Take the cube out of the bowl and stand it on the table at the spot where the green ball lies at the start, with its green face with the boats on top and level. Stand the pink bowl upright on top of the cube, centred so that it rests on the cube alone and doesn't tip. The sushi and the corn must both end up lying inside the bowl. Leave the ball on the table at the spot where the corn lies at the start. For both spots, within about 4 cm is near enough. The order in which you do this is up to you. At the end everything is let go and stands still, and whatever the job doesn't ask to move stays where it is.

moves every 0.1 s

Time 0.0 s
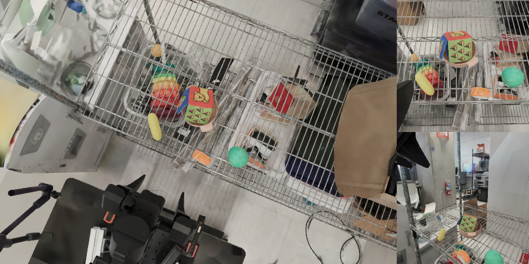C583 R481680244530566569591501459087

R499505503499499500469
R498511505498497499470
R497514507497496499485
R497513507498496499506
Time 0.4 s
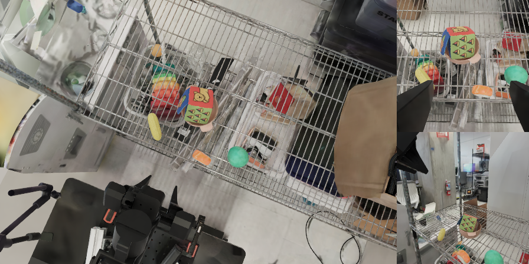C583 R480684246528567568593499462056

R497512507498496500500
R496512507497496499500
R497512508497496499500
R497509506498497499500
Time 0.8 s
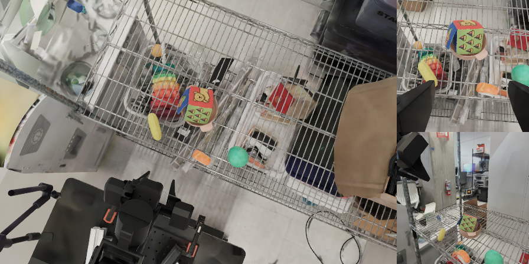C583 R479689249525570567595498468055

R498510505499497500500
R498511506498497499500
R497513507497496499500
R497512507498496499500
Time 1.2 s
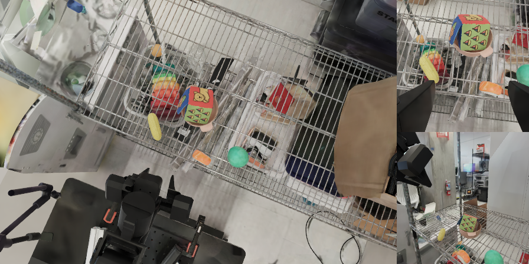C583 R478694251522572566596497472055

R497513507498497500500
R497513507497497499500
R497513507497496499500
R498510505498497499500
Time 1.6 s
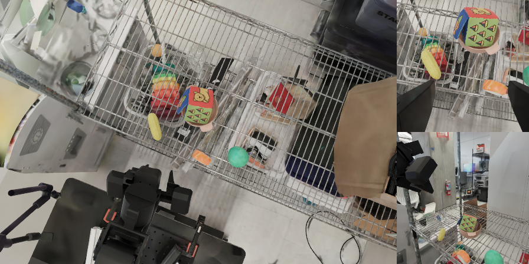C583 R477699254519574565597495477055

R498510505499497499500
R497510506498496500500
R497513507497496500500
R497512508498496499500
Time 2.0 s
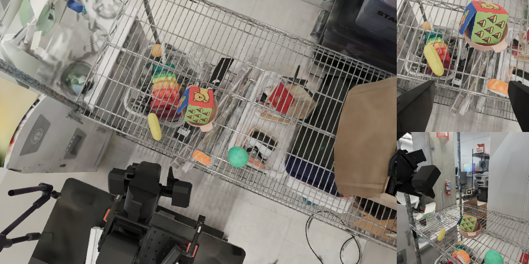C583 R476704256516576563598495482055

R497513507498496499500
R497513507498496499500
R497513507498496499500
R498509506498497500500
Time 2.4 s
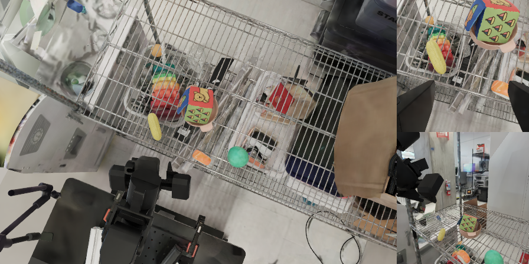C583 R475709258513577562599494487055

R498509506498497500500
R497510507498497499500
R497512507498496499500
R497513507498496499500
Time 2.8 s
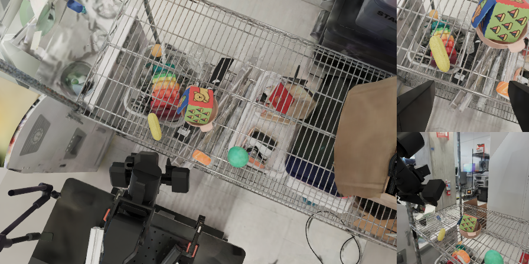C583 R473713261510579560599493492055

R497514507498496499500
R497513507498496500500
R497512507498496500500
R498509505499497500500
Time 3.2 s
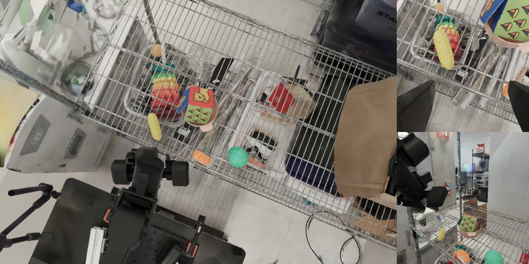C583 R472718263507581558600493497055

R498509506499497499500
R497510507498496499500
R497512507498496499500
R497512508498496500500
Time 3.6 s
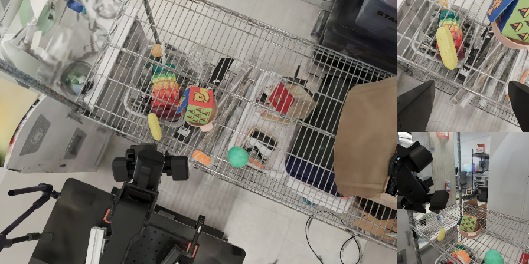C583 R471723265505582556600493503055

R497513508498496500500
R497512507498496499500
R497512507499496499500
R498509506499497499500
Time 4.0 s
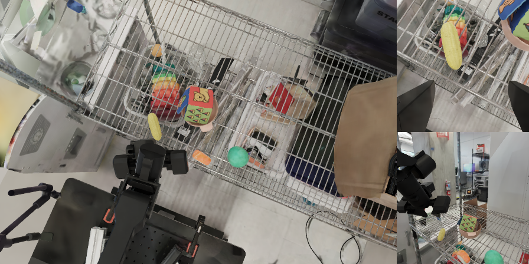C583 R470728267502584554599493508055

R498509506499497500500
R498510507498496500500
R497512507498496500500
R497512507499496499500
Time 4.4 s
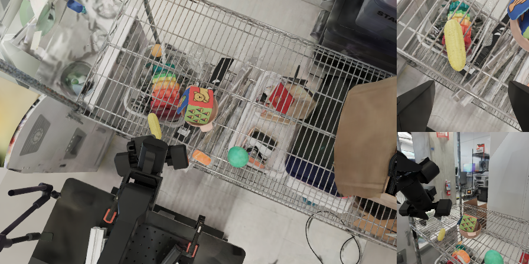C583 R469733270499585552599493513055

R497512508499496499500
R496513508498496500500
R497512508498496500500
R498508505499497500500
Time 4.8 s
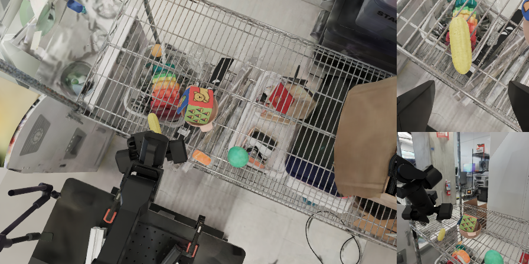C583 R468737272496586550598494518055

R499508506499497499500
R498510507499497499500
R497512507499496500500
R497511507499497500500
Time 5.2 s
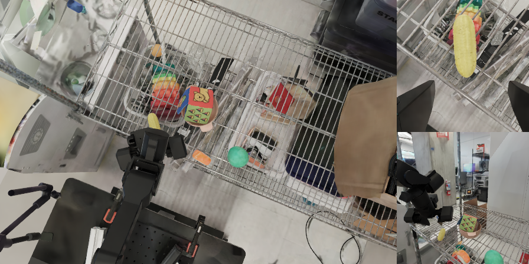C583 R467742274494587548597494523055

R498509507499497500500
R498509506
R499508506499498499500
R499507505
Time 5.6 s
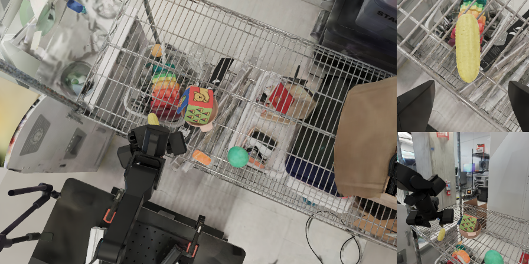C583 R467746276493588547597495525055

R499505505500498500500
R499506504
R499505504
R499505504
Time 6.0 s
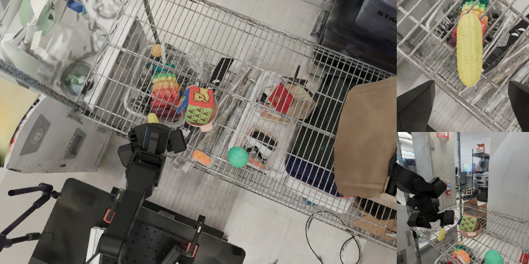C583 R466748277491588546596495527055

R500504503
R500503503
R500503504
R500503503500499499500
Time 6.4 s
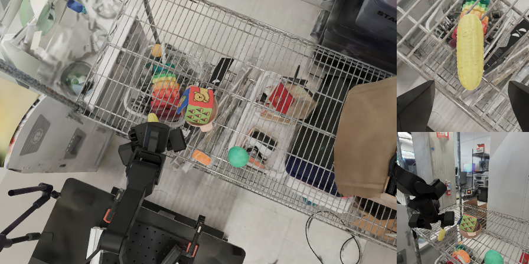C583 R466750278491588546596495528055

R499504503
R499504503
R500503504
R500503504
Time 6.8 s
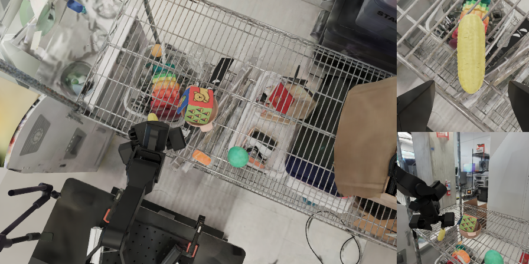C583 R466752279491588546596495528055

R500503503
R500504503
R500503503499499500500
R500501502
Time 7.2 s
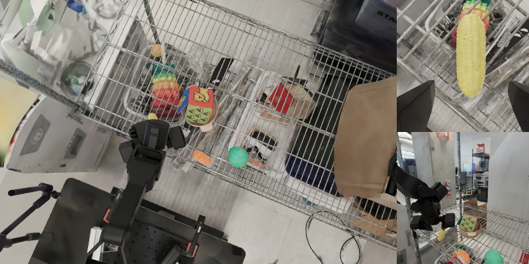C583 R466753280491589545596495529055

hold
hold
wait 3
R500504505
R499508509501501500500
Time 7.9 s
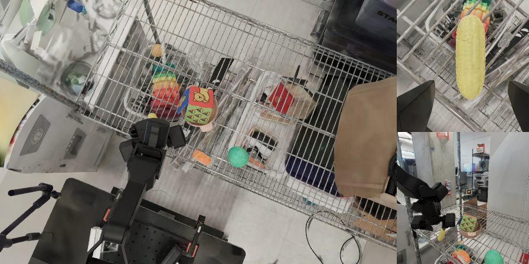C583 R466754281491589545596495529055

R499510510
R498508509
R499507508
R499505506
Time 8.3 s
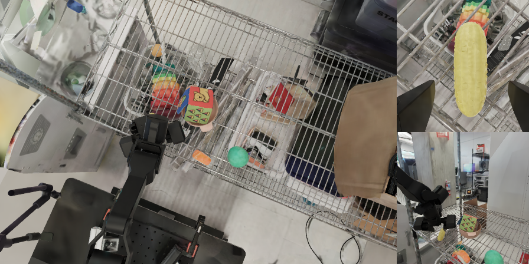C583 R465758284491589546596494529055

R500505505
R500507504
R499507504
R499506505
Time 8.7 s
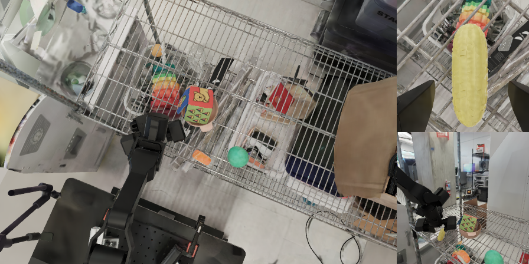C583 R465760286492589546596494528055

R500505504
R500504503
R500505503
R500504503
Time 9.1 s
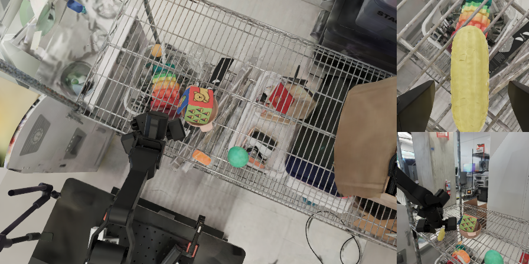C583 R465762287492589546596494529055

R499504503
R500503503
R500504503
R500503502
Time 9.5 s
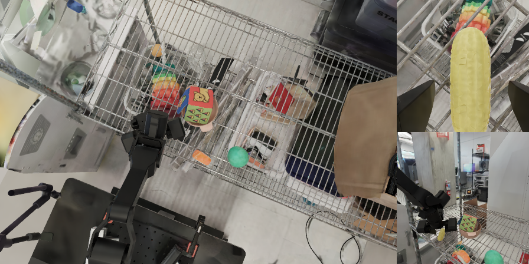C583 R465764288492589546596494529055

R499504502
R499504502
R499504503
R500503503
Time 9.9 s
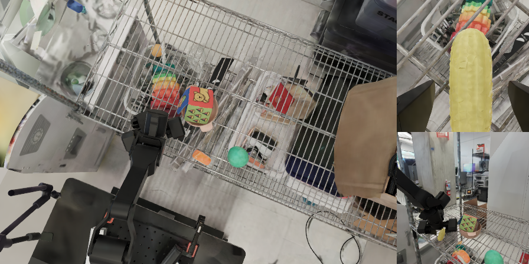C583 R465765289492589546596494529055

R500503502
R500501501500501500495
R500500501500501500495
R500500501500500500491
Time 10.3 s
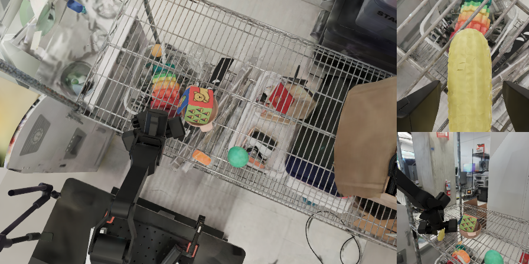C583 R465766289492589546596494528047

R500500500500500500491
R500500500500500500491
R500501499500500500491
R500500500500500500491
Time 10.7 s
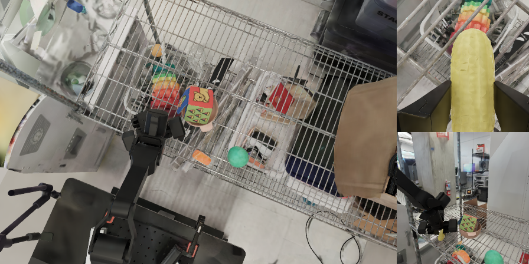C583 R465766289492589546596494528028

R500500500500500500491
R500499501500500500491
R500500500500500500495
R500500500500500500491
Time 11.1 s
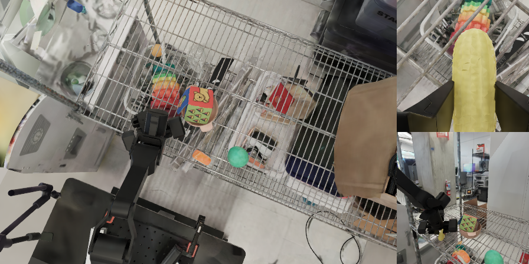C583 R465766289492589546596495528025

R500501499500500500495
R500500500500500500495
R500500500500500500495
R500500500500500500505
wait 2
R499484501
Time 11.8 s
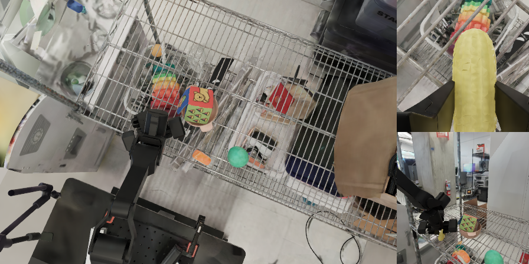C583 R465766289492589546596495528024

R497469501500501500500
R493473504501502500500
R489486506500503500500
R488493506500504500500
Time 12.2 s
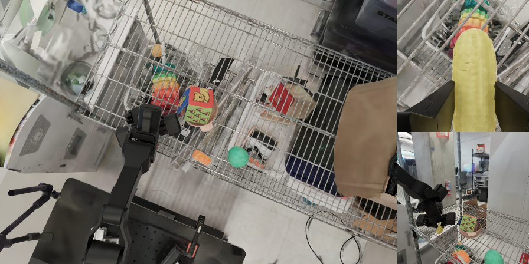C583 R462757291494589546597494525024

R489492507500504500500
R489493507500504500500
R489492507500504500500
R488496506500504500500
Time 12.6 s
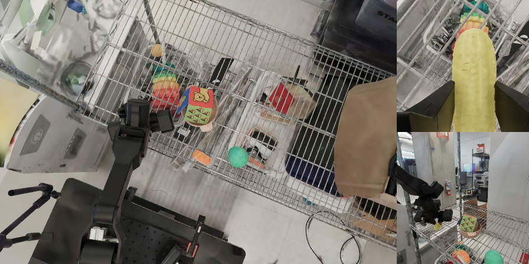C583 R457755294496589546598494520024

R487498506500504500500
R487499507500504500500
R487499507500504500500
R487499507500504500500
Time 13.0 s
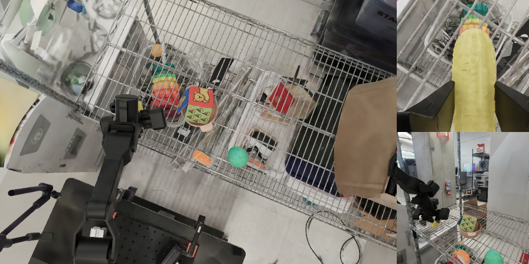C583 R452754297499589546599493515024

R487498508500504500500
R488499507500503500500
R489502506500504500500
R488504506501504500500
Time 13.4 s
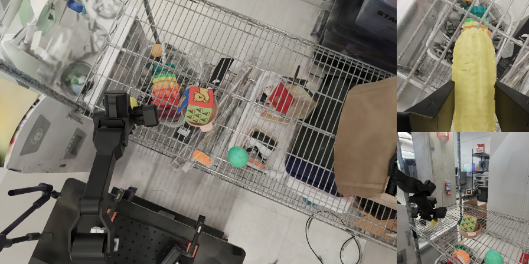C583 R448754299502589545599493511024

R488505506500504500500
R489504506500503500500
R490503506500503500500
R491503506501503500500
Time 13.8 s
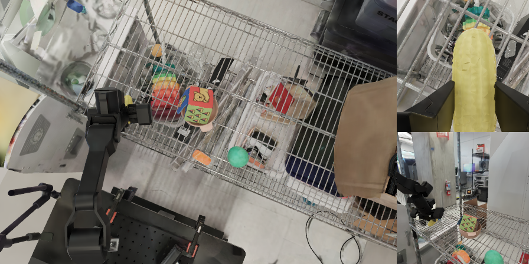C583 R443757302505589545600492505024

R493503504
R496505502
R498507501
R499507501
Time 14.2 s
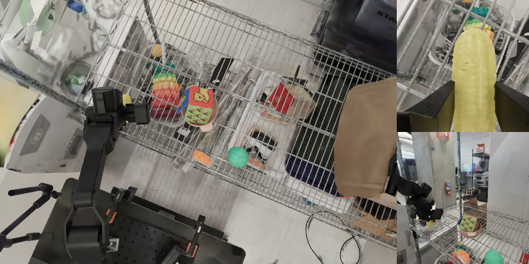C583 R442759303505589546600492504024

R499507500
R500506500500501500500
R500506500
R500505501
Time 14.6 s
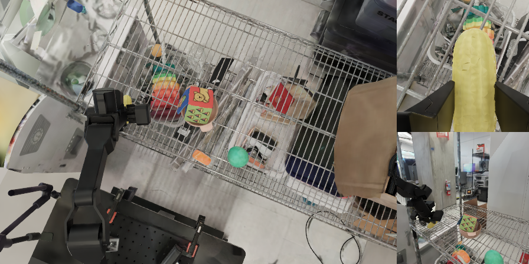C583 R442761303506589546600492503024

R499505501
R499504500
R499504501
R499504500
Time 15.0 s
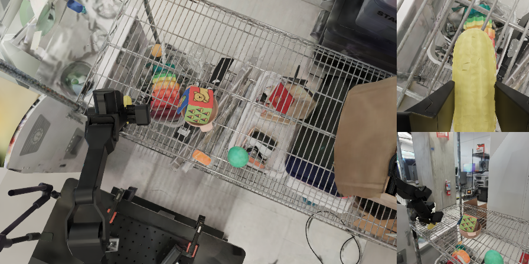C583 R441763303506589546600492503024

R500505500
R500505500
R500505500
R500505500
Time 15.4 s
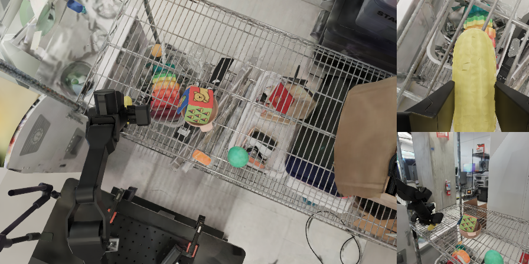C583 R441765303506589546600492503024

R500503500
R500502500
R500501500
R500501500500501500532
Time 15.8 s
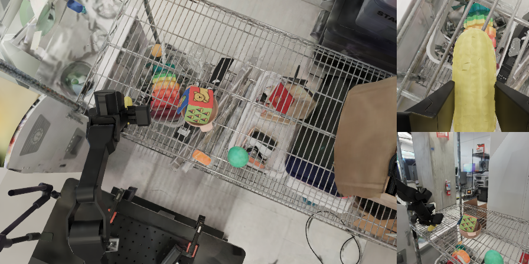C583 R441765303506589546600492503029

R500501500500501500532
R499500501500500500521
R500500501
hold
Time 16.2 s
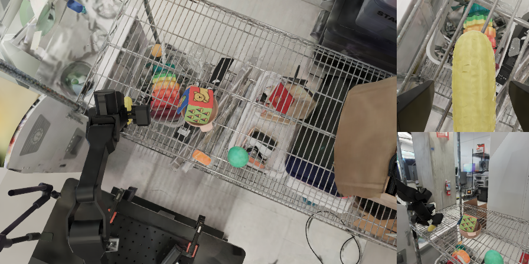C583 R441766303506589546600492502056

hold
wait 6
R501483491
R501467483
R515463476500502500530
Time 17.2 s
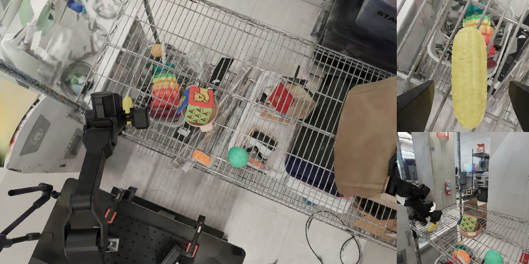C583 R442759300506589545600492502056

R528468473500505501530
R527483480500505501518
R519494489
R512498493500501500500
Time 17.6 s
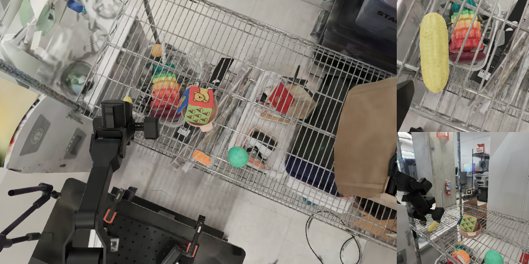C583 R451751292508589545600493497086

R513498493
R513497493500502500500
R513498493500502501500
R513498493500502501500
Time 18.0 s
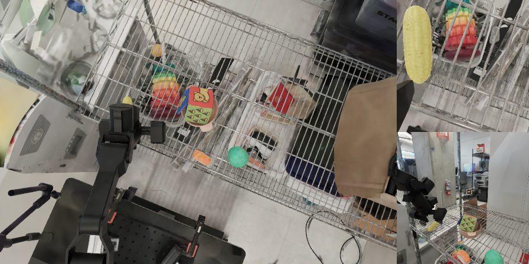C583 R456750289508589545600494494086

R513498494501502500500
R509499496
R509498496500501500500
R511498494500501500500
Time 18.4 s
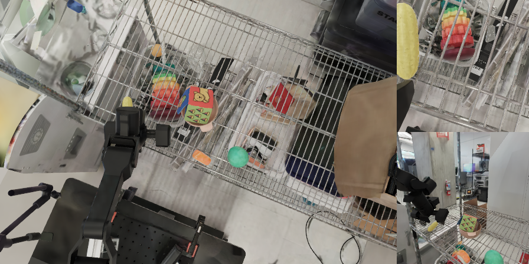C583 R460749287509589545599494492086

R514498493500502500500
R513498493500502501500
R512498494500502501500
R513498494
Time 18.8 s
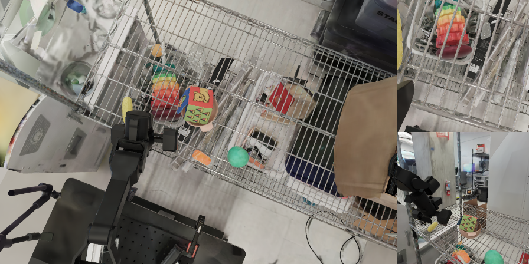C583 R465748284510589545599495489086

R514498493500502500500
R514498494500502500500
R509499496
R508499496500501500500
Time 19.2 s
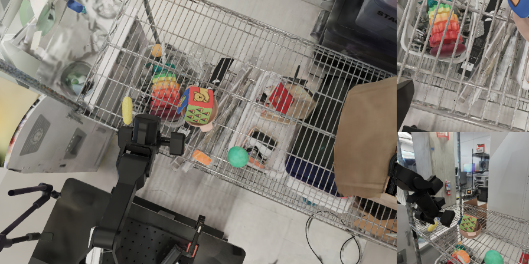C583 R470747282511589545599495487086

R510499494500502500500
R513499493
R514498493500502501500
R513498493500502501500
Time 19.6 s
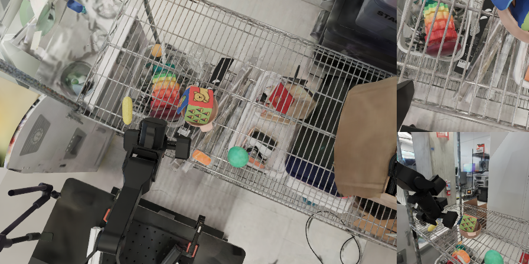C583 R474747280511589545599495485086

R514497494
R514498494500502500500
R514498493
R509499495500502500500
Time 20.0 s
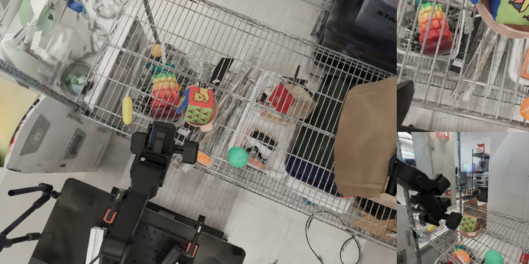C583 R480746277512589545598496482086

R508499495
R510499495500502501500
R513498494
R514498493500502500500
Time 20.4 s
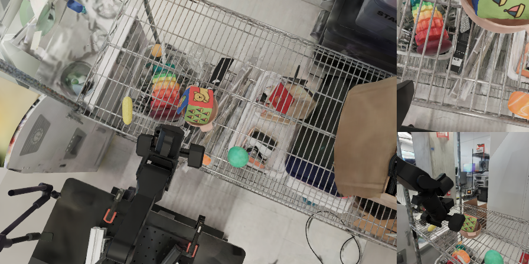C583 R484745275512589544598497479086

R514498493500502500500
R513498493500502501500
R513498493
R513499493500502500500
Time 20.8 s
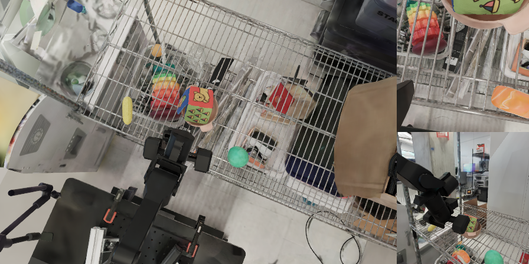C583 R488745272513589544597498477086

R508499496
R508499496500502500500
R511498495
R514498493500502501500
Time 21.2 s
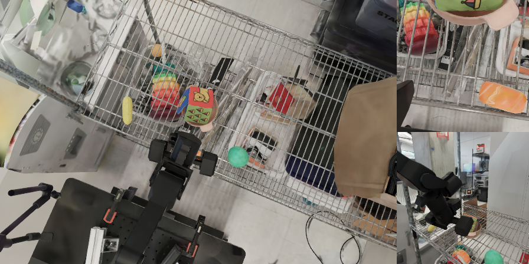C583 R493744270514589544597498474086

R514497494
R513497494501502500500
R513497494
R513499493500502500500
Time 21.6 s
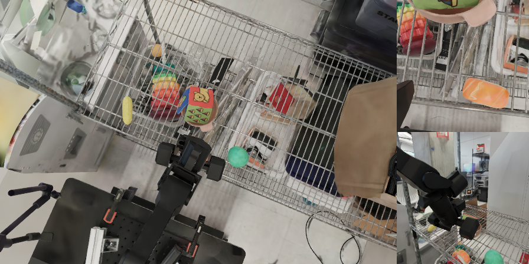C583 R498743267514589544596498472086

R514498494500502501500
R509498496
R509499496500502500500
R510498495
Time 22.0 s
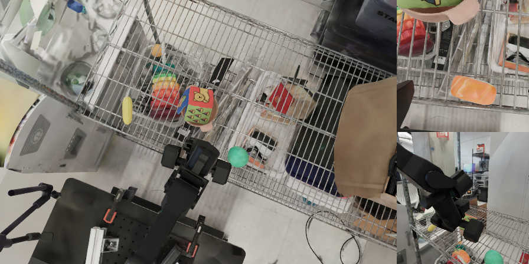C583 R501743266514589544595499470086

R514498494500502500500
R514498494
R513498494500502501500
R513498494
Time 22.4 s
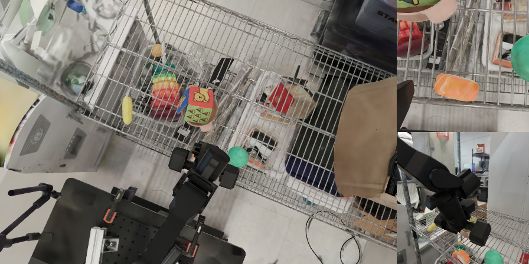C583 R507742263515589544595500468086

R514498494500502501500
R513498494500502500500
R509499495
R509499496500502500500
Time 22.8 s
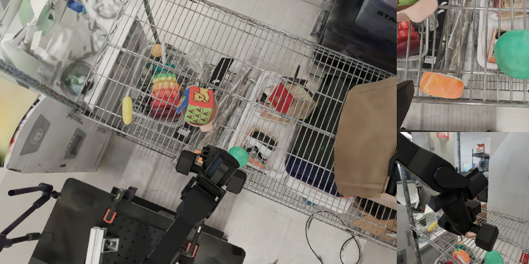C583 R512741260516589543594500465086

R511499496
R514499495500502501500
R514499494
R513499494500502500500
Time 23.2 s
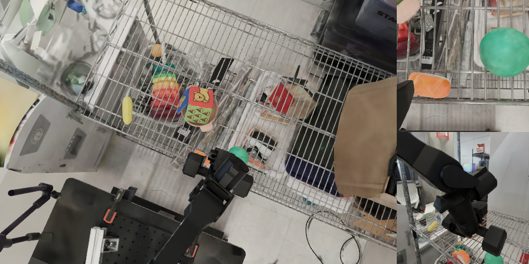C583 R517741258516589543593501462086

R511499495
R510500496500502500500
R510500496
R508500496
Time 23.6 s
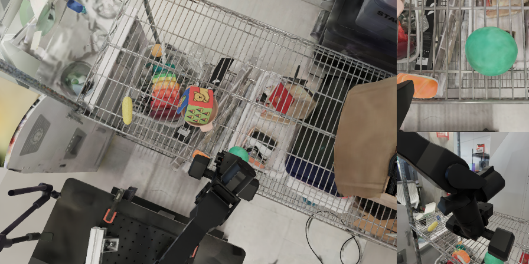C583 R521741256517589542592501460086

R506500498
R504502500500501501500
R504503501
R505505501
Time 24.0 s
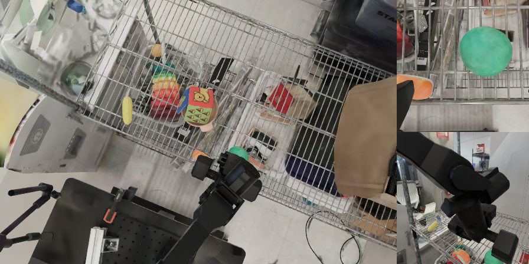C583 R522741256517589542592502460086

R505504501
R504503501
R504503501
R504503501
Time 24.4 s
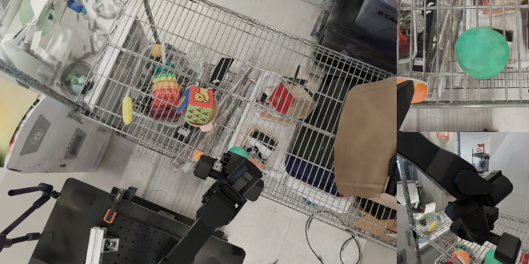C583 R524743256517589542591502459086

R504503501500501500500
R503503501
R503503501
R504503501
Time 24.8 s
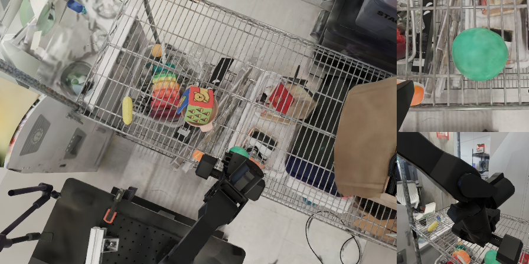C583 R525744256517589542591502459086

R504503501
R503503501
R503503501
R503502501
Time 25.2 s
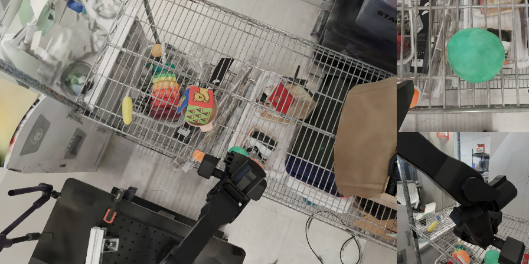C583 R526746256517589542591502459086

R502501501
hold
hold
hold
R503505502500501500500
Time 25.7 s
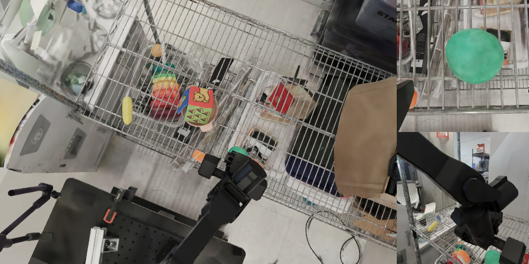C583 R527746257517589542591502459086

R504510505
R505513506
R505513506
R505512505
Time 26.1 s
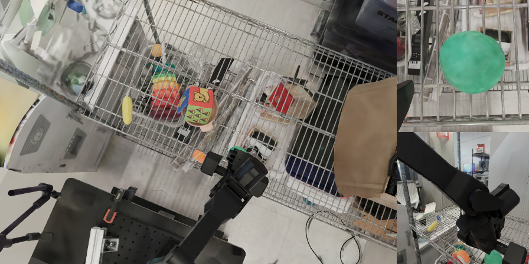C583 R529751259517589542591502458086

R504509504
R503508504
R503508504
R502509504501501500500
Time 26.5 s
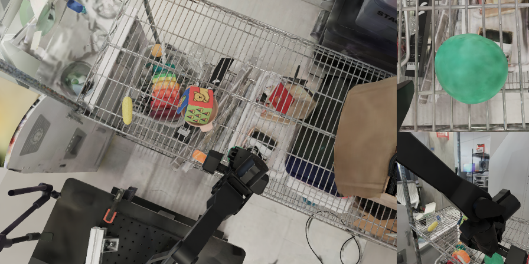C583 R530755260517589542591502458086

R502508503
R502507504
R502507503
R502506503
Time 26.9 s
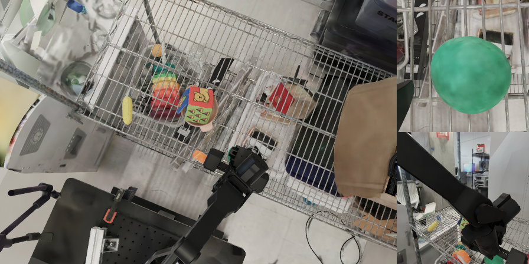C583 R531758261518589542590502457086

R502505502
R501505502
R501504502
R501504502
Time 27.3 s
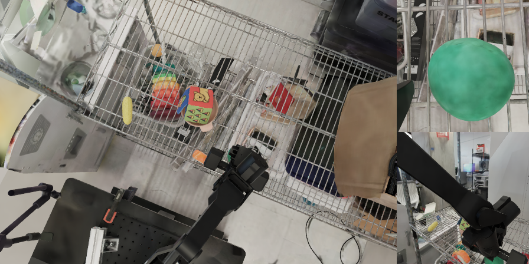C583 R531759262518589542590502457086

R501504502
R501504502
R501504503
R501504502
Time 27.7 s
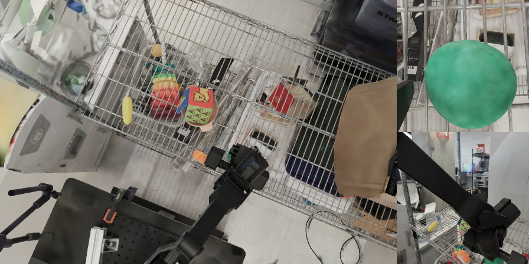C583 R531761263518589542590502457086

R501504502
R501505502
R501504502
R501503501
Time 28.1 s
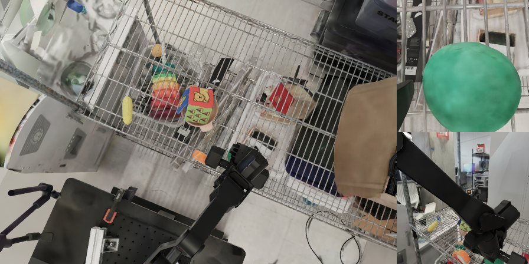C583 R532763264518589542590502457086

R500501501500500500495
R500501500500500500495
R500500500500500500492
R500500500500500500492
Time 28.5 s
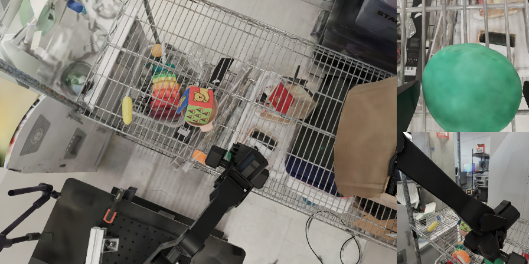C583 R532763264518589542590502457073

R500500500500500500492
R500500500500500500492
R500500500500500500492
R500500500500500500492
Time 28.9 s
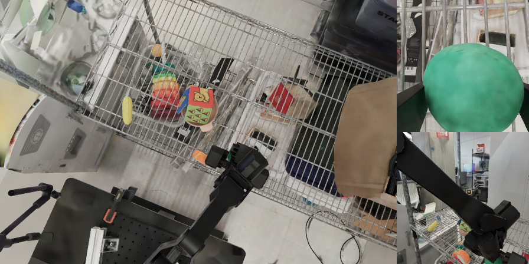C583 R532763264518589542590502457060

R500500500500500500495
R500500500500500500492
R500500500500500500492
R500500500500500500495
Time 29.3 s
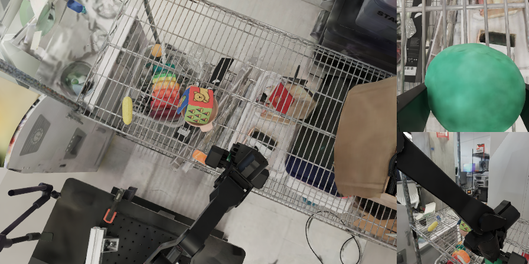C583 R532763264518589542590502457056

R500500500500500500492
R500500500500500500495
R500500500500500500495
R500500500500500500506
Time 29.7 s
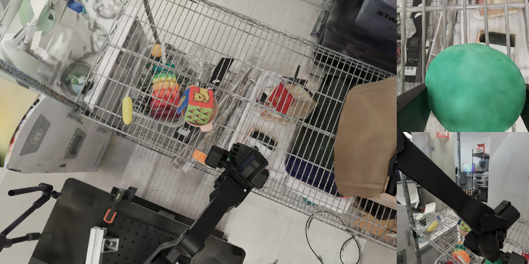C583 R532763264518589542590502457056

hold
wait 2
R496484500
R493468500
R490472500500499500500
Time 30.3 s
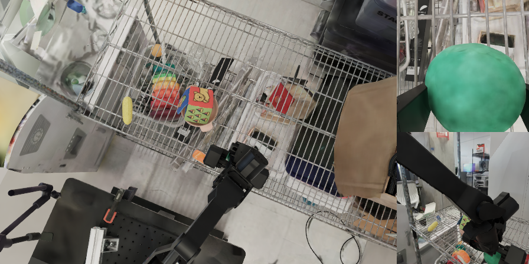C583 R530756264517589543591502458056

R488485500
R486494499
R486494500
R487493501500499500500
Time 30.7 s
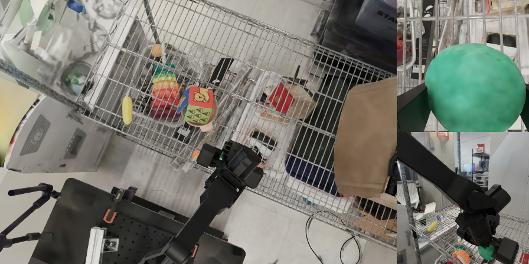C583 R525752264517589542591502459056

R487494500
R488495500
R488497500
R487497500500499500500
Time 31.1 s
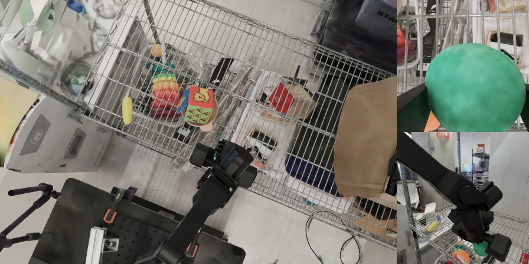C583 R520750265516589542591502459056

R485498500
R485498500
R486498500500499500500
R485498500
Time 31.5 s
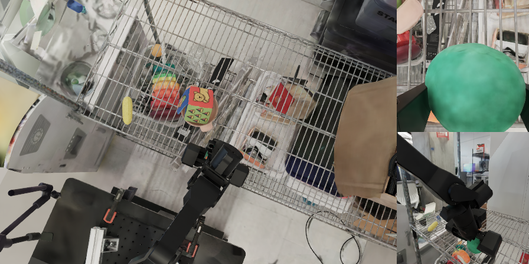C583 R515750265516589542592502461056

R486498500
R489498500501499499500
R489499501
R488499501
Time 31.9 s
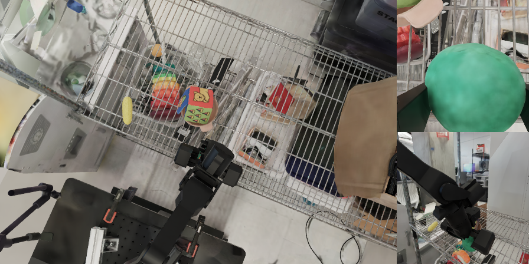C583 R509749265516589543593502462056

R485498502500499500500
R485498502
R486499502
R485499501500499500500
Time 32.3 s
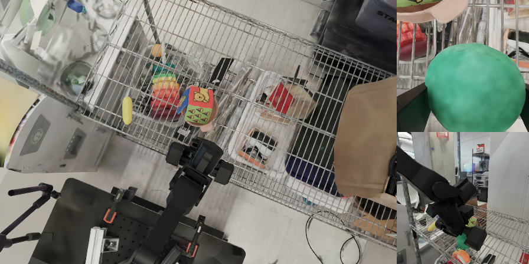C583 R503748266515589543593502463056

R486499501
R489499501
R489499503
R488499504500499500500
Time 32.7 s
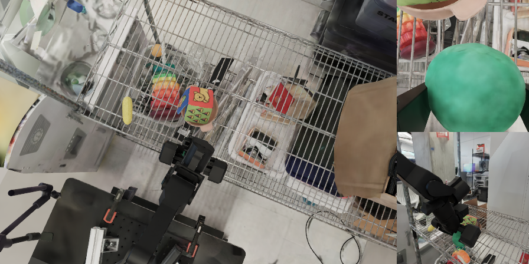C583 R499748267515589543593502464056

R487500504
R486500505
R486500504500499500500
R486499504
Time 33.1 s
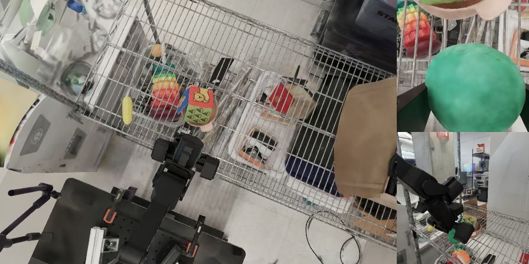C583 R493748270514589543594501466056

R486499505
R490499504
R491500505500499500500
R490500506
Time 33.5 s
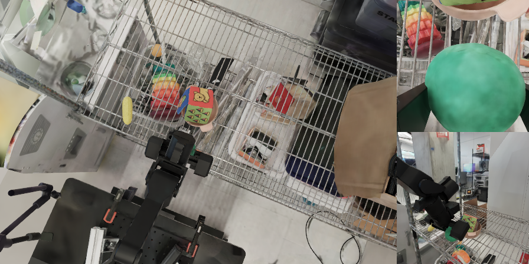C583 R489748272514589544594501467056

R488500507
R487500508500499500500
R488501508
R488501508
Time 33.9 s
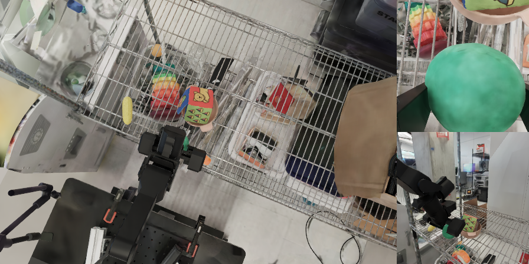C583 R484748275513589544595501468056

R487501508500499500500
R491501505
R492500506
R491501508500499500500
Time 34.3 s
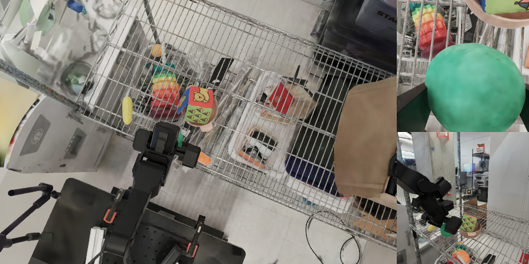C583 R480749278513589544595501469056

R488501510
R488501509
R488501509500499500500
R488502509
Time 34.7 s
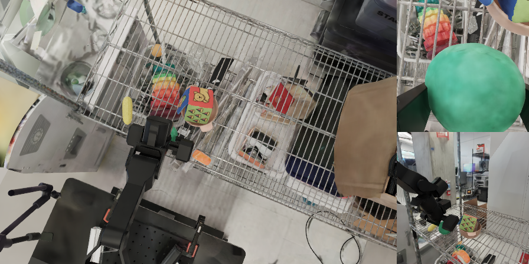C583 R475749281512589544596501471056

R488502509
R492501506
R493502507500499500500
R491505508
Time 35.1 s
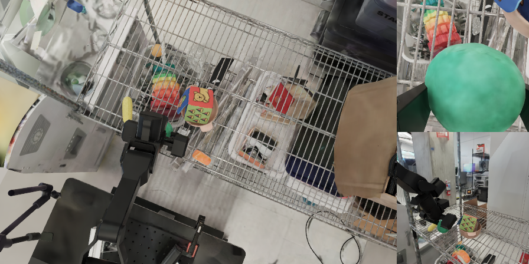C583 R471750284512589544596501472056

R490505509
R490506508500499500500
R491505508
R492505507
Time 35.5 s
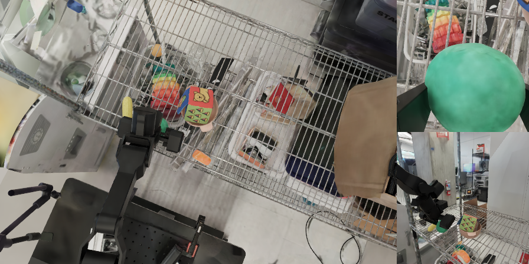C583 R468753288511589544596501473056

R492504507
R494506504
R498507502
R499507501
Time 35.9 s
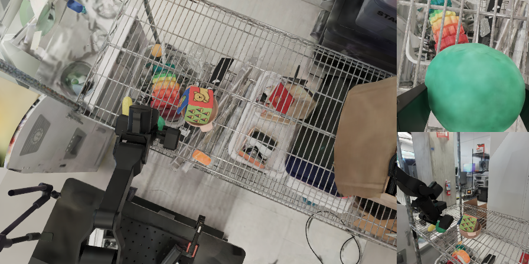C583 R466755289511589544596501473056

R500507500
R499506501
R499507500
R499505501500499500500
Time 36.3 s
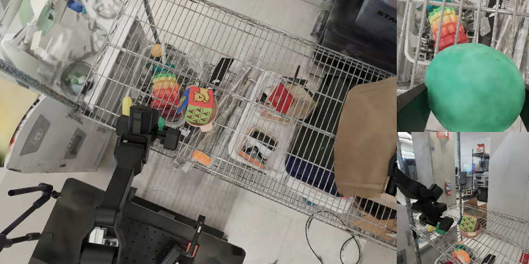C583 R465758289511589544596501473056

R499505500
R499505500
R499505501
R500505501
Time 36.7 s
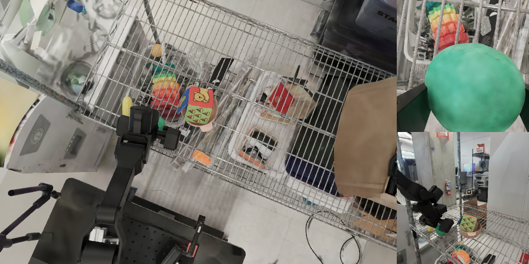C583 R465760289511589543596501474056

R499505501
R500503501
R500503500
R501504500
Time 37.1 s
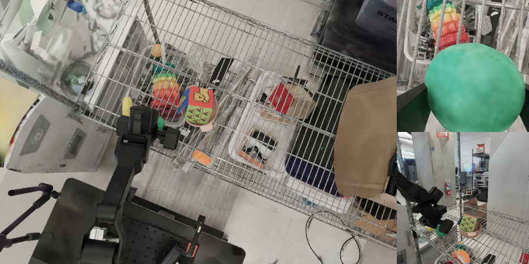C583 R465761290511589544597501474056

R500505500
R500504499
R500502499
R500502500
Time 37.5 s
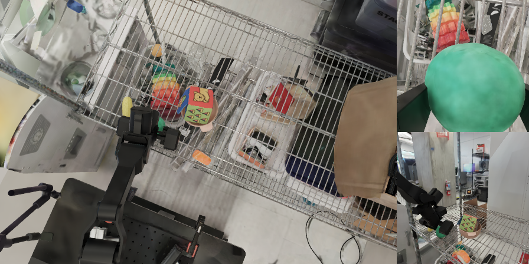C583 R465762290511589544597501474056

R500501500500500499531
R500501500500500500531
R500500500500500500519
hold
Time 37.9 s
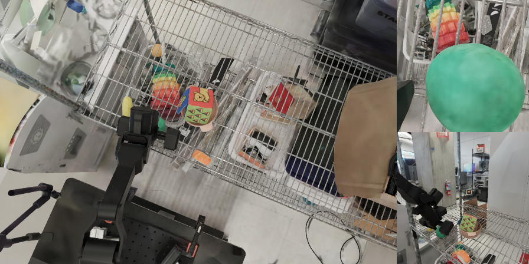C583 R465763290511589544597500474086

hold
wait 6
R499484492
R498469485
R508462482507498499500
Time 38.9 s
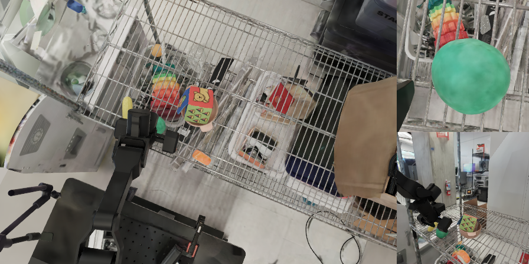C583 R465755286512589545597501474086

R517465482513497499500
R520479488512497499500
R516490495510498499500
R513497497508498499500
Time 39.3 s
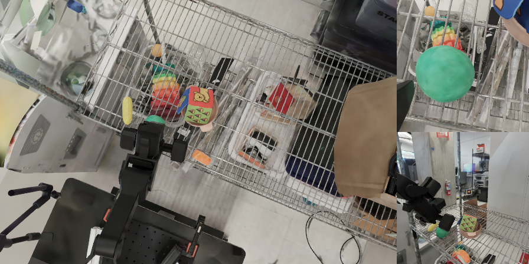C583 R472747282511580558597503477086

R514497497508498499500
R513496498507498499500
R513497498507498499500
R513497498508498499500
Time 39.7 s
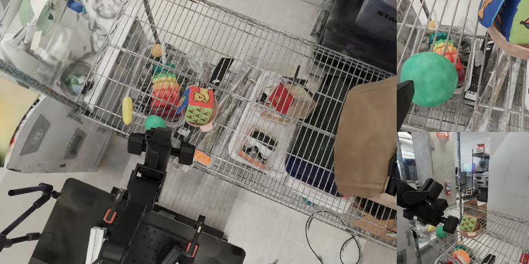C583 R477746281510574567598504480086

R514497498509498499500
R514497498509498498500
R512498498507498498500
R512498498507498499500
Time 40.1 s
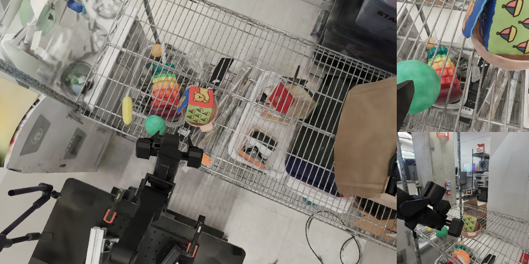C583 R482745280510566574598504483086

R514498498508499499500
R515498498508499499500
R515498497508499498500
R512498498507498499500
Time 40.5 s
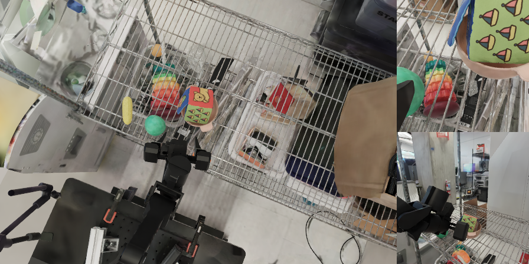C583 R487745279510558581599504485086

R512499498507498499500
R512498499507499499500
R511499499507499498500
R510498500506499498500
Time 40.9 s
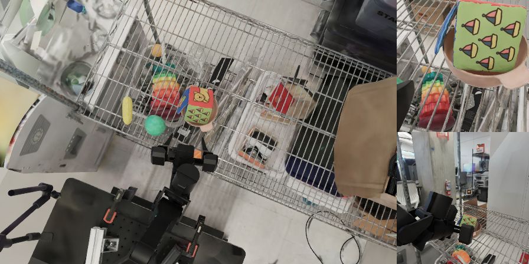C583 R492744278510548587599504487086

R510499500505499499500
R509499500505499499500
R507500500504500500500
R504500502503500500500
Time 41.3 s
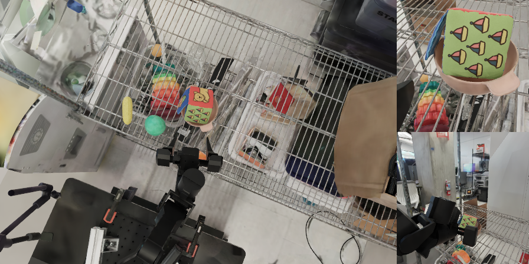C583 R495744278510543590599503488086

R503501504
R503501506502499499500
R503500506
R503501505
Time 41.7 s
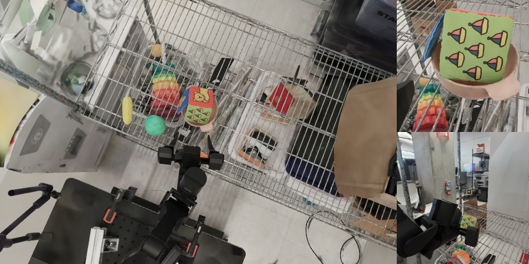C583 R496744280509541591599503489086

R503500504502500500500
R502501504
R502501504
R503500504501500499500
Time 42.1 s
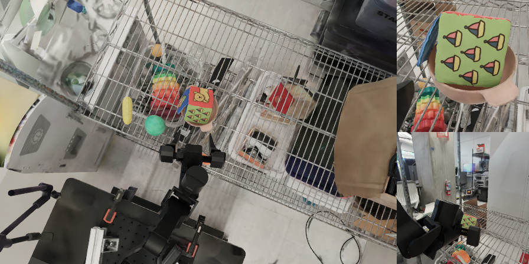C583 R498745282509539591599503489086

R503501504
R502501504502500500500
R503500505
R503500504502500500500
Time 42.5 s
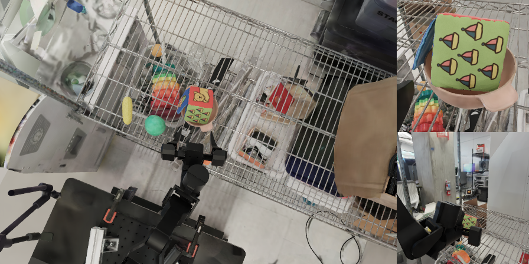C583 R499745283509538592599503489086

R502500504
R501501502
hold
hold
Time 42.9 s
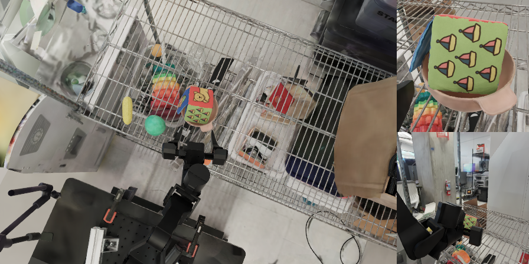C583 R499746284509537592599503489086

hold
R501502506502499499500
R501504511503498499500
R501504512503498499500
R501504511503499499500
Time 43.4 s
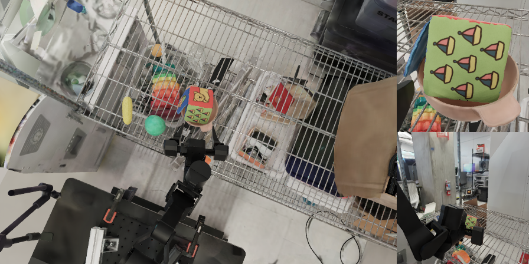C583 R500747287508534594600502491086

R501503508
R500503507501499499500
R501503507
R501503508501500500500
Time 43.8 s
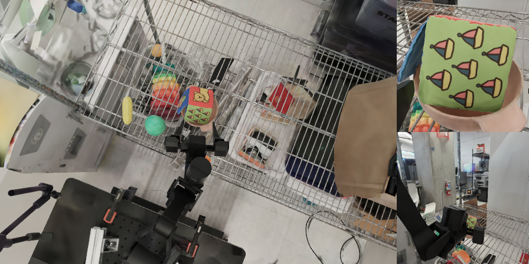C583 R500749290508532594600501491086

R500503507
R500502506
R500502506
R501503505
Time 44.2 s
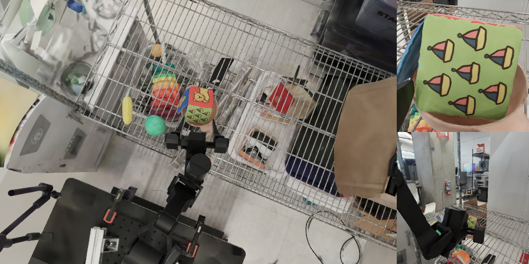C583 R500750293508532595600501491086

R501503504
R500502504
R500502504
R500502504
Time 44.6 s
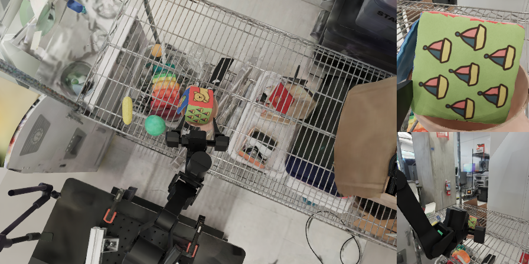C583 R501751294508532595600501491086

R500502504
R500502504
R500501505
R499501505
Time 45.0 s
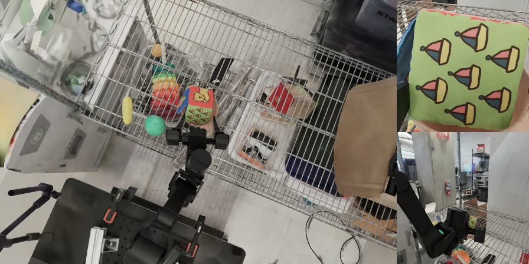C583 R501751296508532595600501491086

R499501504
R500501504
R501500503501500500495
R500500501501500500495
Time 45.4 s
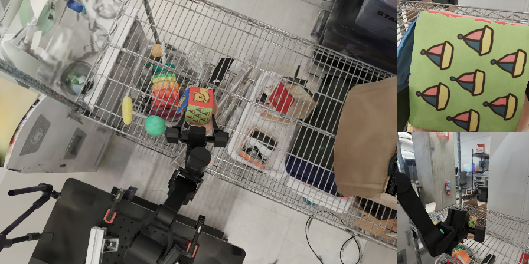C583 R501752297508531595600501491080

R500500500500500500491
R500500500500500500491
R500500500500500500491
R500500500500500500491
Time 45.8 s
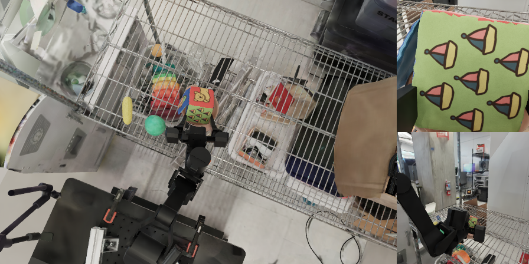C583 R500752297508531595600501491069

R500501499500500500491
R500500500500500500491
R500500500500500500491
R500500500500500500491
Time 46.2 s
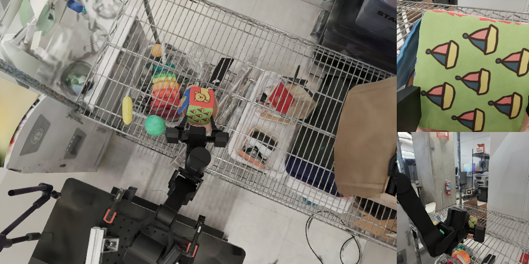C583 R500752297508531595600501491065

R500500500500500500495
R500500500500500500495
R500500500500500500495
R500500500500500500506
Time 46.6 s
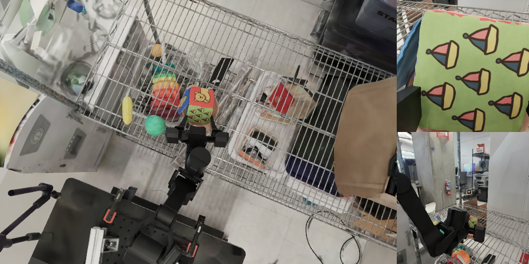C583 R500752297508531595600501491065

hold
hold
R500483500497501501500
R500465500495502502500
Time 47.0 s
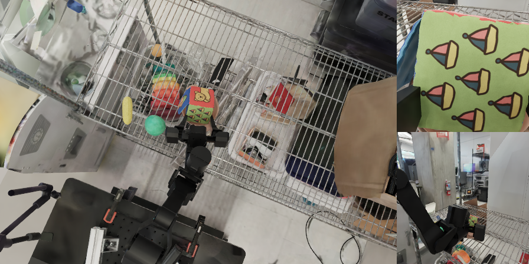C583 R501748297508534594600502491066

R503455497491504503500
R507457493488506504500
R509472491489505504500
R510487490490505503500
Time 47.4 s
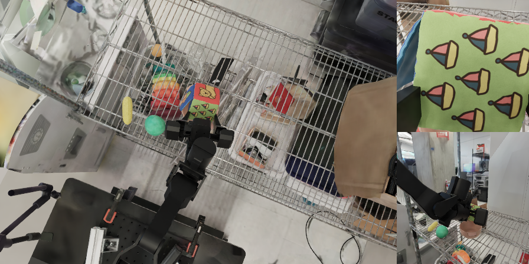C583 R503734295512547587598506484066

R509494490491504503500
R509494490491504503500
R509496490492504503500
R511498489491505503500
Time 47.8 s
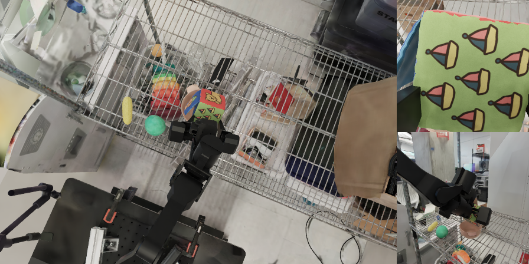C583 R507732290514558580597508477066

R511500489491505503500
R511499489491504503500
R510501489492504503500
R510501489492504503500
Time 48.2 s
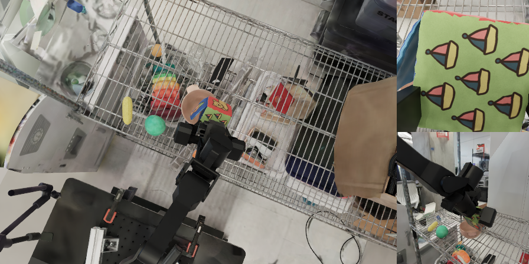C583 R511733286515568572595509471066

R510502489491505503500
R510502490491504503500
R506501493495502501500
R507501493495503501500
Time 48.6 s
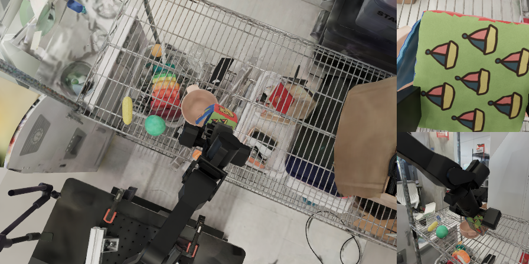C583 R514733282516575564593510465066

R509503491493504502500
R511502490491504503500
R510503489491504503500
R506502493495503502500
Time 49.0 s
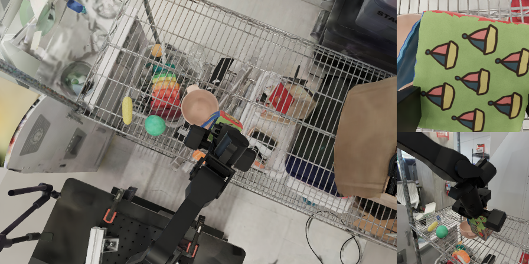C583 R518734278516582554591509459066

R506502493495503501500
R508504491493503502500
R510504489491504503500
R511503489491504503500
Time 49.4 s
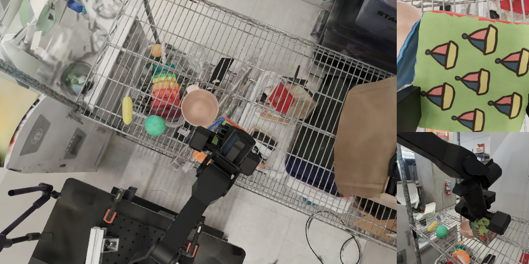C583 R521735274516588545589508454066

R507501493495503502500
R506502493495503502500
R508505491493504502500
R509504489492504502500
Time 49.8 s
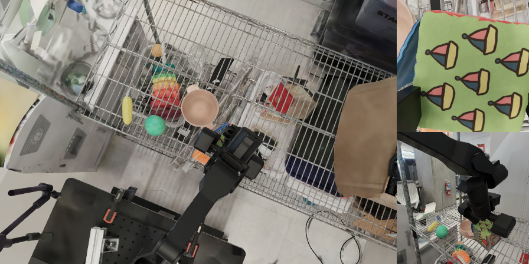C583 R523737271514592537586507450066

R511504488491504502500
R507503492494503502500
R506505494495503502500
R508507493494503502500
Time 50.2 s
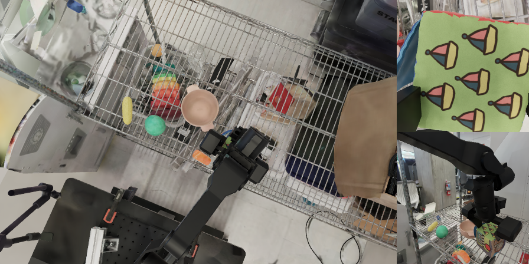C583 R526739267512595528584505446066

R508508492493503502500
R507507491494503502500
R506507493495503501500
R505506494495503501500
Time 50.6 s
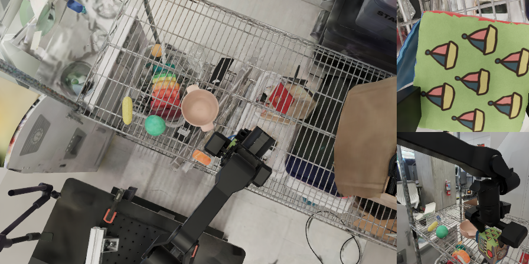C583 R529742264511598519582503442066

R504503496497502501500
R502504498
R501505499
R501507499499500500500
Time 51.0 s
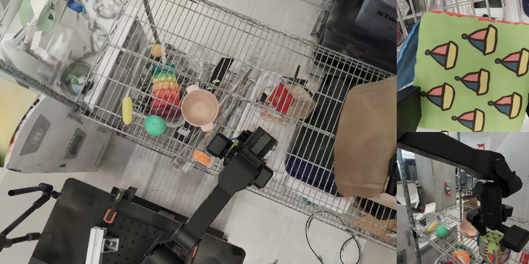C583 R530744263510598517581502441066

R500506499
R501504500
R500505499499500500500
R501505499
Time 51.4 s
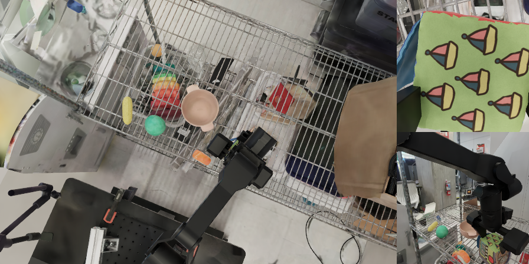C583 R530746263510598516581502441066

R501505499
R500505499499501500500
R500505499
R500505499
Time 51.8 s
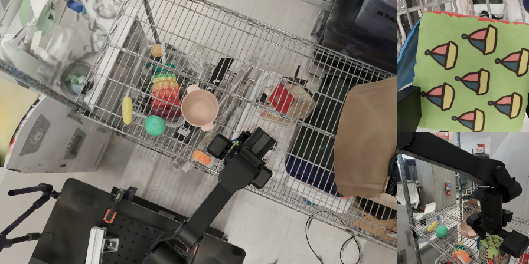C583 R530747262510598515580501440066

R501505499
R501504499499500501500
R501505499
R500504500
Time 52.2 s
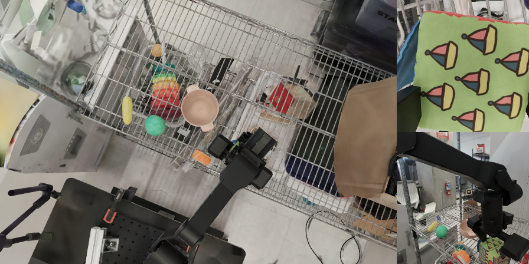C583 R530749262509599514580501440066

R500503500
hold
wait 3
R500502500
R500503500
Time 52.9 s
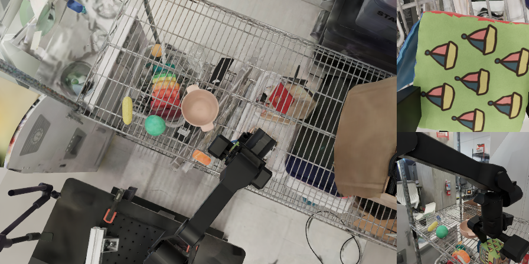C583 R531750262509599514580501440066

R499505500
R500505500499500500500
R500503500
R500502500
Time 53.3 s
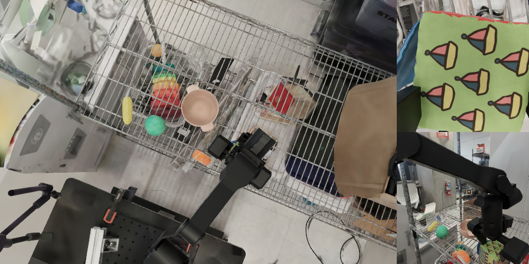C583 R530752262509599514580501440066

R500503501
R499505501
R499504500
R500500500
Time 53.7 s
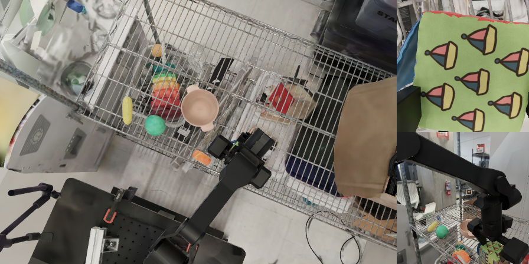C583 R531753262510599514580501440066

hold
hold
hold
hold
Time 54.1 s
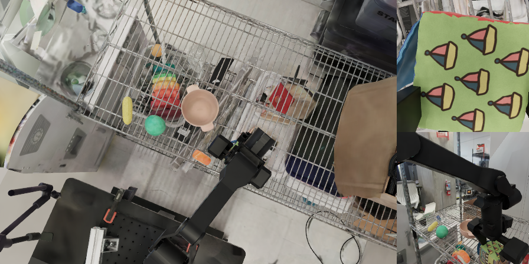C583 R531752262510599514580501440066

R500501500500500500521
R500501500500500500521
R500501500500500500512
hold
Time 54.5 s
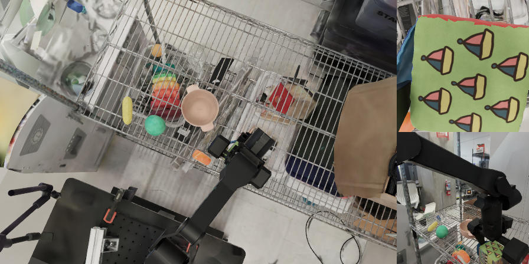C583 R531753262509599513580501440086

hold
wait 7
R498484498
R495468496
R491472497502499499500
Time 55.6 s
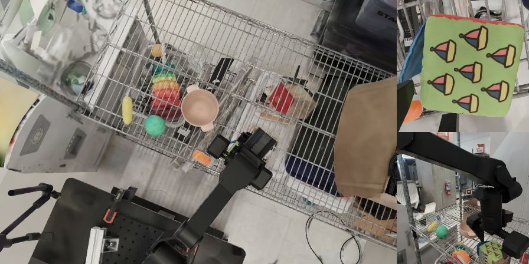C583 R529745261510599514580501440086

R488486498503499498500
R486497497
R486495496502499499500
R487493497502498499500
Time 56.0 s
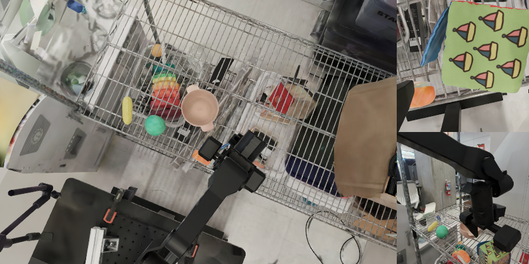C583 R525743260511598516581501441086

R487495497502499499500
R492497498
R491500498502499499500
R488502497
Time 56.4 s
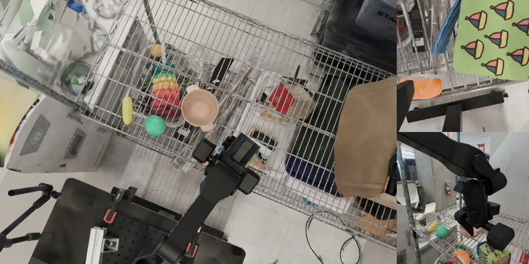C583 R520741259513597519582501442086

R485502497502498498500
R485502498502498498500
R486502497503499498500
R486502497503499499500
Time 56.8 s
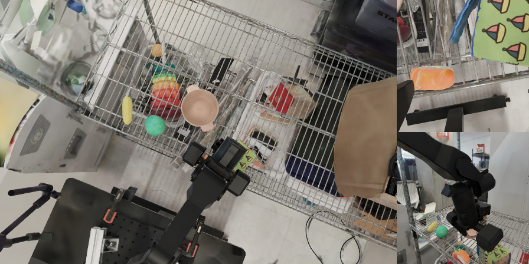C583 R514742258515596523583501444086

R485502498503499499500
R490502498
R490502498501499499500
R488503498502499499500
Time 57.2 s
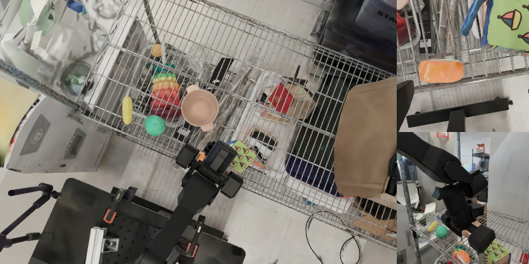C583 R509743258516595526584501446086

R486503497502499499500
R487503498502499499500
R488502499502499499500
R490502499502499498500
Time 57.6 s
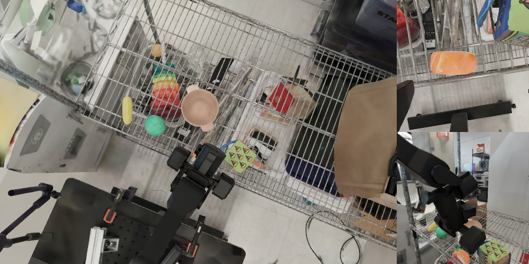C583 R504744257517594529585501447086

R491502499
R491502498502499499500
R493502498
R495504500
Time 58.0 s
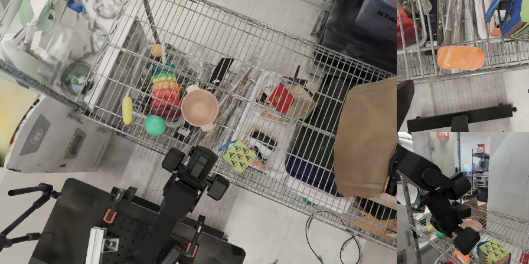C583 R501745257518593531585501448086

R497505502
R498506502
R499506501501499500500
R499505501
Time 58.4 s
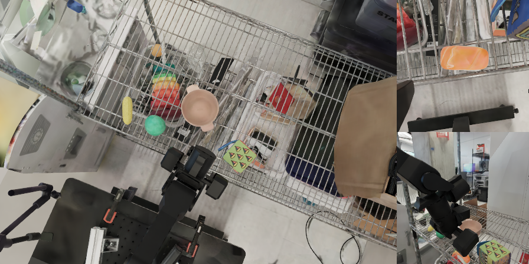C583 R501746257518593531585501448086

R499505501
R499504501
R499505501
R498505501
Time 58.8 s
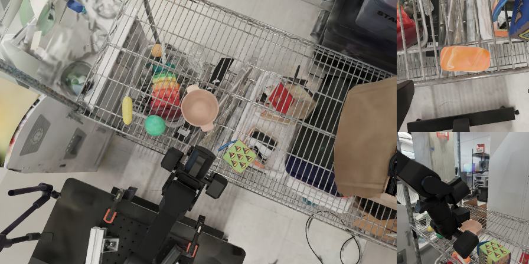C583 R500748258518593532586501448086

R498505501
R499505501
R499504502501500499500
R499505501
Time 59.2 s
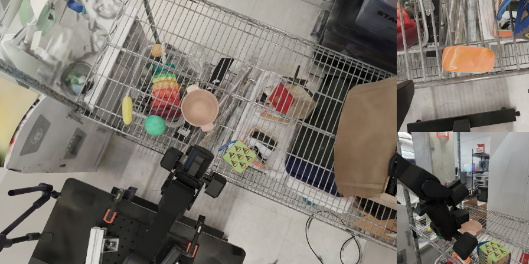C583 R500750258519593533586501449086

R498505501
R499503500
hold
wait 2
R501506502
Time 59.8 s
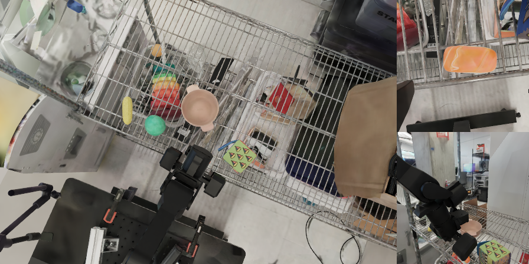C583 R500751258519593533586501449086

R503511503
R503514505500501500500
R503512505
R503512504500502500500
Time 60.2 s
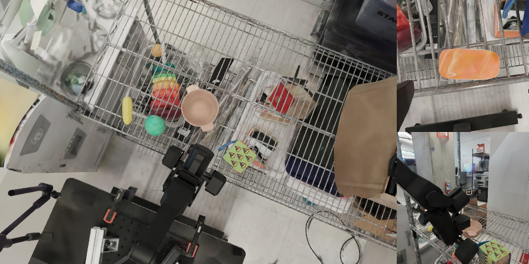C583 R501756260519593532585501448086

R502509503
R501508503
R502507504
R502507504
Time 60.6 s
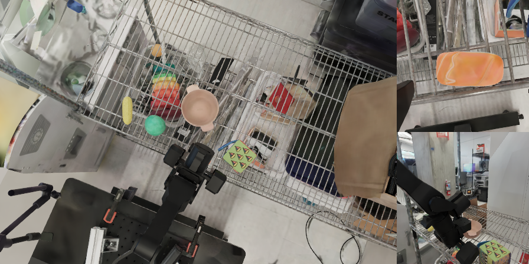C583 R501760261519593532585501447086

R502507504
R502507503
R502505503
R502504503
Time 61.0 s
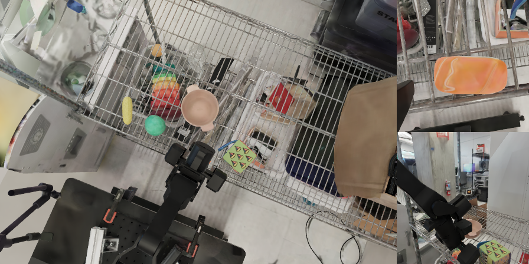C583 R502762262519593532585501447086

R501504502
R501504502
R501504502
R501504502
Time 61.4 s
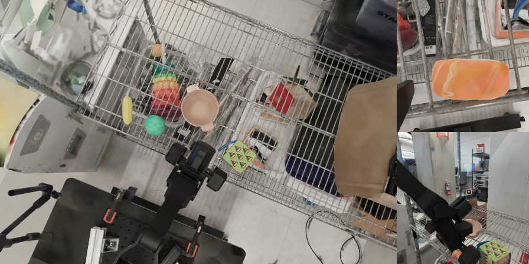C583 R502764262519593532585501447086

R501504502
R501504503
R501504503
R501504503
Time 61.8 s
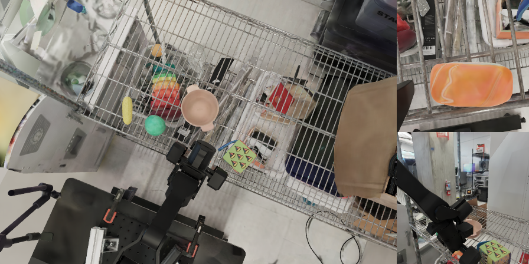C583 R503766263519593532585501447086

R501504501
R502503502
R501503502
R501502501500500500495
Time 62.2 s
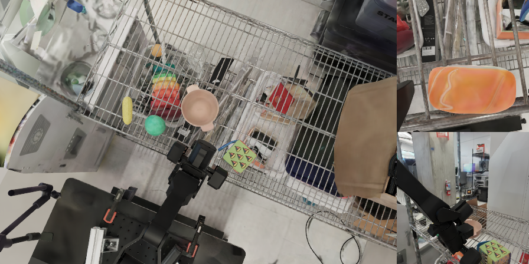C583 R503767263519593532585501447084

R500500501500500500495
R500500501500500500491
R500500500500500500491
R501500500500501500491
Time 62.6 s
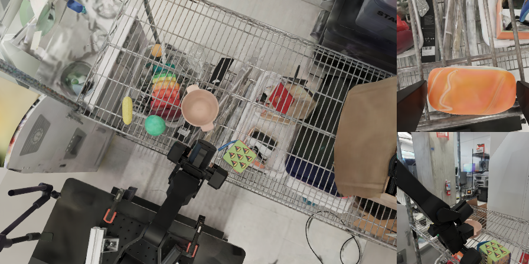C583 R503767263519593532585501447068

R500501500500500500491
R500500500500500500491
R500500500500500500491
R500500500500500500491
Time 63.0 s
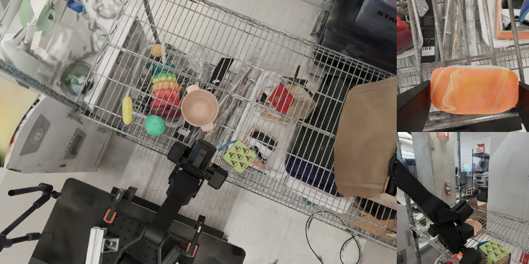C583 R503767263520593532584501446057

R500500500500500500491
R500500500500500500491
R500499500500500500495
R500500500500500500495
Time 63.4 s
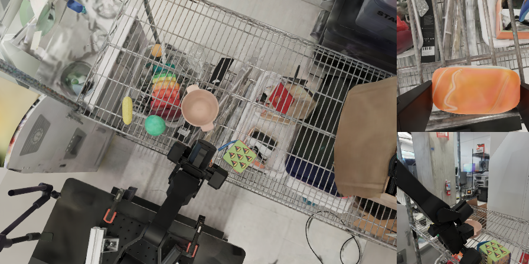C583 R503767263519593532584501446055

R500500500500500500495
R500500500500500500506
hold
hold
R500483501
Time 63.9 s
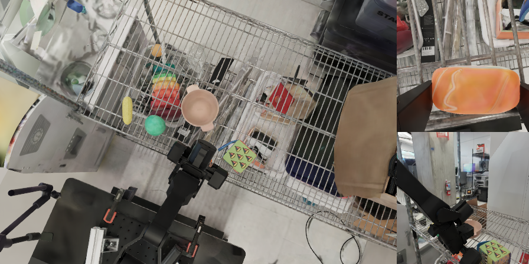C583 R503767263519593532584501446055

R499467501
R496457510502500499500
R492457517503500498500
R492473517
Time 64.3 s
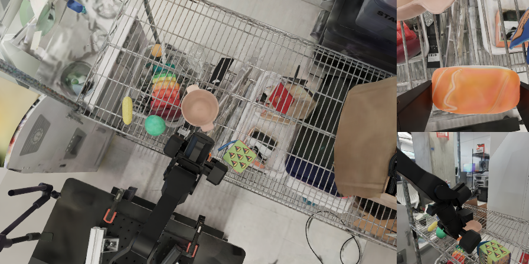C583 R502752268521592534585500447055

R495487514
R497495512501500500500
R497494513
R497493514502500499500
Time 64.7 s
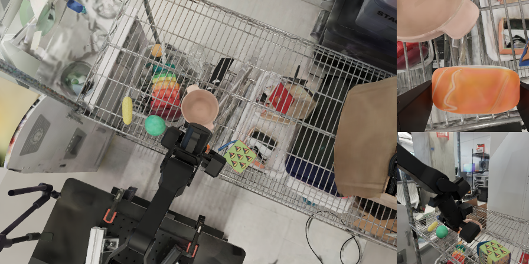C583 R501749274522591535585500447055

R497493513
R497494513501500499500
R499496509
R499497509
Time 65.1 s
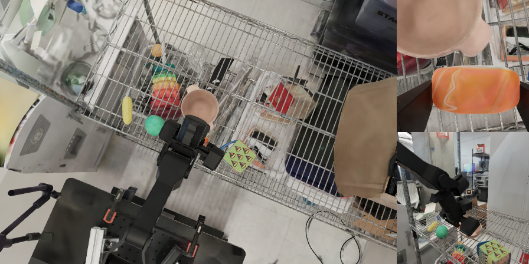C583 R500747278523590536585500447055

R500498511501500500500
R500497515
R500496515501500499500
R500496515
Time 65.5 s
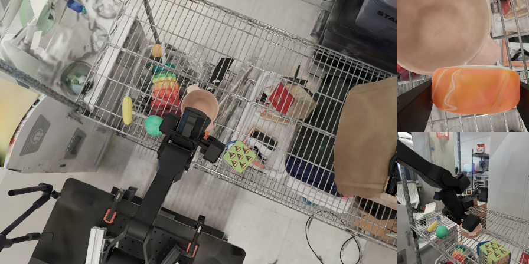C583 R500746284523590537585500447055

R500496515501500499500
R501497515
R501498510
R500498510
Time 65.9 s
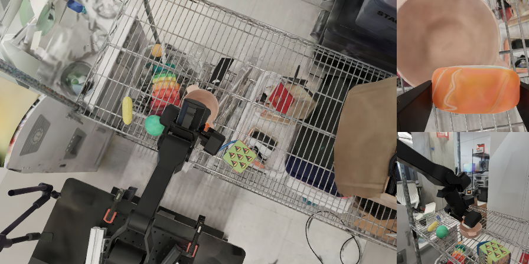C583 R501745289524590538585500447055

R501498512501500500500
R501498514
R501498513
R501499512501500499500
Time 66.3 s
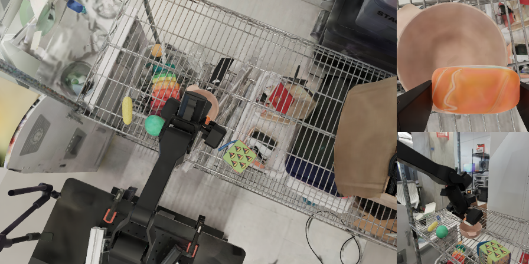C583 R501744293524589538585500447055

R501499511
R501499510
R501498509
R501498508
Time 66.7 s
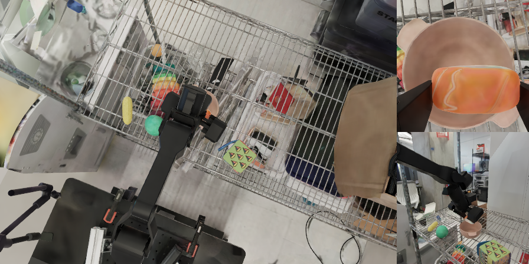C583 R502744298525589539585499447055

R500500504
R501502503
R500503504
R500503505
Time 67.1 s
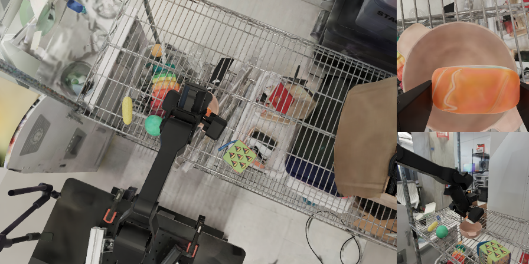C583 R502745299525589539585499447055

R500503505501500500500
R501503504
R500503504
R500503504
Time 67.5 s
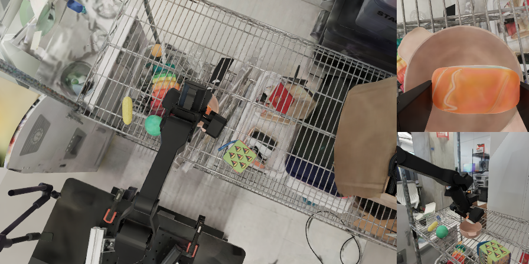C583 R502746301525588540585500447055

R501503504
R501502504
R500503504
R500503503
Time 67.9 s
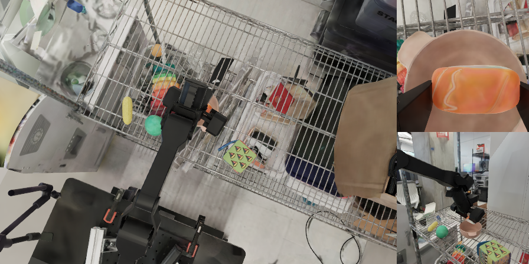C583 R502747303525588540585500447055

R500503504
R500503504
R500502503
hold
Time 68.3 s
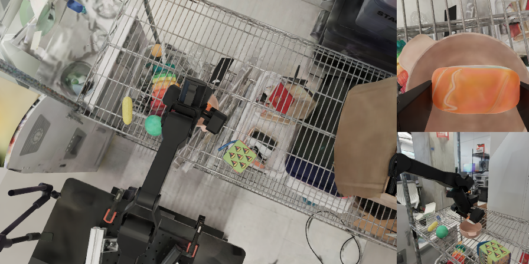C583 R502748304525588540585500447055

hold
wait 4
R501505502501500499500
R502511503
R502515503
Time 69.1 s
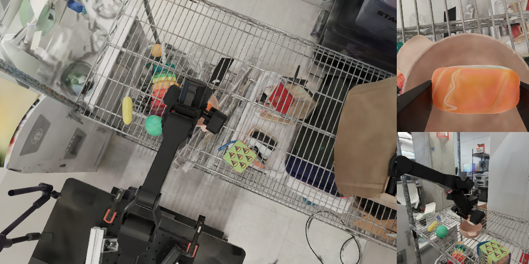C583 R503751305526588540585499447055

R502513502
R502510502
R501509502
R500509502
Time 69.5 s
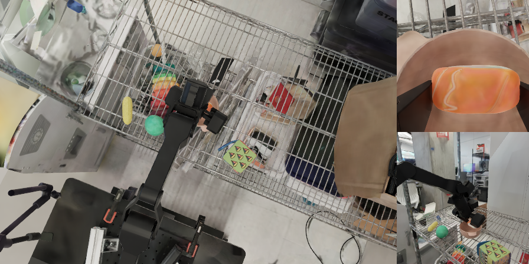C583 R503755305526588540585499447055

R500508502
R501508501
R501507501
R500506501
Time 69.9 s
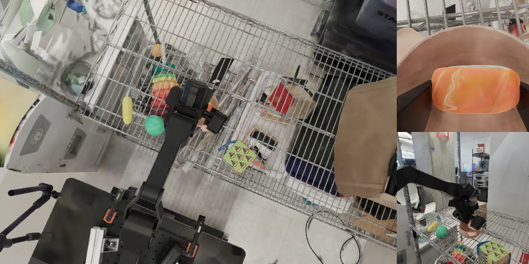C583 R504758306526588540585499447055

R500505501
R500505501
R500505500501500500500
R500504500
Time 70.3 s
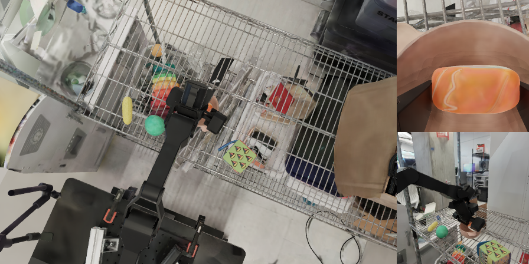C583 R504760306526588541585499447055

R500504501
R501504501
R501504501
R500505500
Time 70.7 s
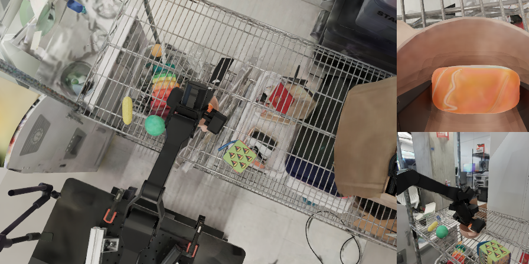C583 R504762306526587541585500447055

R500505500
R500505500
R500505500
R500503500500500500515
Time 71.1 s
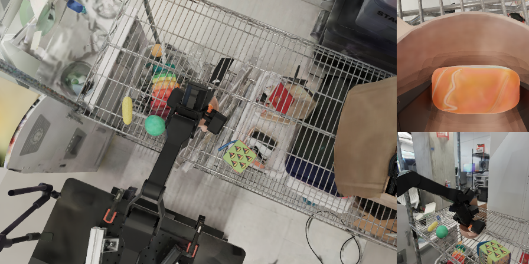C583 R504763306526587541585500447058

R500501500500500500515
R500500500500500500509
hold
hold
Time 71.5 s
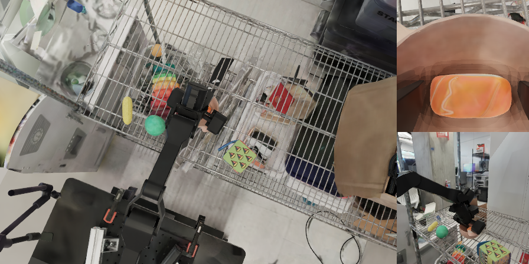C583 R504764306526587541585500447069

hold
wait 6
R496484495
R493469491
R483463488499497500495
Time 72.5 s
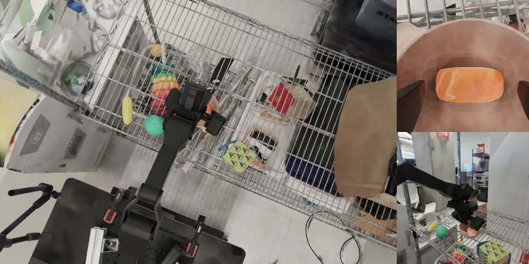C583 R502756304526587541585500447068

R475463488498495500495
R477479491497495500491
R483492495498496500494
R486498497498496499495
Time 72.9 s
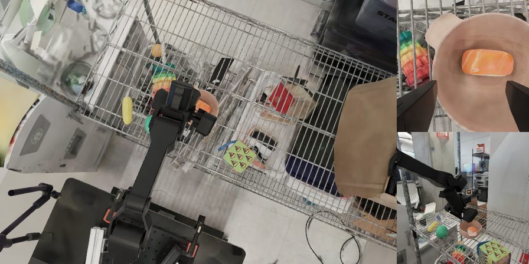C583 R494748302523589540588498453054

R486499497498496500500
R485496498498496500500
R485496497498496500500
R485497497498496499500
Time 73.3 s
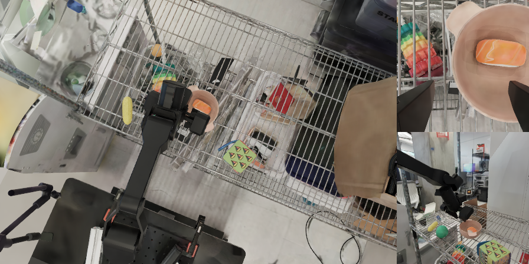C583 R488747301521590539591497458055

R490498498
R490499499499498500500
R488499498499497500500
R485499498498496500500
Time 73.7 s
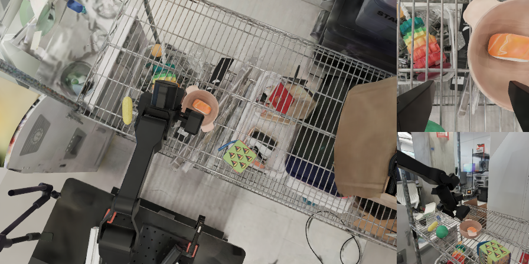C583 R484746301520590538592496461055

R484499498498496500500
R485498498499496500500
R485500497498496500500
R485500498498496500500
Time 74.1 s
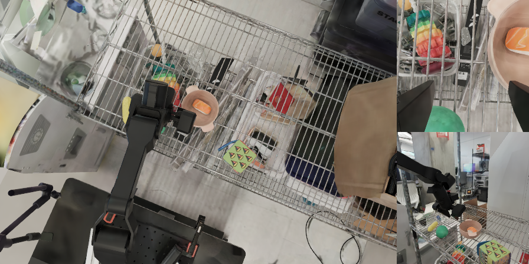C583 R478746300518591537594495467055

R488499499499497500500
R488499499499497500500
R487499498498497500500
R485499497498496499500
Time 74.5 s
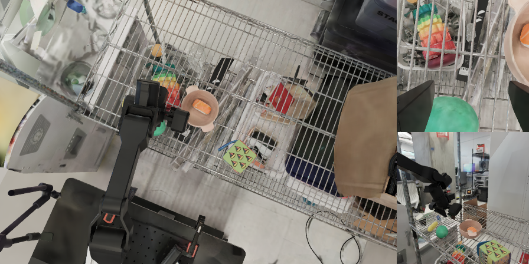C583 R472745300516592536595494471055

R485498498499495499500
R485499498499496500500
R486499498498496500500
R485499498498496500500
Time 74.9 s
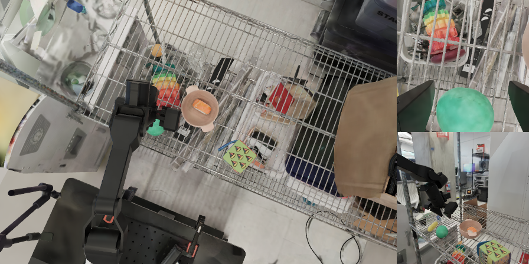C583 R467745299515592535597493477055

R489499498499497500500
R489499498499497500500
R487500498498497500500
R485499498498496499500
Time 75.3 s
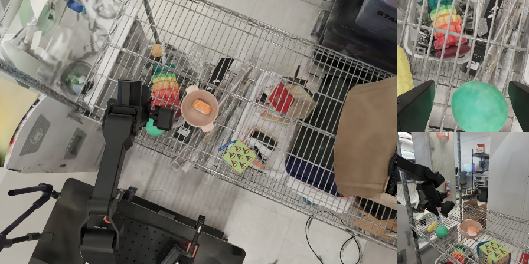C583 R461744299513593534598493481055

R484499498499496499500
R486499498499496500500
R486499498498496500500
R485499498498496500500
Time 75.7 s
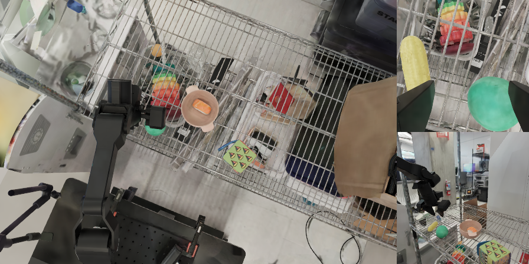C583 R457744298512594533599492486055

R488500498499497500500
R488500499499497500500
R487501499498496500500
R486500499498496500500
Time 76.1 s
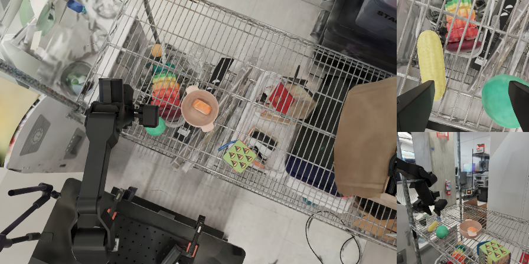C583 R451744298510594532599492492055

R486501498498496500500
R488501499499497500500
R489501499499497500500
R489501499499497500500
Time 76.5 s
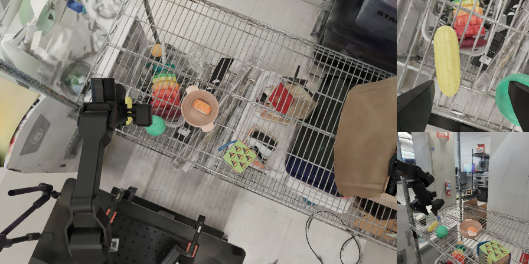C583 R447744298509595531600492495055

R490500499
R493500499499498500500
R495503500
R496505501
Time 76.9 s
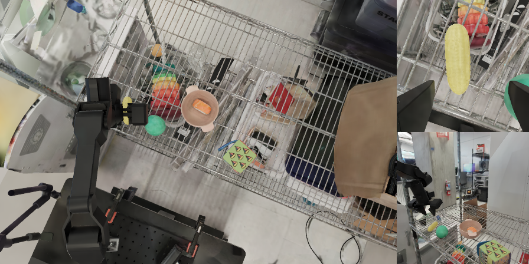C583 R443745298508595530600492499055

R497505502500499500500
R497505501
R498504501
R497505501499499500500
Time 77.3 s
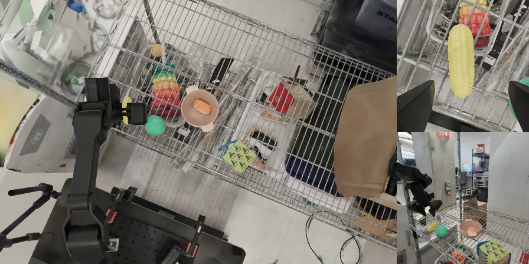C583 R442747298508595530600492499055

R497504501
R497504501
R497504501500499500500
R498504501
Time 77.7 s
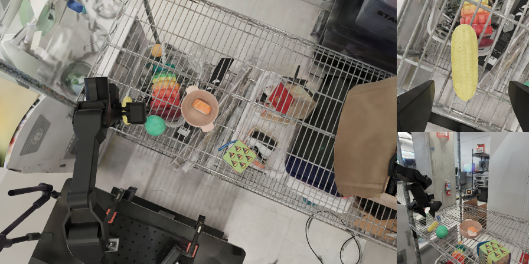C583 R441748299507595529600492500055

R498504501
R497505501499499500500
R497505501
R498503501
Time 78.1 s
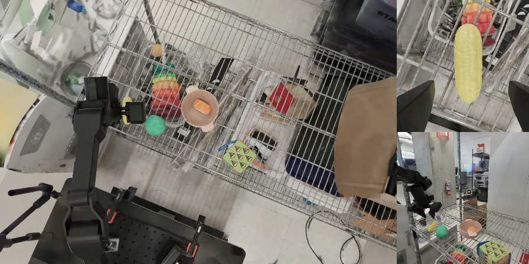C583 R441750299507596529600492501055

hold
hold
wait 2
R500506502500499499500
R501511504
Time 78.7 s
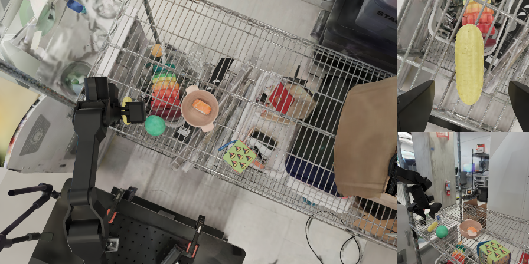C583 R440751299507596529600492502055

R501514506
R501512506501499500500
R501511505
R501507503
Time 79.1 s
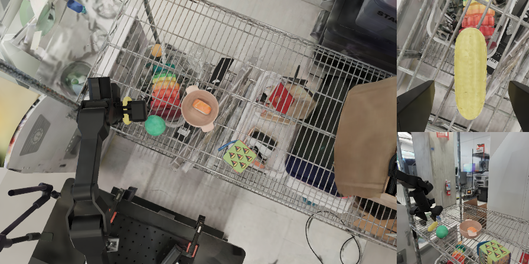C583 R441756301507595529600491503055

R501507502
R501507503
R501508504
R501507503
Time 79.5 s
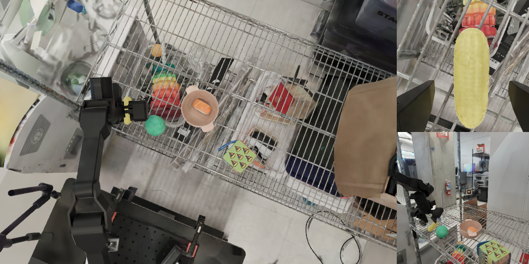C583 R441759302507595529600491503055

R501506503
R500505502
R500505502
R500504503
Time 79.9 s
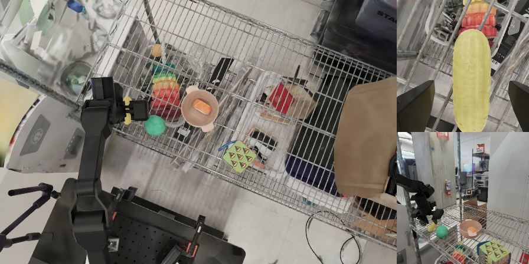C583 R441762303507595529600491503055

R501504503
R501504502
R500503502
R500504502
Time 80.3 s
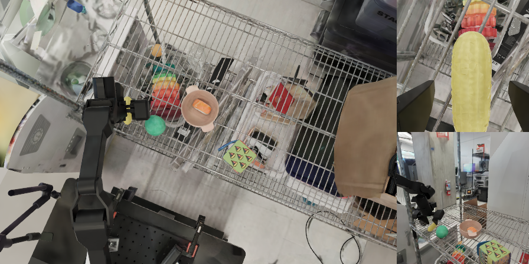C583 R441763303507595529600491503055

R500504502
R501504502
R501504502
R500503502
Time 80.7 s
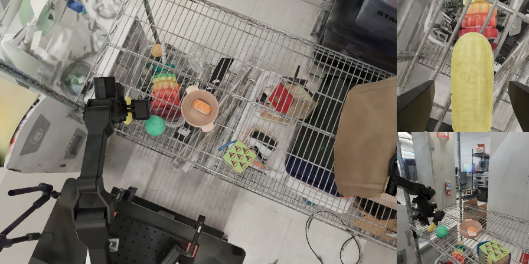C583 R442765304507595529600491503055

R500503502
R500502502500499500495
R500501501500499500495
R501499500500500500491
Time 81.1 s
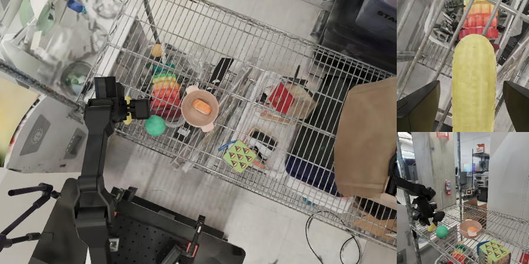C583 R441766304507595529600491504047

R500500500500500500491
R500500501500500500495
R500500500500500500491
R500500500500500500491
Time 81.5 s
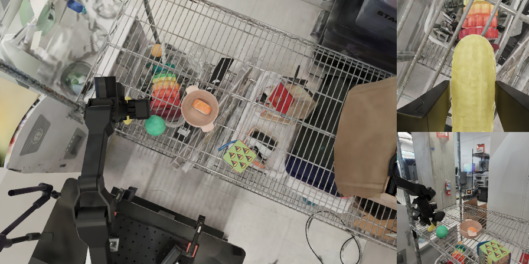C583 R441766304507595529600491504030

R500500500500500500491
R500499501500500500491
R500499500500500500495
R500501500500500500491
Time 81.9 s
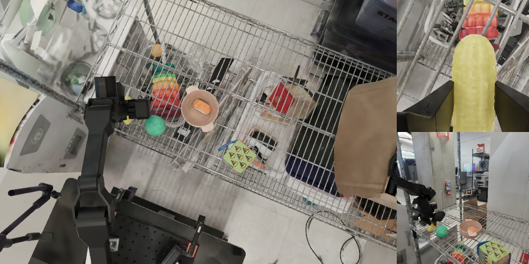C583 R441766304507596529600491504025

R500501499500500500495
R500499500500500500495
R500500500500500500491
R500500501500500500495
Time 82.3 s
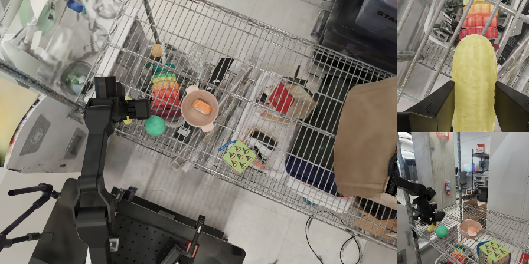C583 R441766304507595529600491504024

R500500500500500500495
R500500500500500500495
R500500499500500500505
hold
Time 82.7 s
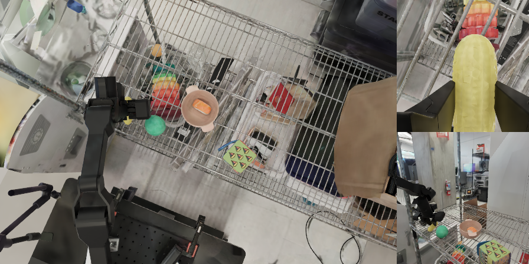C583 R442766304507595529600491504024

hold
hold
hold
R502483499501497499500
R505465498501494498500
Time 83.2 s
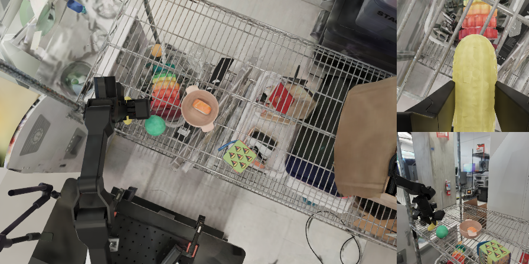C583 R442762304507595529599491506024

R517460492502489496500
R527463486503485495500
R524479486502488496500
R516489491502492498500
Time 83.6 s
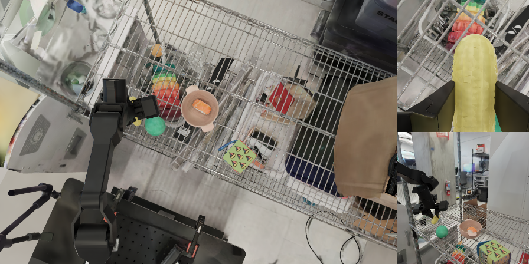C583 R450749300506594534597486522024

R511494493501495498500
R512495493501495498500
R512494493501494498500
R512494494501494498500
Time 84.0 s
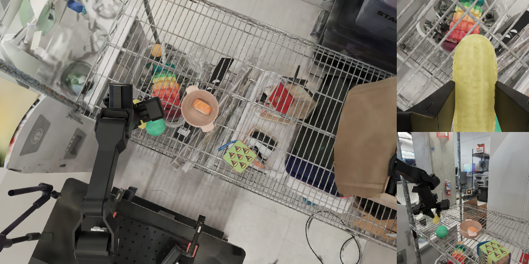C583 R455747297505593536594484529024

R510495495501495498500
R511495495501496498500
R512495495501495498500
R513494496501494498500
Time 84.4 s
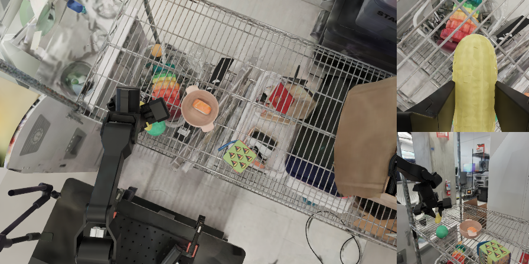C583 R458745295505593537592481534024

R514495495501494498500
R513495495501494498500
R513496495501494498500
R508497497501496498500
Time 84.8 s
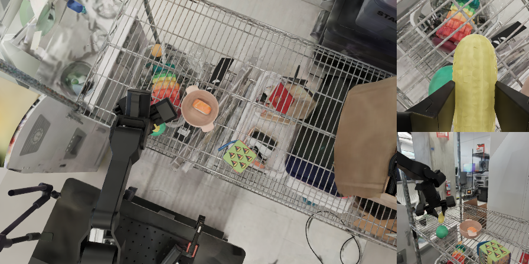C583 R464742293503592539588479542024

R509497499501496498500
R512497499501495498500
R515497499501494497500
R515497499502494497500
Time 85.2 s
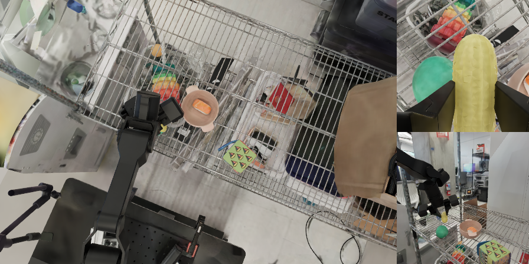C583 R469741293503591541584475548024

R514498499501494497500
R513498499501494498500
R514498501501494498500
R514499502501494497500
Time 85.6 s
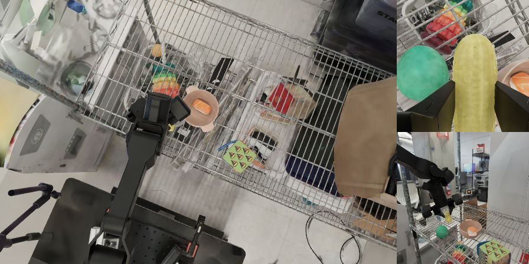C583 R473740293502590543580473554024

R515498503502495497500
R515499503502495497500
R515500503502494497500
R514500503501494497500
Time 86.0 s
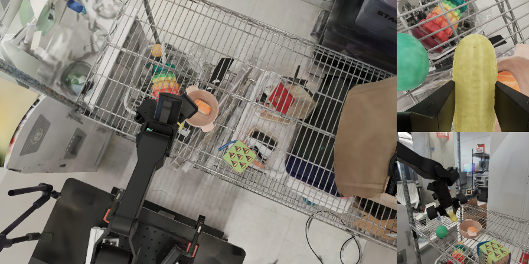C583 R480739294502589546574468560024

R514500503501494497500
R514500504501495497500
R514501504501495498500
R513500505502495498500
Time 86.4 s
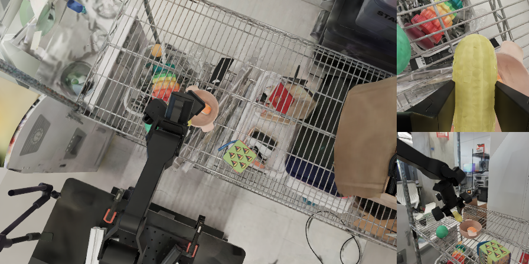C583 R485739295501588547568465564024

R511501504501495498500
R510501503501496497500
R509501503501496498500
R507501503501497499500
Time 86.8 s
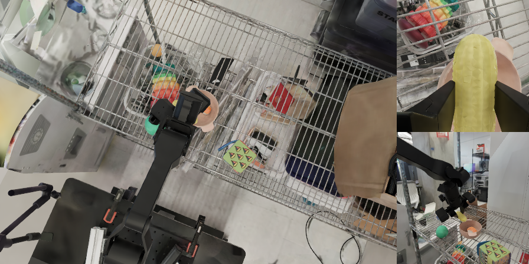C583 R489739297501587549563462567024

R507502503501497499500
R507502502500498498500
R506503502500498498500
R506502502501498499500
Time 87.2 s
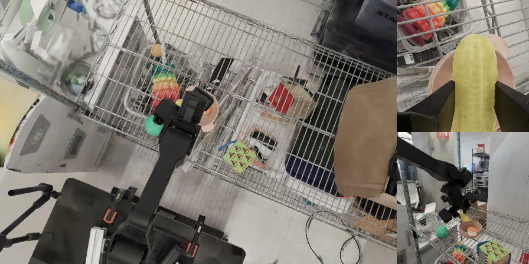C583 R491740297501587549561460569024

R505502501501498499500
R505502501500498499500
R505502502500498499500
R504502502
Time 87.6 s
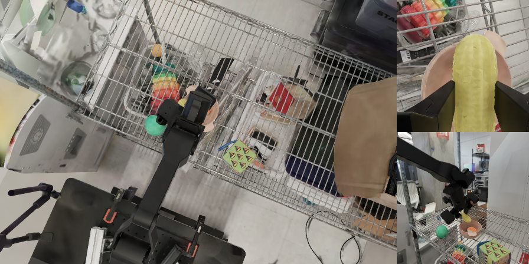C583 R494741298500587550558459570024

R504503501501498499500
R504502501
R504502501500498499500
R504502502
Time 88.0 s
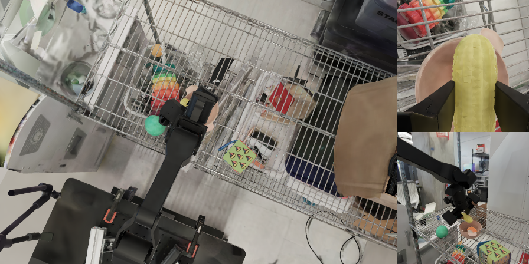C583 R495741298500586551556458571024

R504503501500498499500
R505502501
R505502501500498499500
R502501501
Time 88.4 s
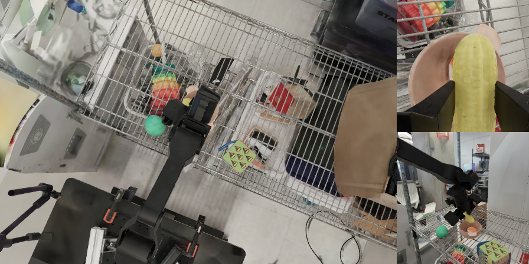C583 R497742299500586551554457572024

hold
hold
hold
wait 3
R501506502
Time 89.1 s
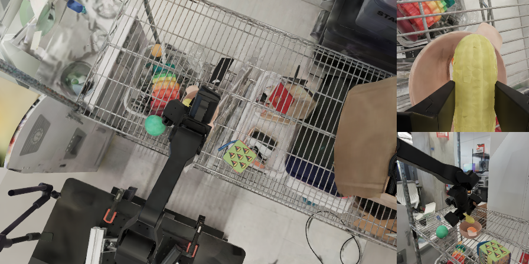C583 R497743299500586551554457573024

R503512503
R502513504
R501512504
R502510503
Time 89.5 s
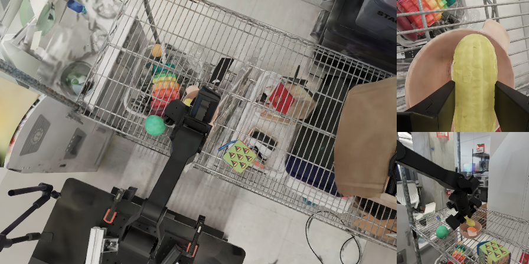C583 R498748300499586551554457573024

R502509502
R501508502
R500508502
R500508502
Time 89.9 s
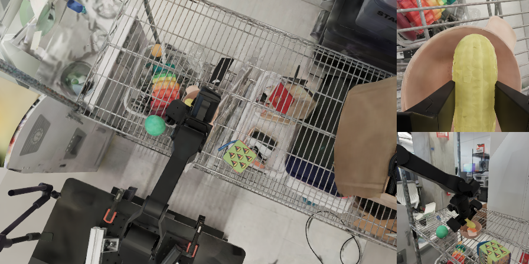C583 R498751301500586551554457573024

R500508501
R500507500
R500506500
R500505501
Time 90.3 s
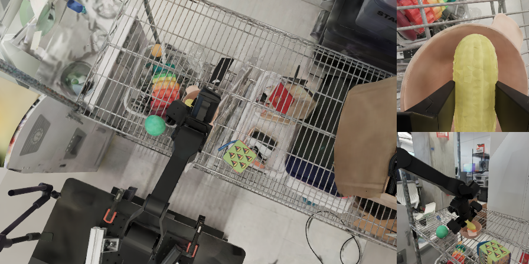C583 R498753301500586551554457573024

R500505501
R500505501
R501504500
R501504500
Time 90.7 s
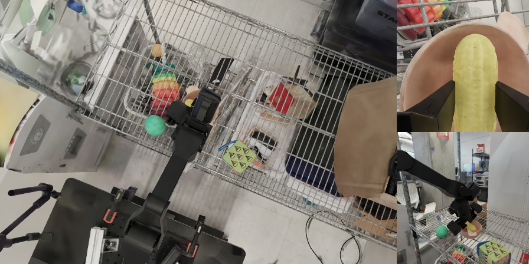C583 R498755301500586551554457573024

R500505501
R500506501
R500506500
R501504500
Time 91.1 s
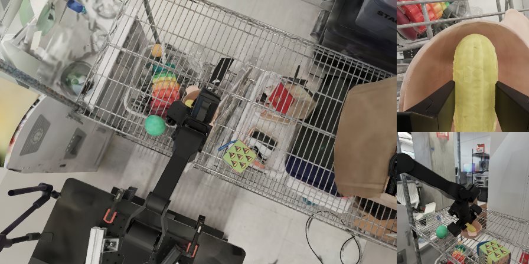C583 R498757301500586551554457573024

R500504501
R500503500501500500515
R500501500501500500515
R500500500500500500509
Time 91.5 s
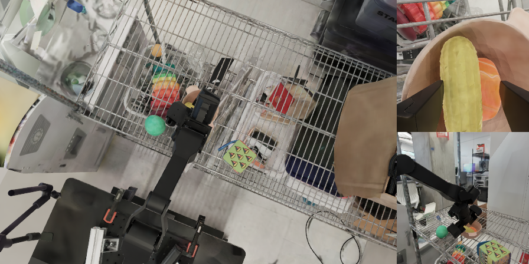C583 R498758301499586552554457572039

hold
hold
hold
hold
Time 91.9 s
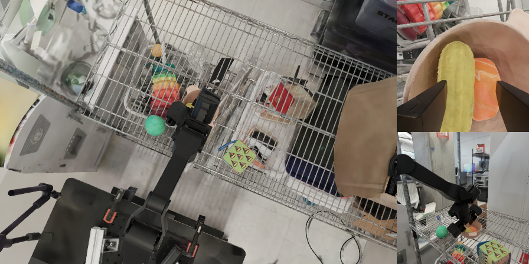C583 R498758301499586552554457572036

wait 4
R500485495
R500470490
R499461484499502503495
R499460481498504505495
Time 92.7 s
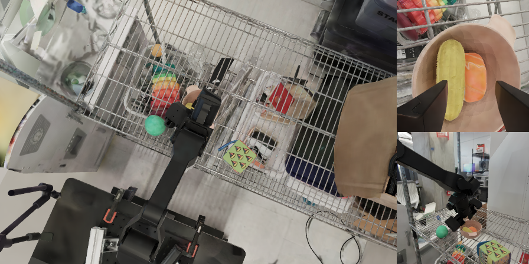C583 R498746297499586551556458572031

R497472481495507510493
R496483483493509512500
R497492485493509512500
R497495488494507510500
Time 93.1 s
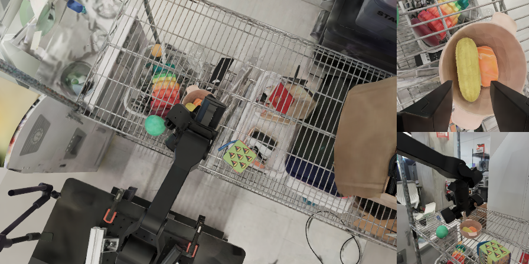C583 R496739291491589544569473567027

R497495491495506509500
R496496492495506508500
R496498492494506508500
R497499493495506507500
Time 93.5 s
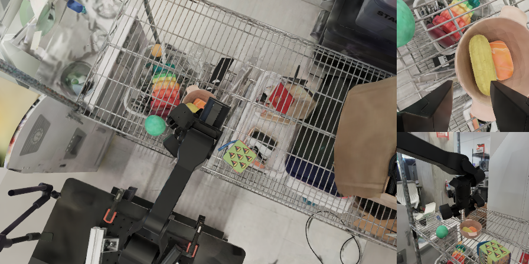C583 R495737288485591539577486562027

R498498494496505506500
R499502498498503503500
R499503500
R498506501499500501500
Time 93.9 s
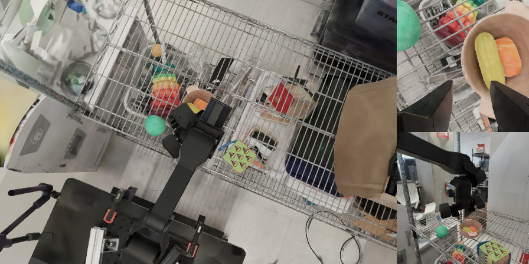C583 R494737287483591537580491560027

R498505501
R499504501500501501500
R498505501
R498505501499501501500
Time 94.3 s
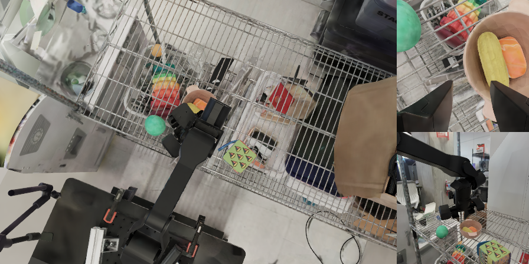C583 R494739287482591537580492559027

R498504501
R498504502499501501500
R499505501
R498505501500501501500
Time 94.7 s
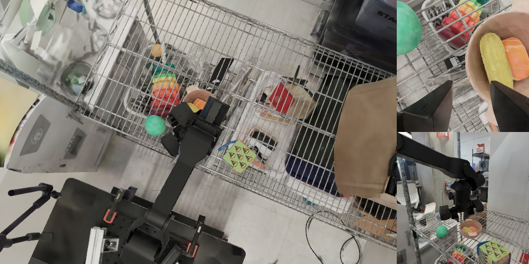C583 R493741288481591536581494558027

R498505501
R499502501499500501500
hold
hold
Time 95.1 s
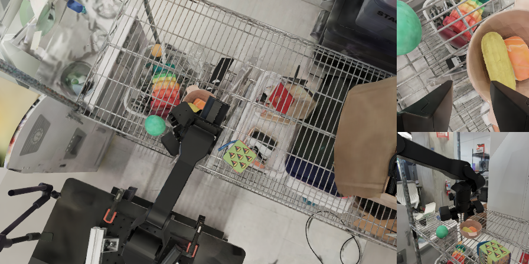C583 R493742288481591535581495558027

hold
hold
hold
hold
R498506502501500501500
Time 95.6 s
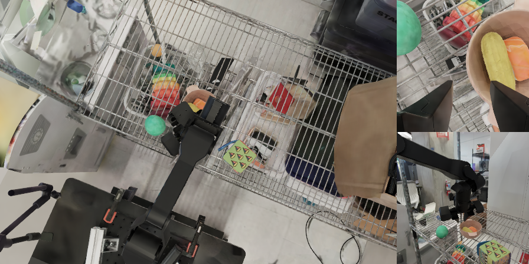C583 R493742288480591536581495558027

R499511504503500502500
R498515505503500503500
R498514505503500503500
R498513505503500502500
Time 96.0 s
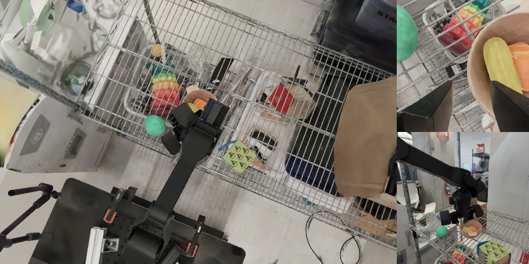C583 R492748290477589540581495558027

R498511504
R498510503
R498509503501500501500
R498509504
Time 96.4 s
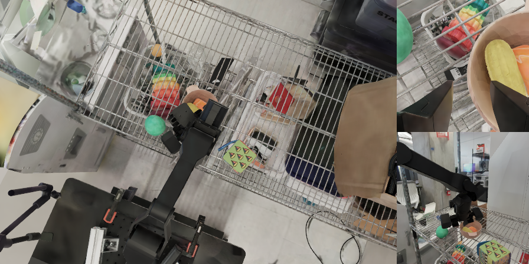C583 R491751291477588541581495558027

R498508504
R498507504
R499506503
R499506503
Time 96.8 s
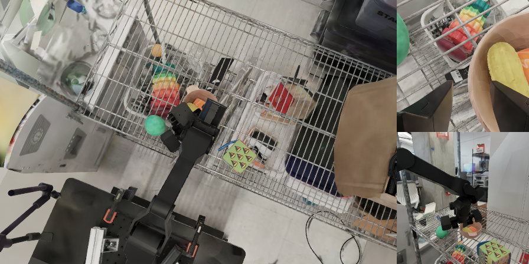C583 R491754293476588541581495558027

R499506502
R499505502
R499503502501500501500
R500504502
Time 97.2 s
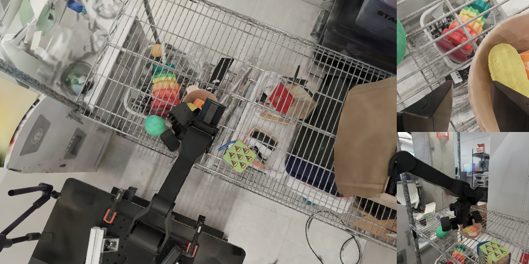C583 R490756293476587542581495558027

R499505503
R499504502
R498503503
R498505502
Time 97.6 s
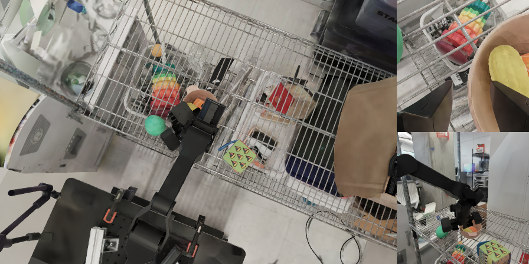C583 R490758294475587542582495558027

R499505502
R500504502
R499504503
R499503502
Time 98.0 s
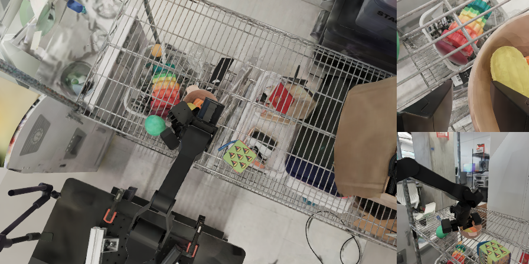C583 R489759295475587542582495558027

R500501501500500499495
R500500500500500500495
R500500500500500500493
R500500500500500500493
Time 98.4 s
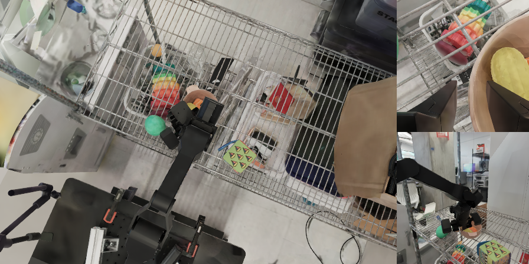C583 R489760295476587542582495558015

R501500500500500500493
R500500500500500500495
R500500500500500500495
R500500500500500500496
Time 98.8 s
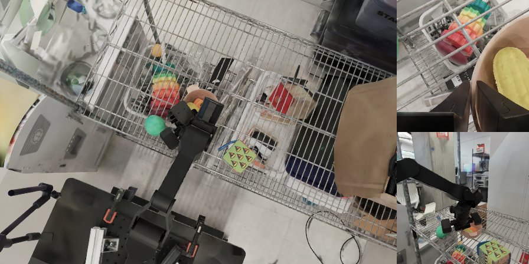C583 R489760295476587542582495558003

hold
hold
hold
R500500500500500500506
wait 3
R500482500
R501464500
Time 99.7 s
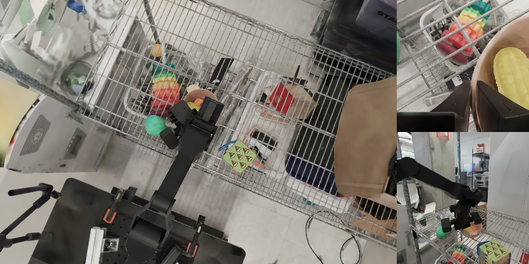C583 R489758295475587542582495558003

R507452494500504499500
R513452488500508499500
R513471487500509500500
R511487489500507500500
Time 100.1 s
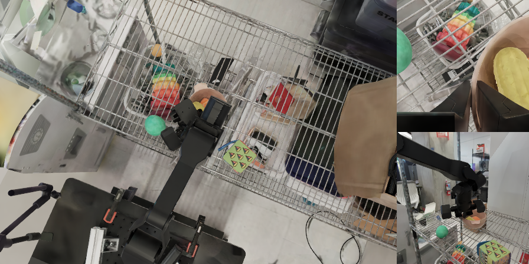C583 R494741291480588544587495550003

R510497489499506500500
R510495490500506500500
R510493490500506500500
R510494490500506500500
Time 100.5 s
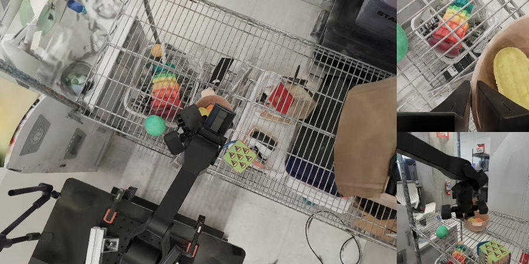C583 R497739287484588544590495543003

R510495490500506500500
R509496490500506500500
R510496490500506499500
R511496490500506499500
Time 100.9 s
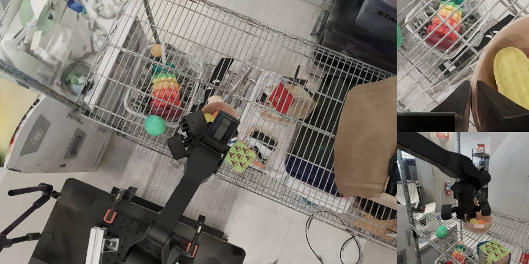C583 R501738283488589545593495535003

R511496490500506500500
R511496490501506500500
R510497489500506500500
R509498490500506500500
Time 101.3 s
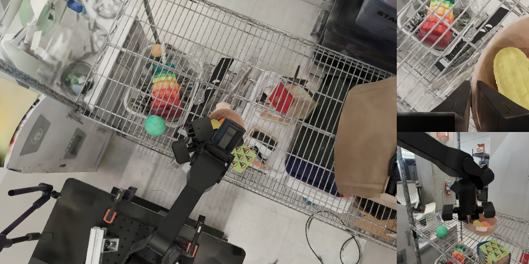C583 R505737279491588546596495528003

R509497490500506500500
R510497490501506500500
R511497490501506500500
R510497490500505499500
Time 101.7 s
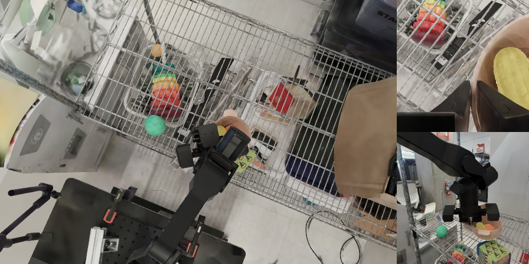C583 R509736275496588547598494519003

R509496491500505499500
R508497492500505500500
R508497493501505500500
R507497493501504500500
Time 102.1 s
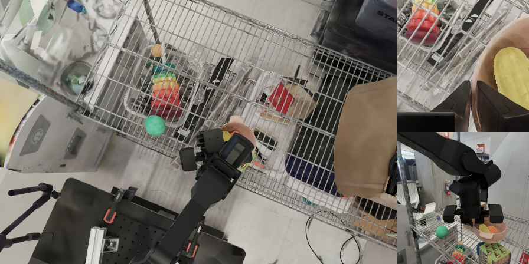C583 R512735271499588547599494513003

R504498496
R503499496500502500500
R503501496500502500500
R505502495500503500500
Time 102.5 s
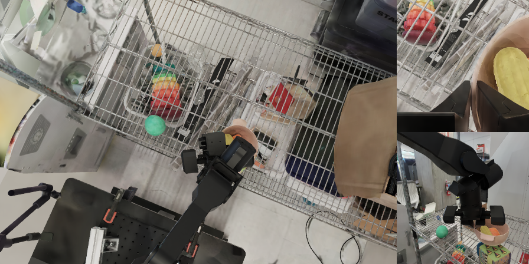C583 R513735269501588547599494510003

R505502496
R504501496500502500500
R504500496500502499500
R503500497500502499500
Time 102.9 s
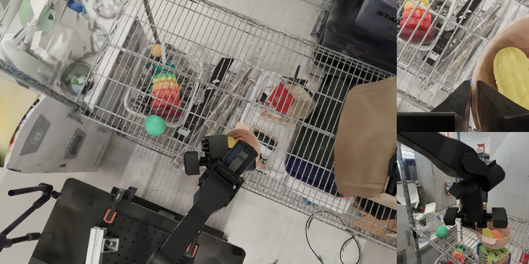C583 R515736268502588547600494507003

R503500497500502500500
R503500497501502500500
R503501497501502500500
R503501497500502500500
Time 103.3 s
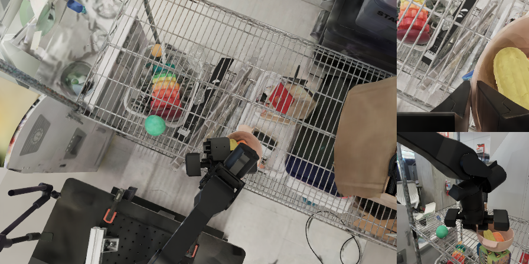C583 R516736266504588547600494504003

R503500497
R503500497500502500500
R503501497
R503501497501502500500
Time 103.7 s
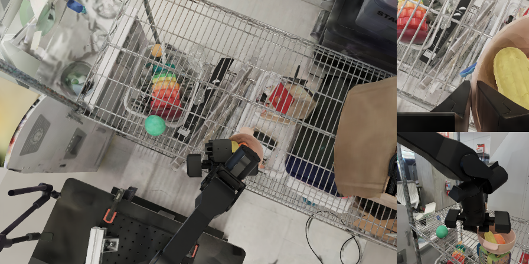C583 R517737265505588547600494501003

R502499498
hold
hold
hold
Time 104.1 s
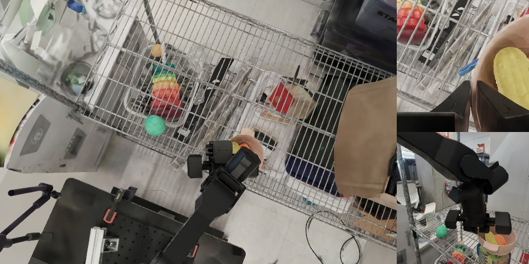C583 R517737265505588547600494501003

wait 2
R500501500
R501503500
R500505500
R499505500
R499504500
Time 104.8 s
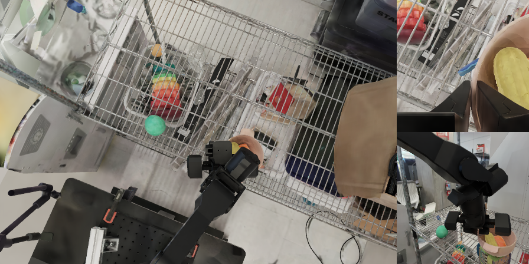C583 R517738265505588547600494501003

R499504500
R500505499
R500505499
R501504500
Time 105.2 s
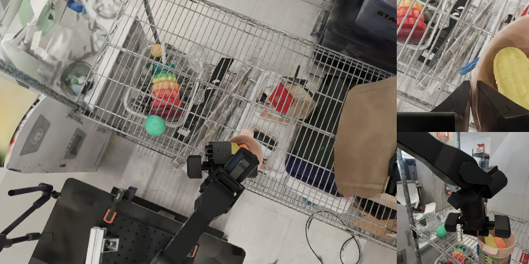C583 R517740265505588547600494501003

R500504501
R500504500
R500505500
R500504500
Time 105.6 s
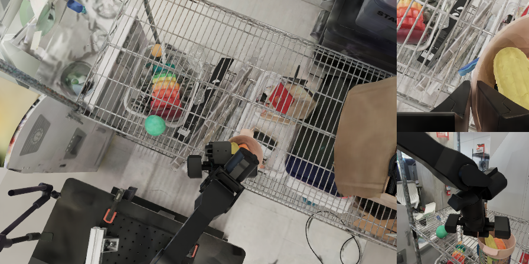C583 R517741265506588548600493501003

R500500500
hold
hold
hold
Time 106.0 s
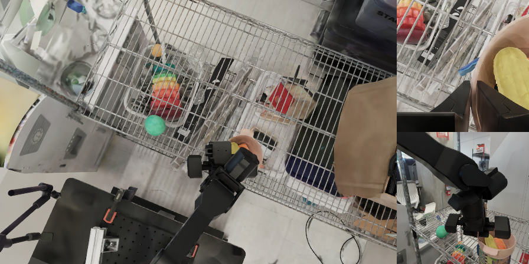C583 R517741265505588547600493501003

hold
R500501500500500500526
R501500501500500499526
R500501501500500500516
R500500500
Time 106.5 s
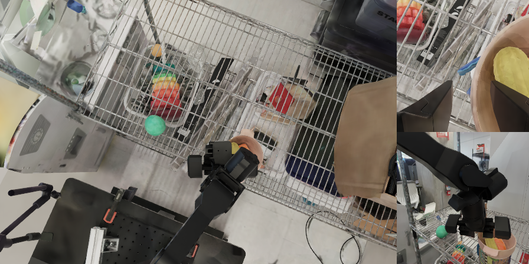C583 R517741265506588547600493501027

hold
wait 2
R500489498
R499478496
R499468492
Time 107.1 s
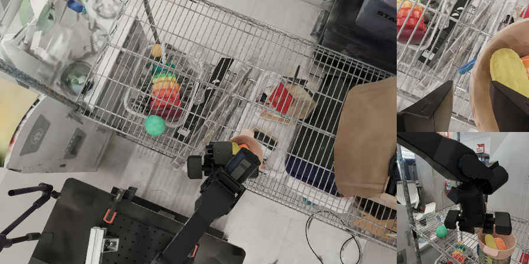C583 R517735264505588547600494500027

R499465489
R498463485500500500540
R497461483500500500540
R497458482501500500540
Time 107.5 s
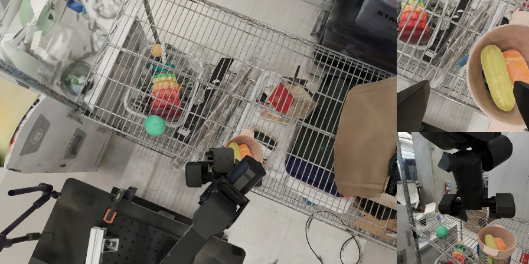C583 R517722259506588547600494500063

R497457481501500500523
R498475489500500500509
R499491497
hold
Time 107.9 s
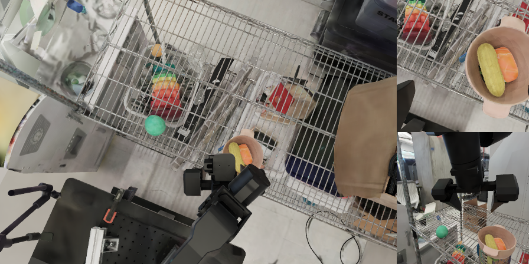C583 R516711255506587548600494500085

hold
hold
hold
hold
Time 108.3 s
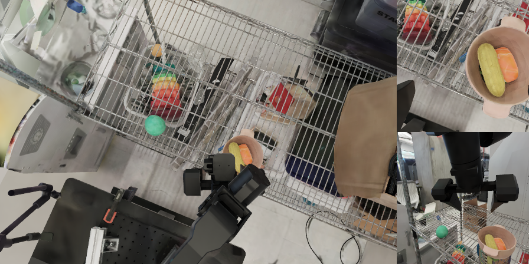C583 R516711255506588548600494500085

hold
hold
hold
hold
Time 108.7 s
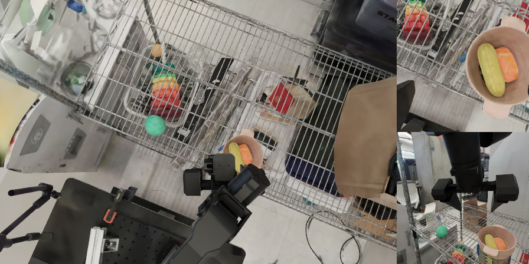C583 R516711255505588548600494500085

hold
hold
hold
hold
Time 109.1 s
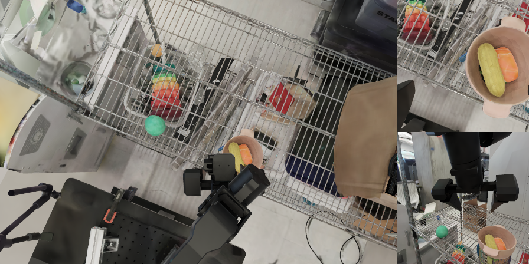C583 R516711255505588548600494500085

done
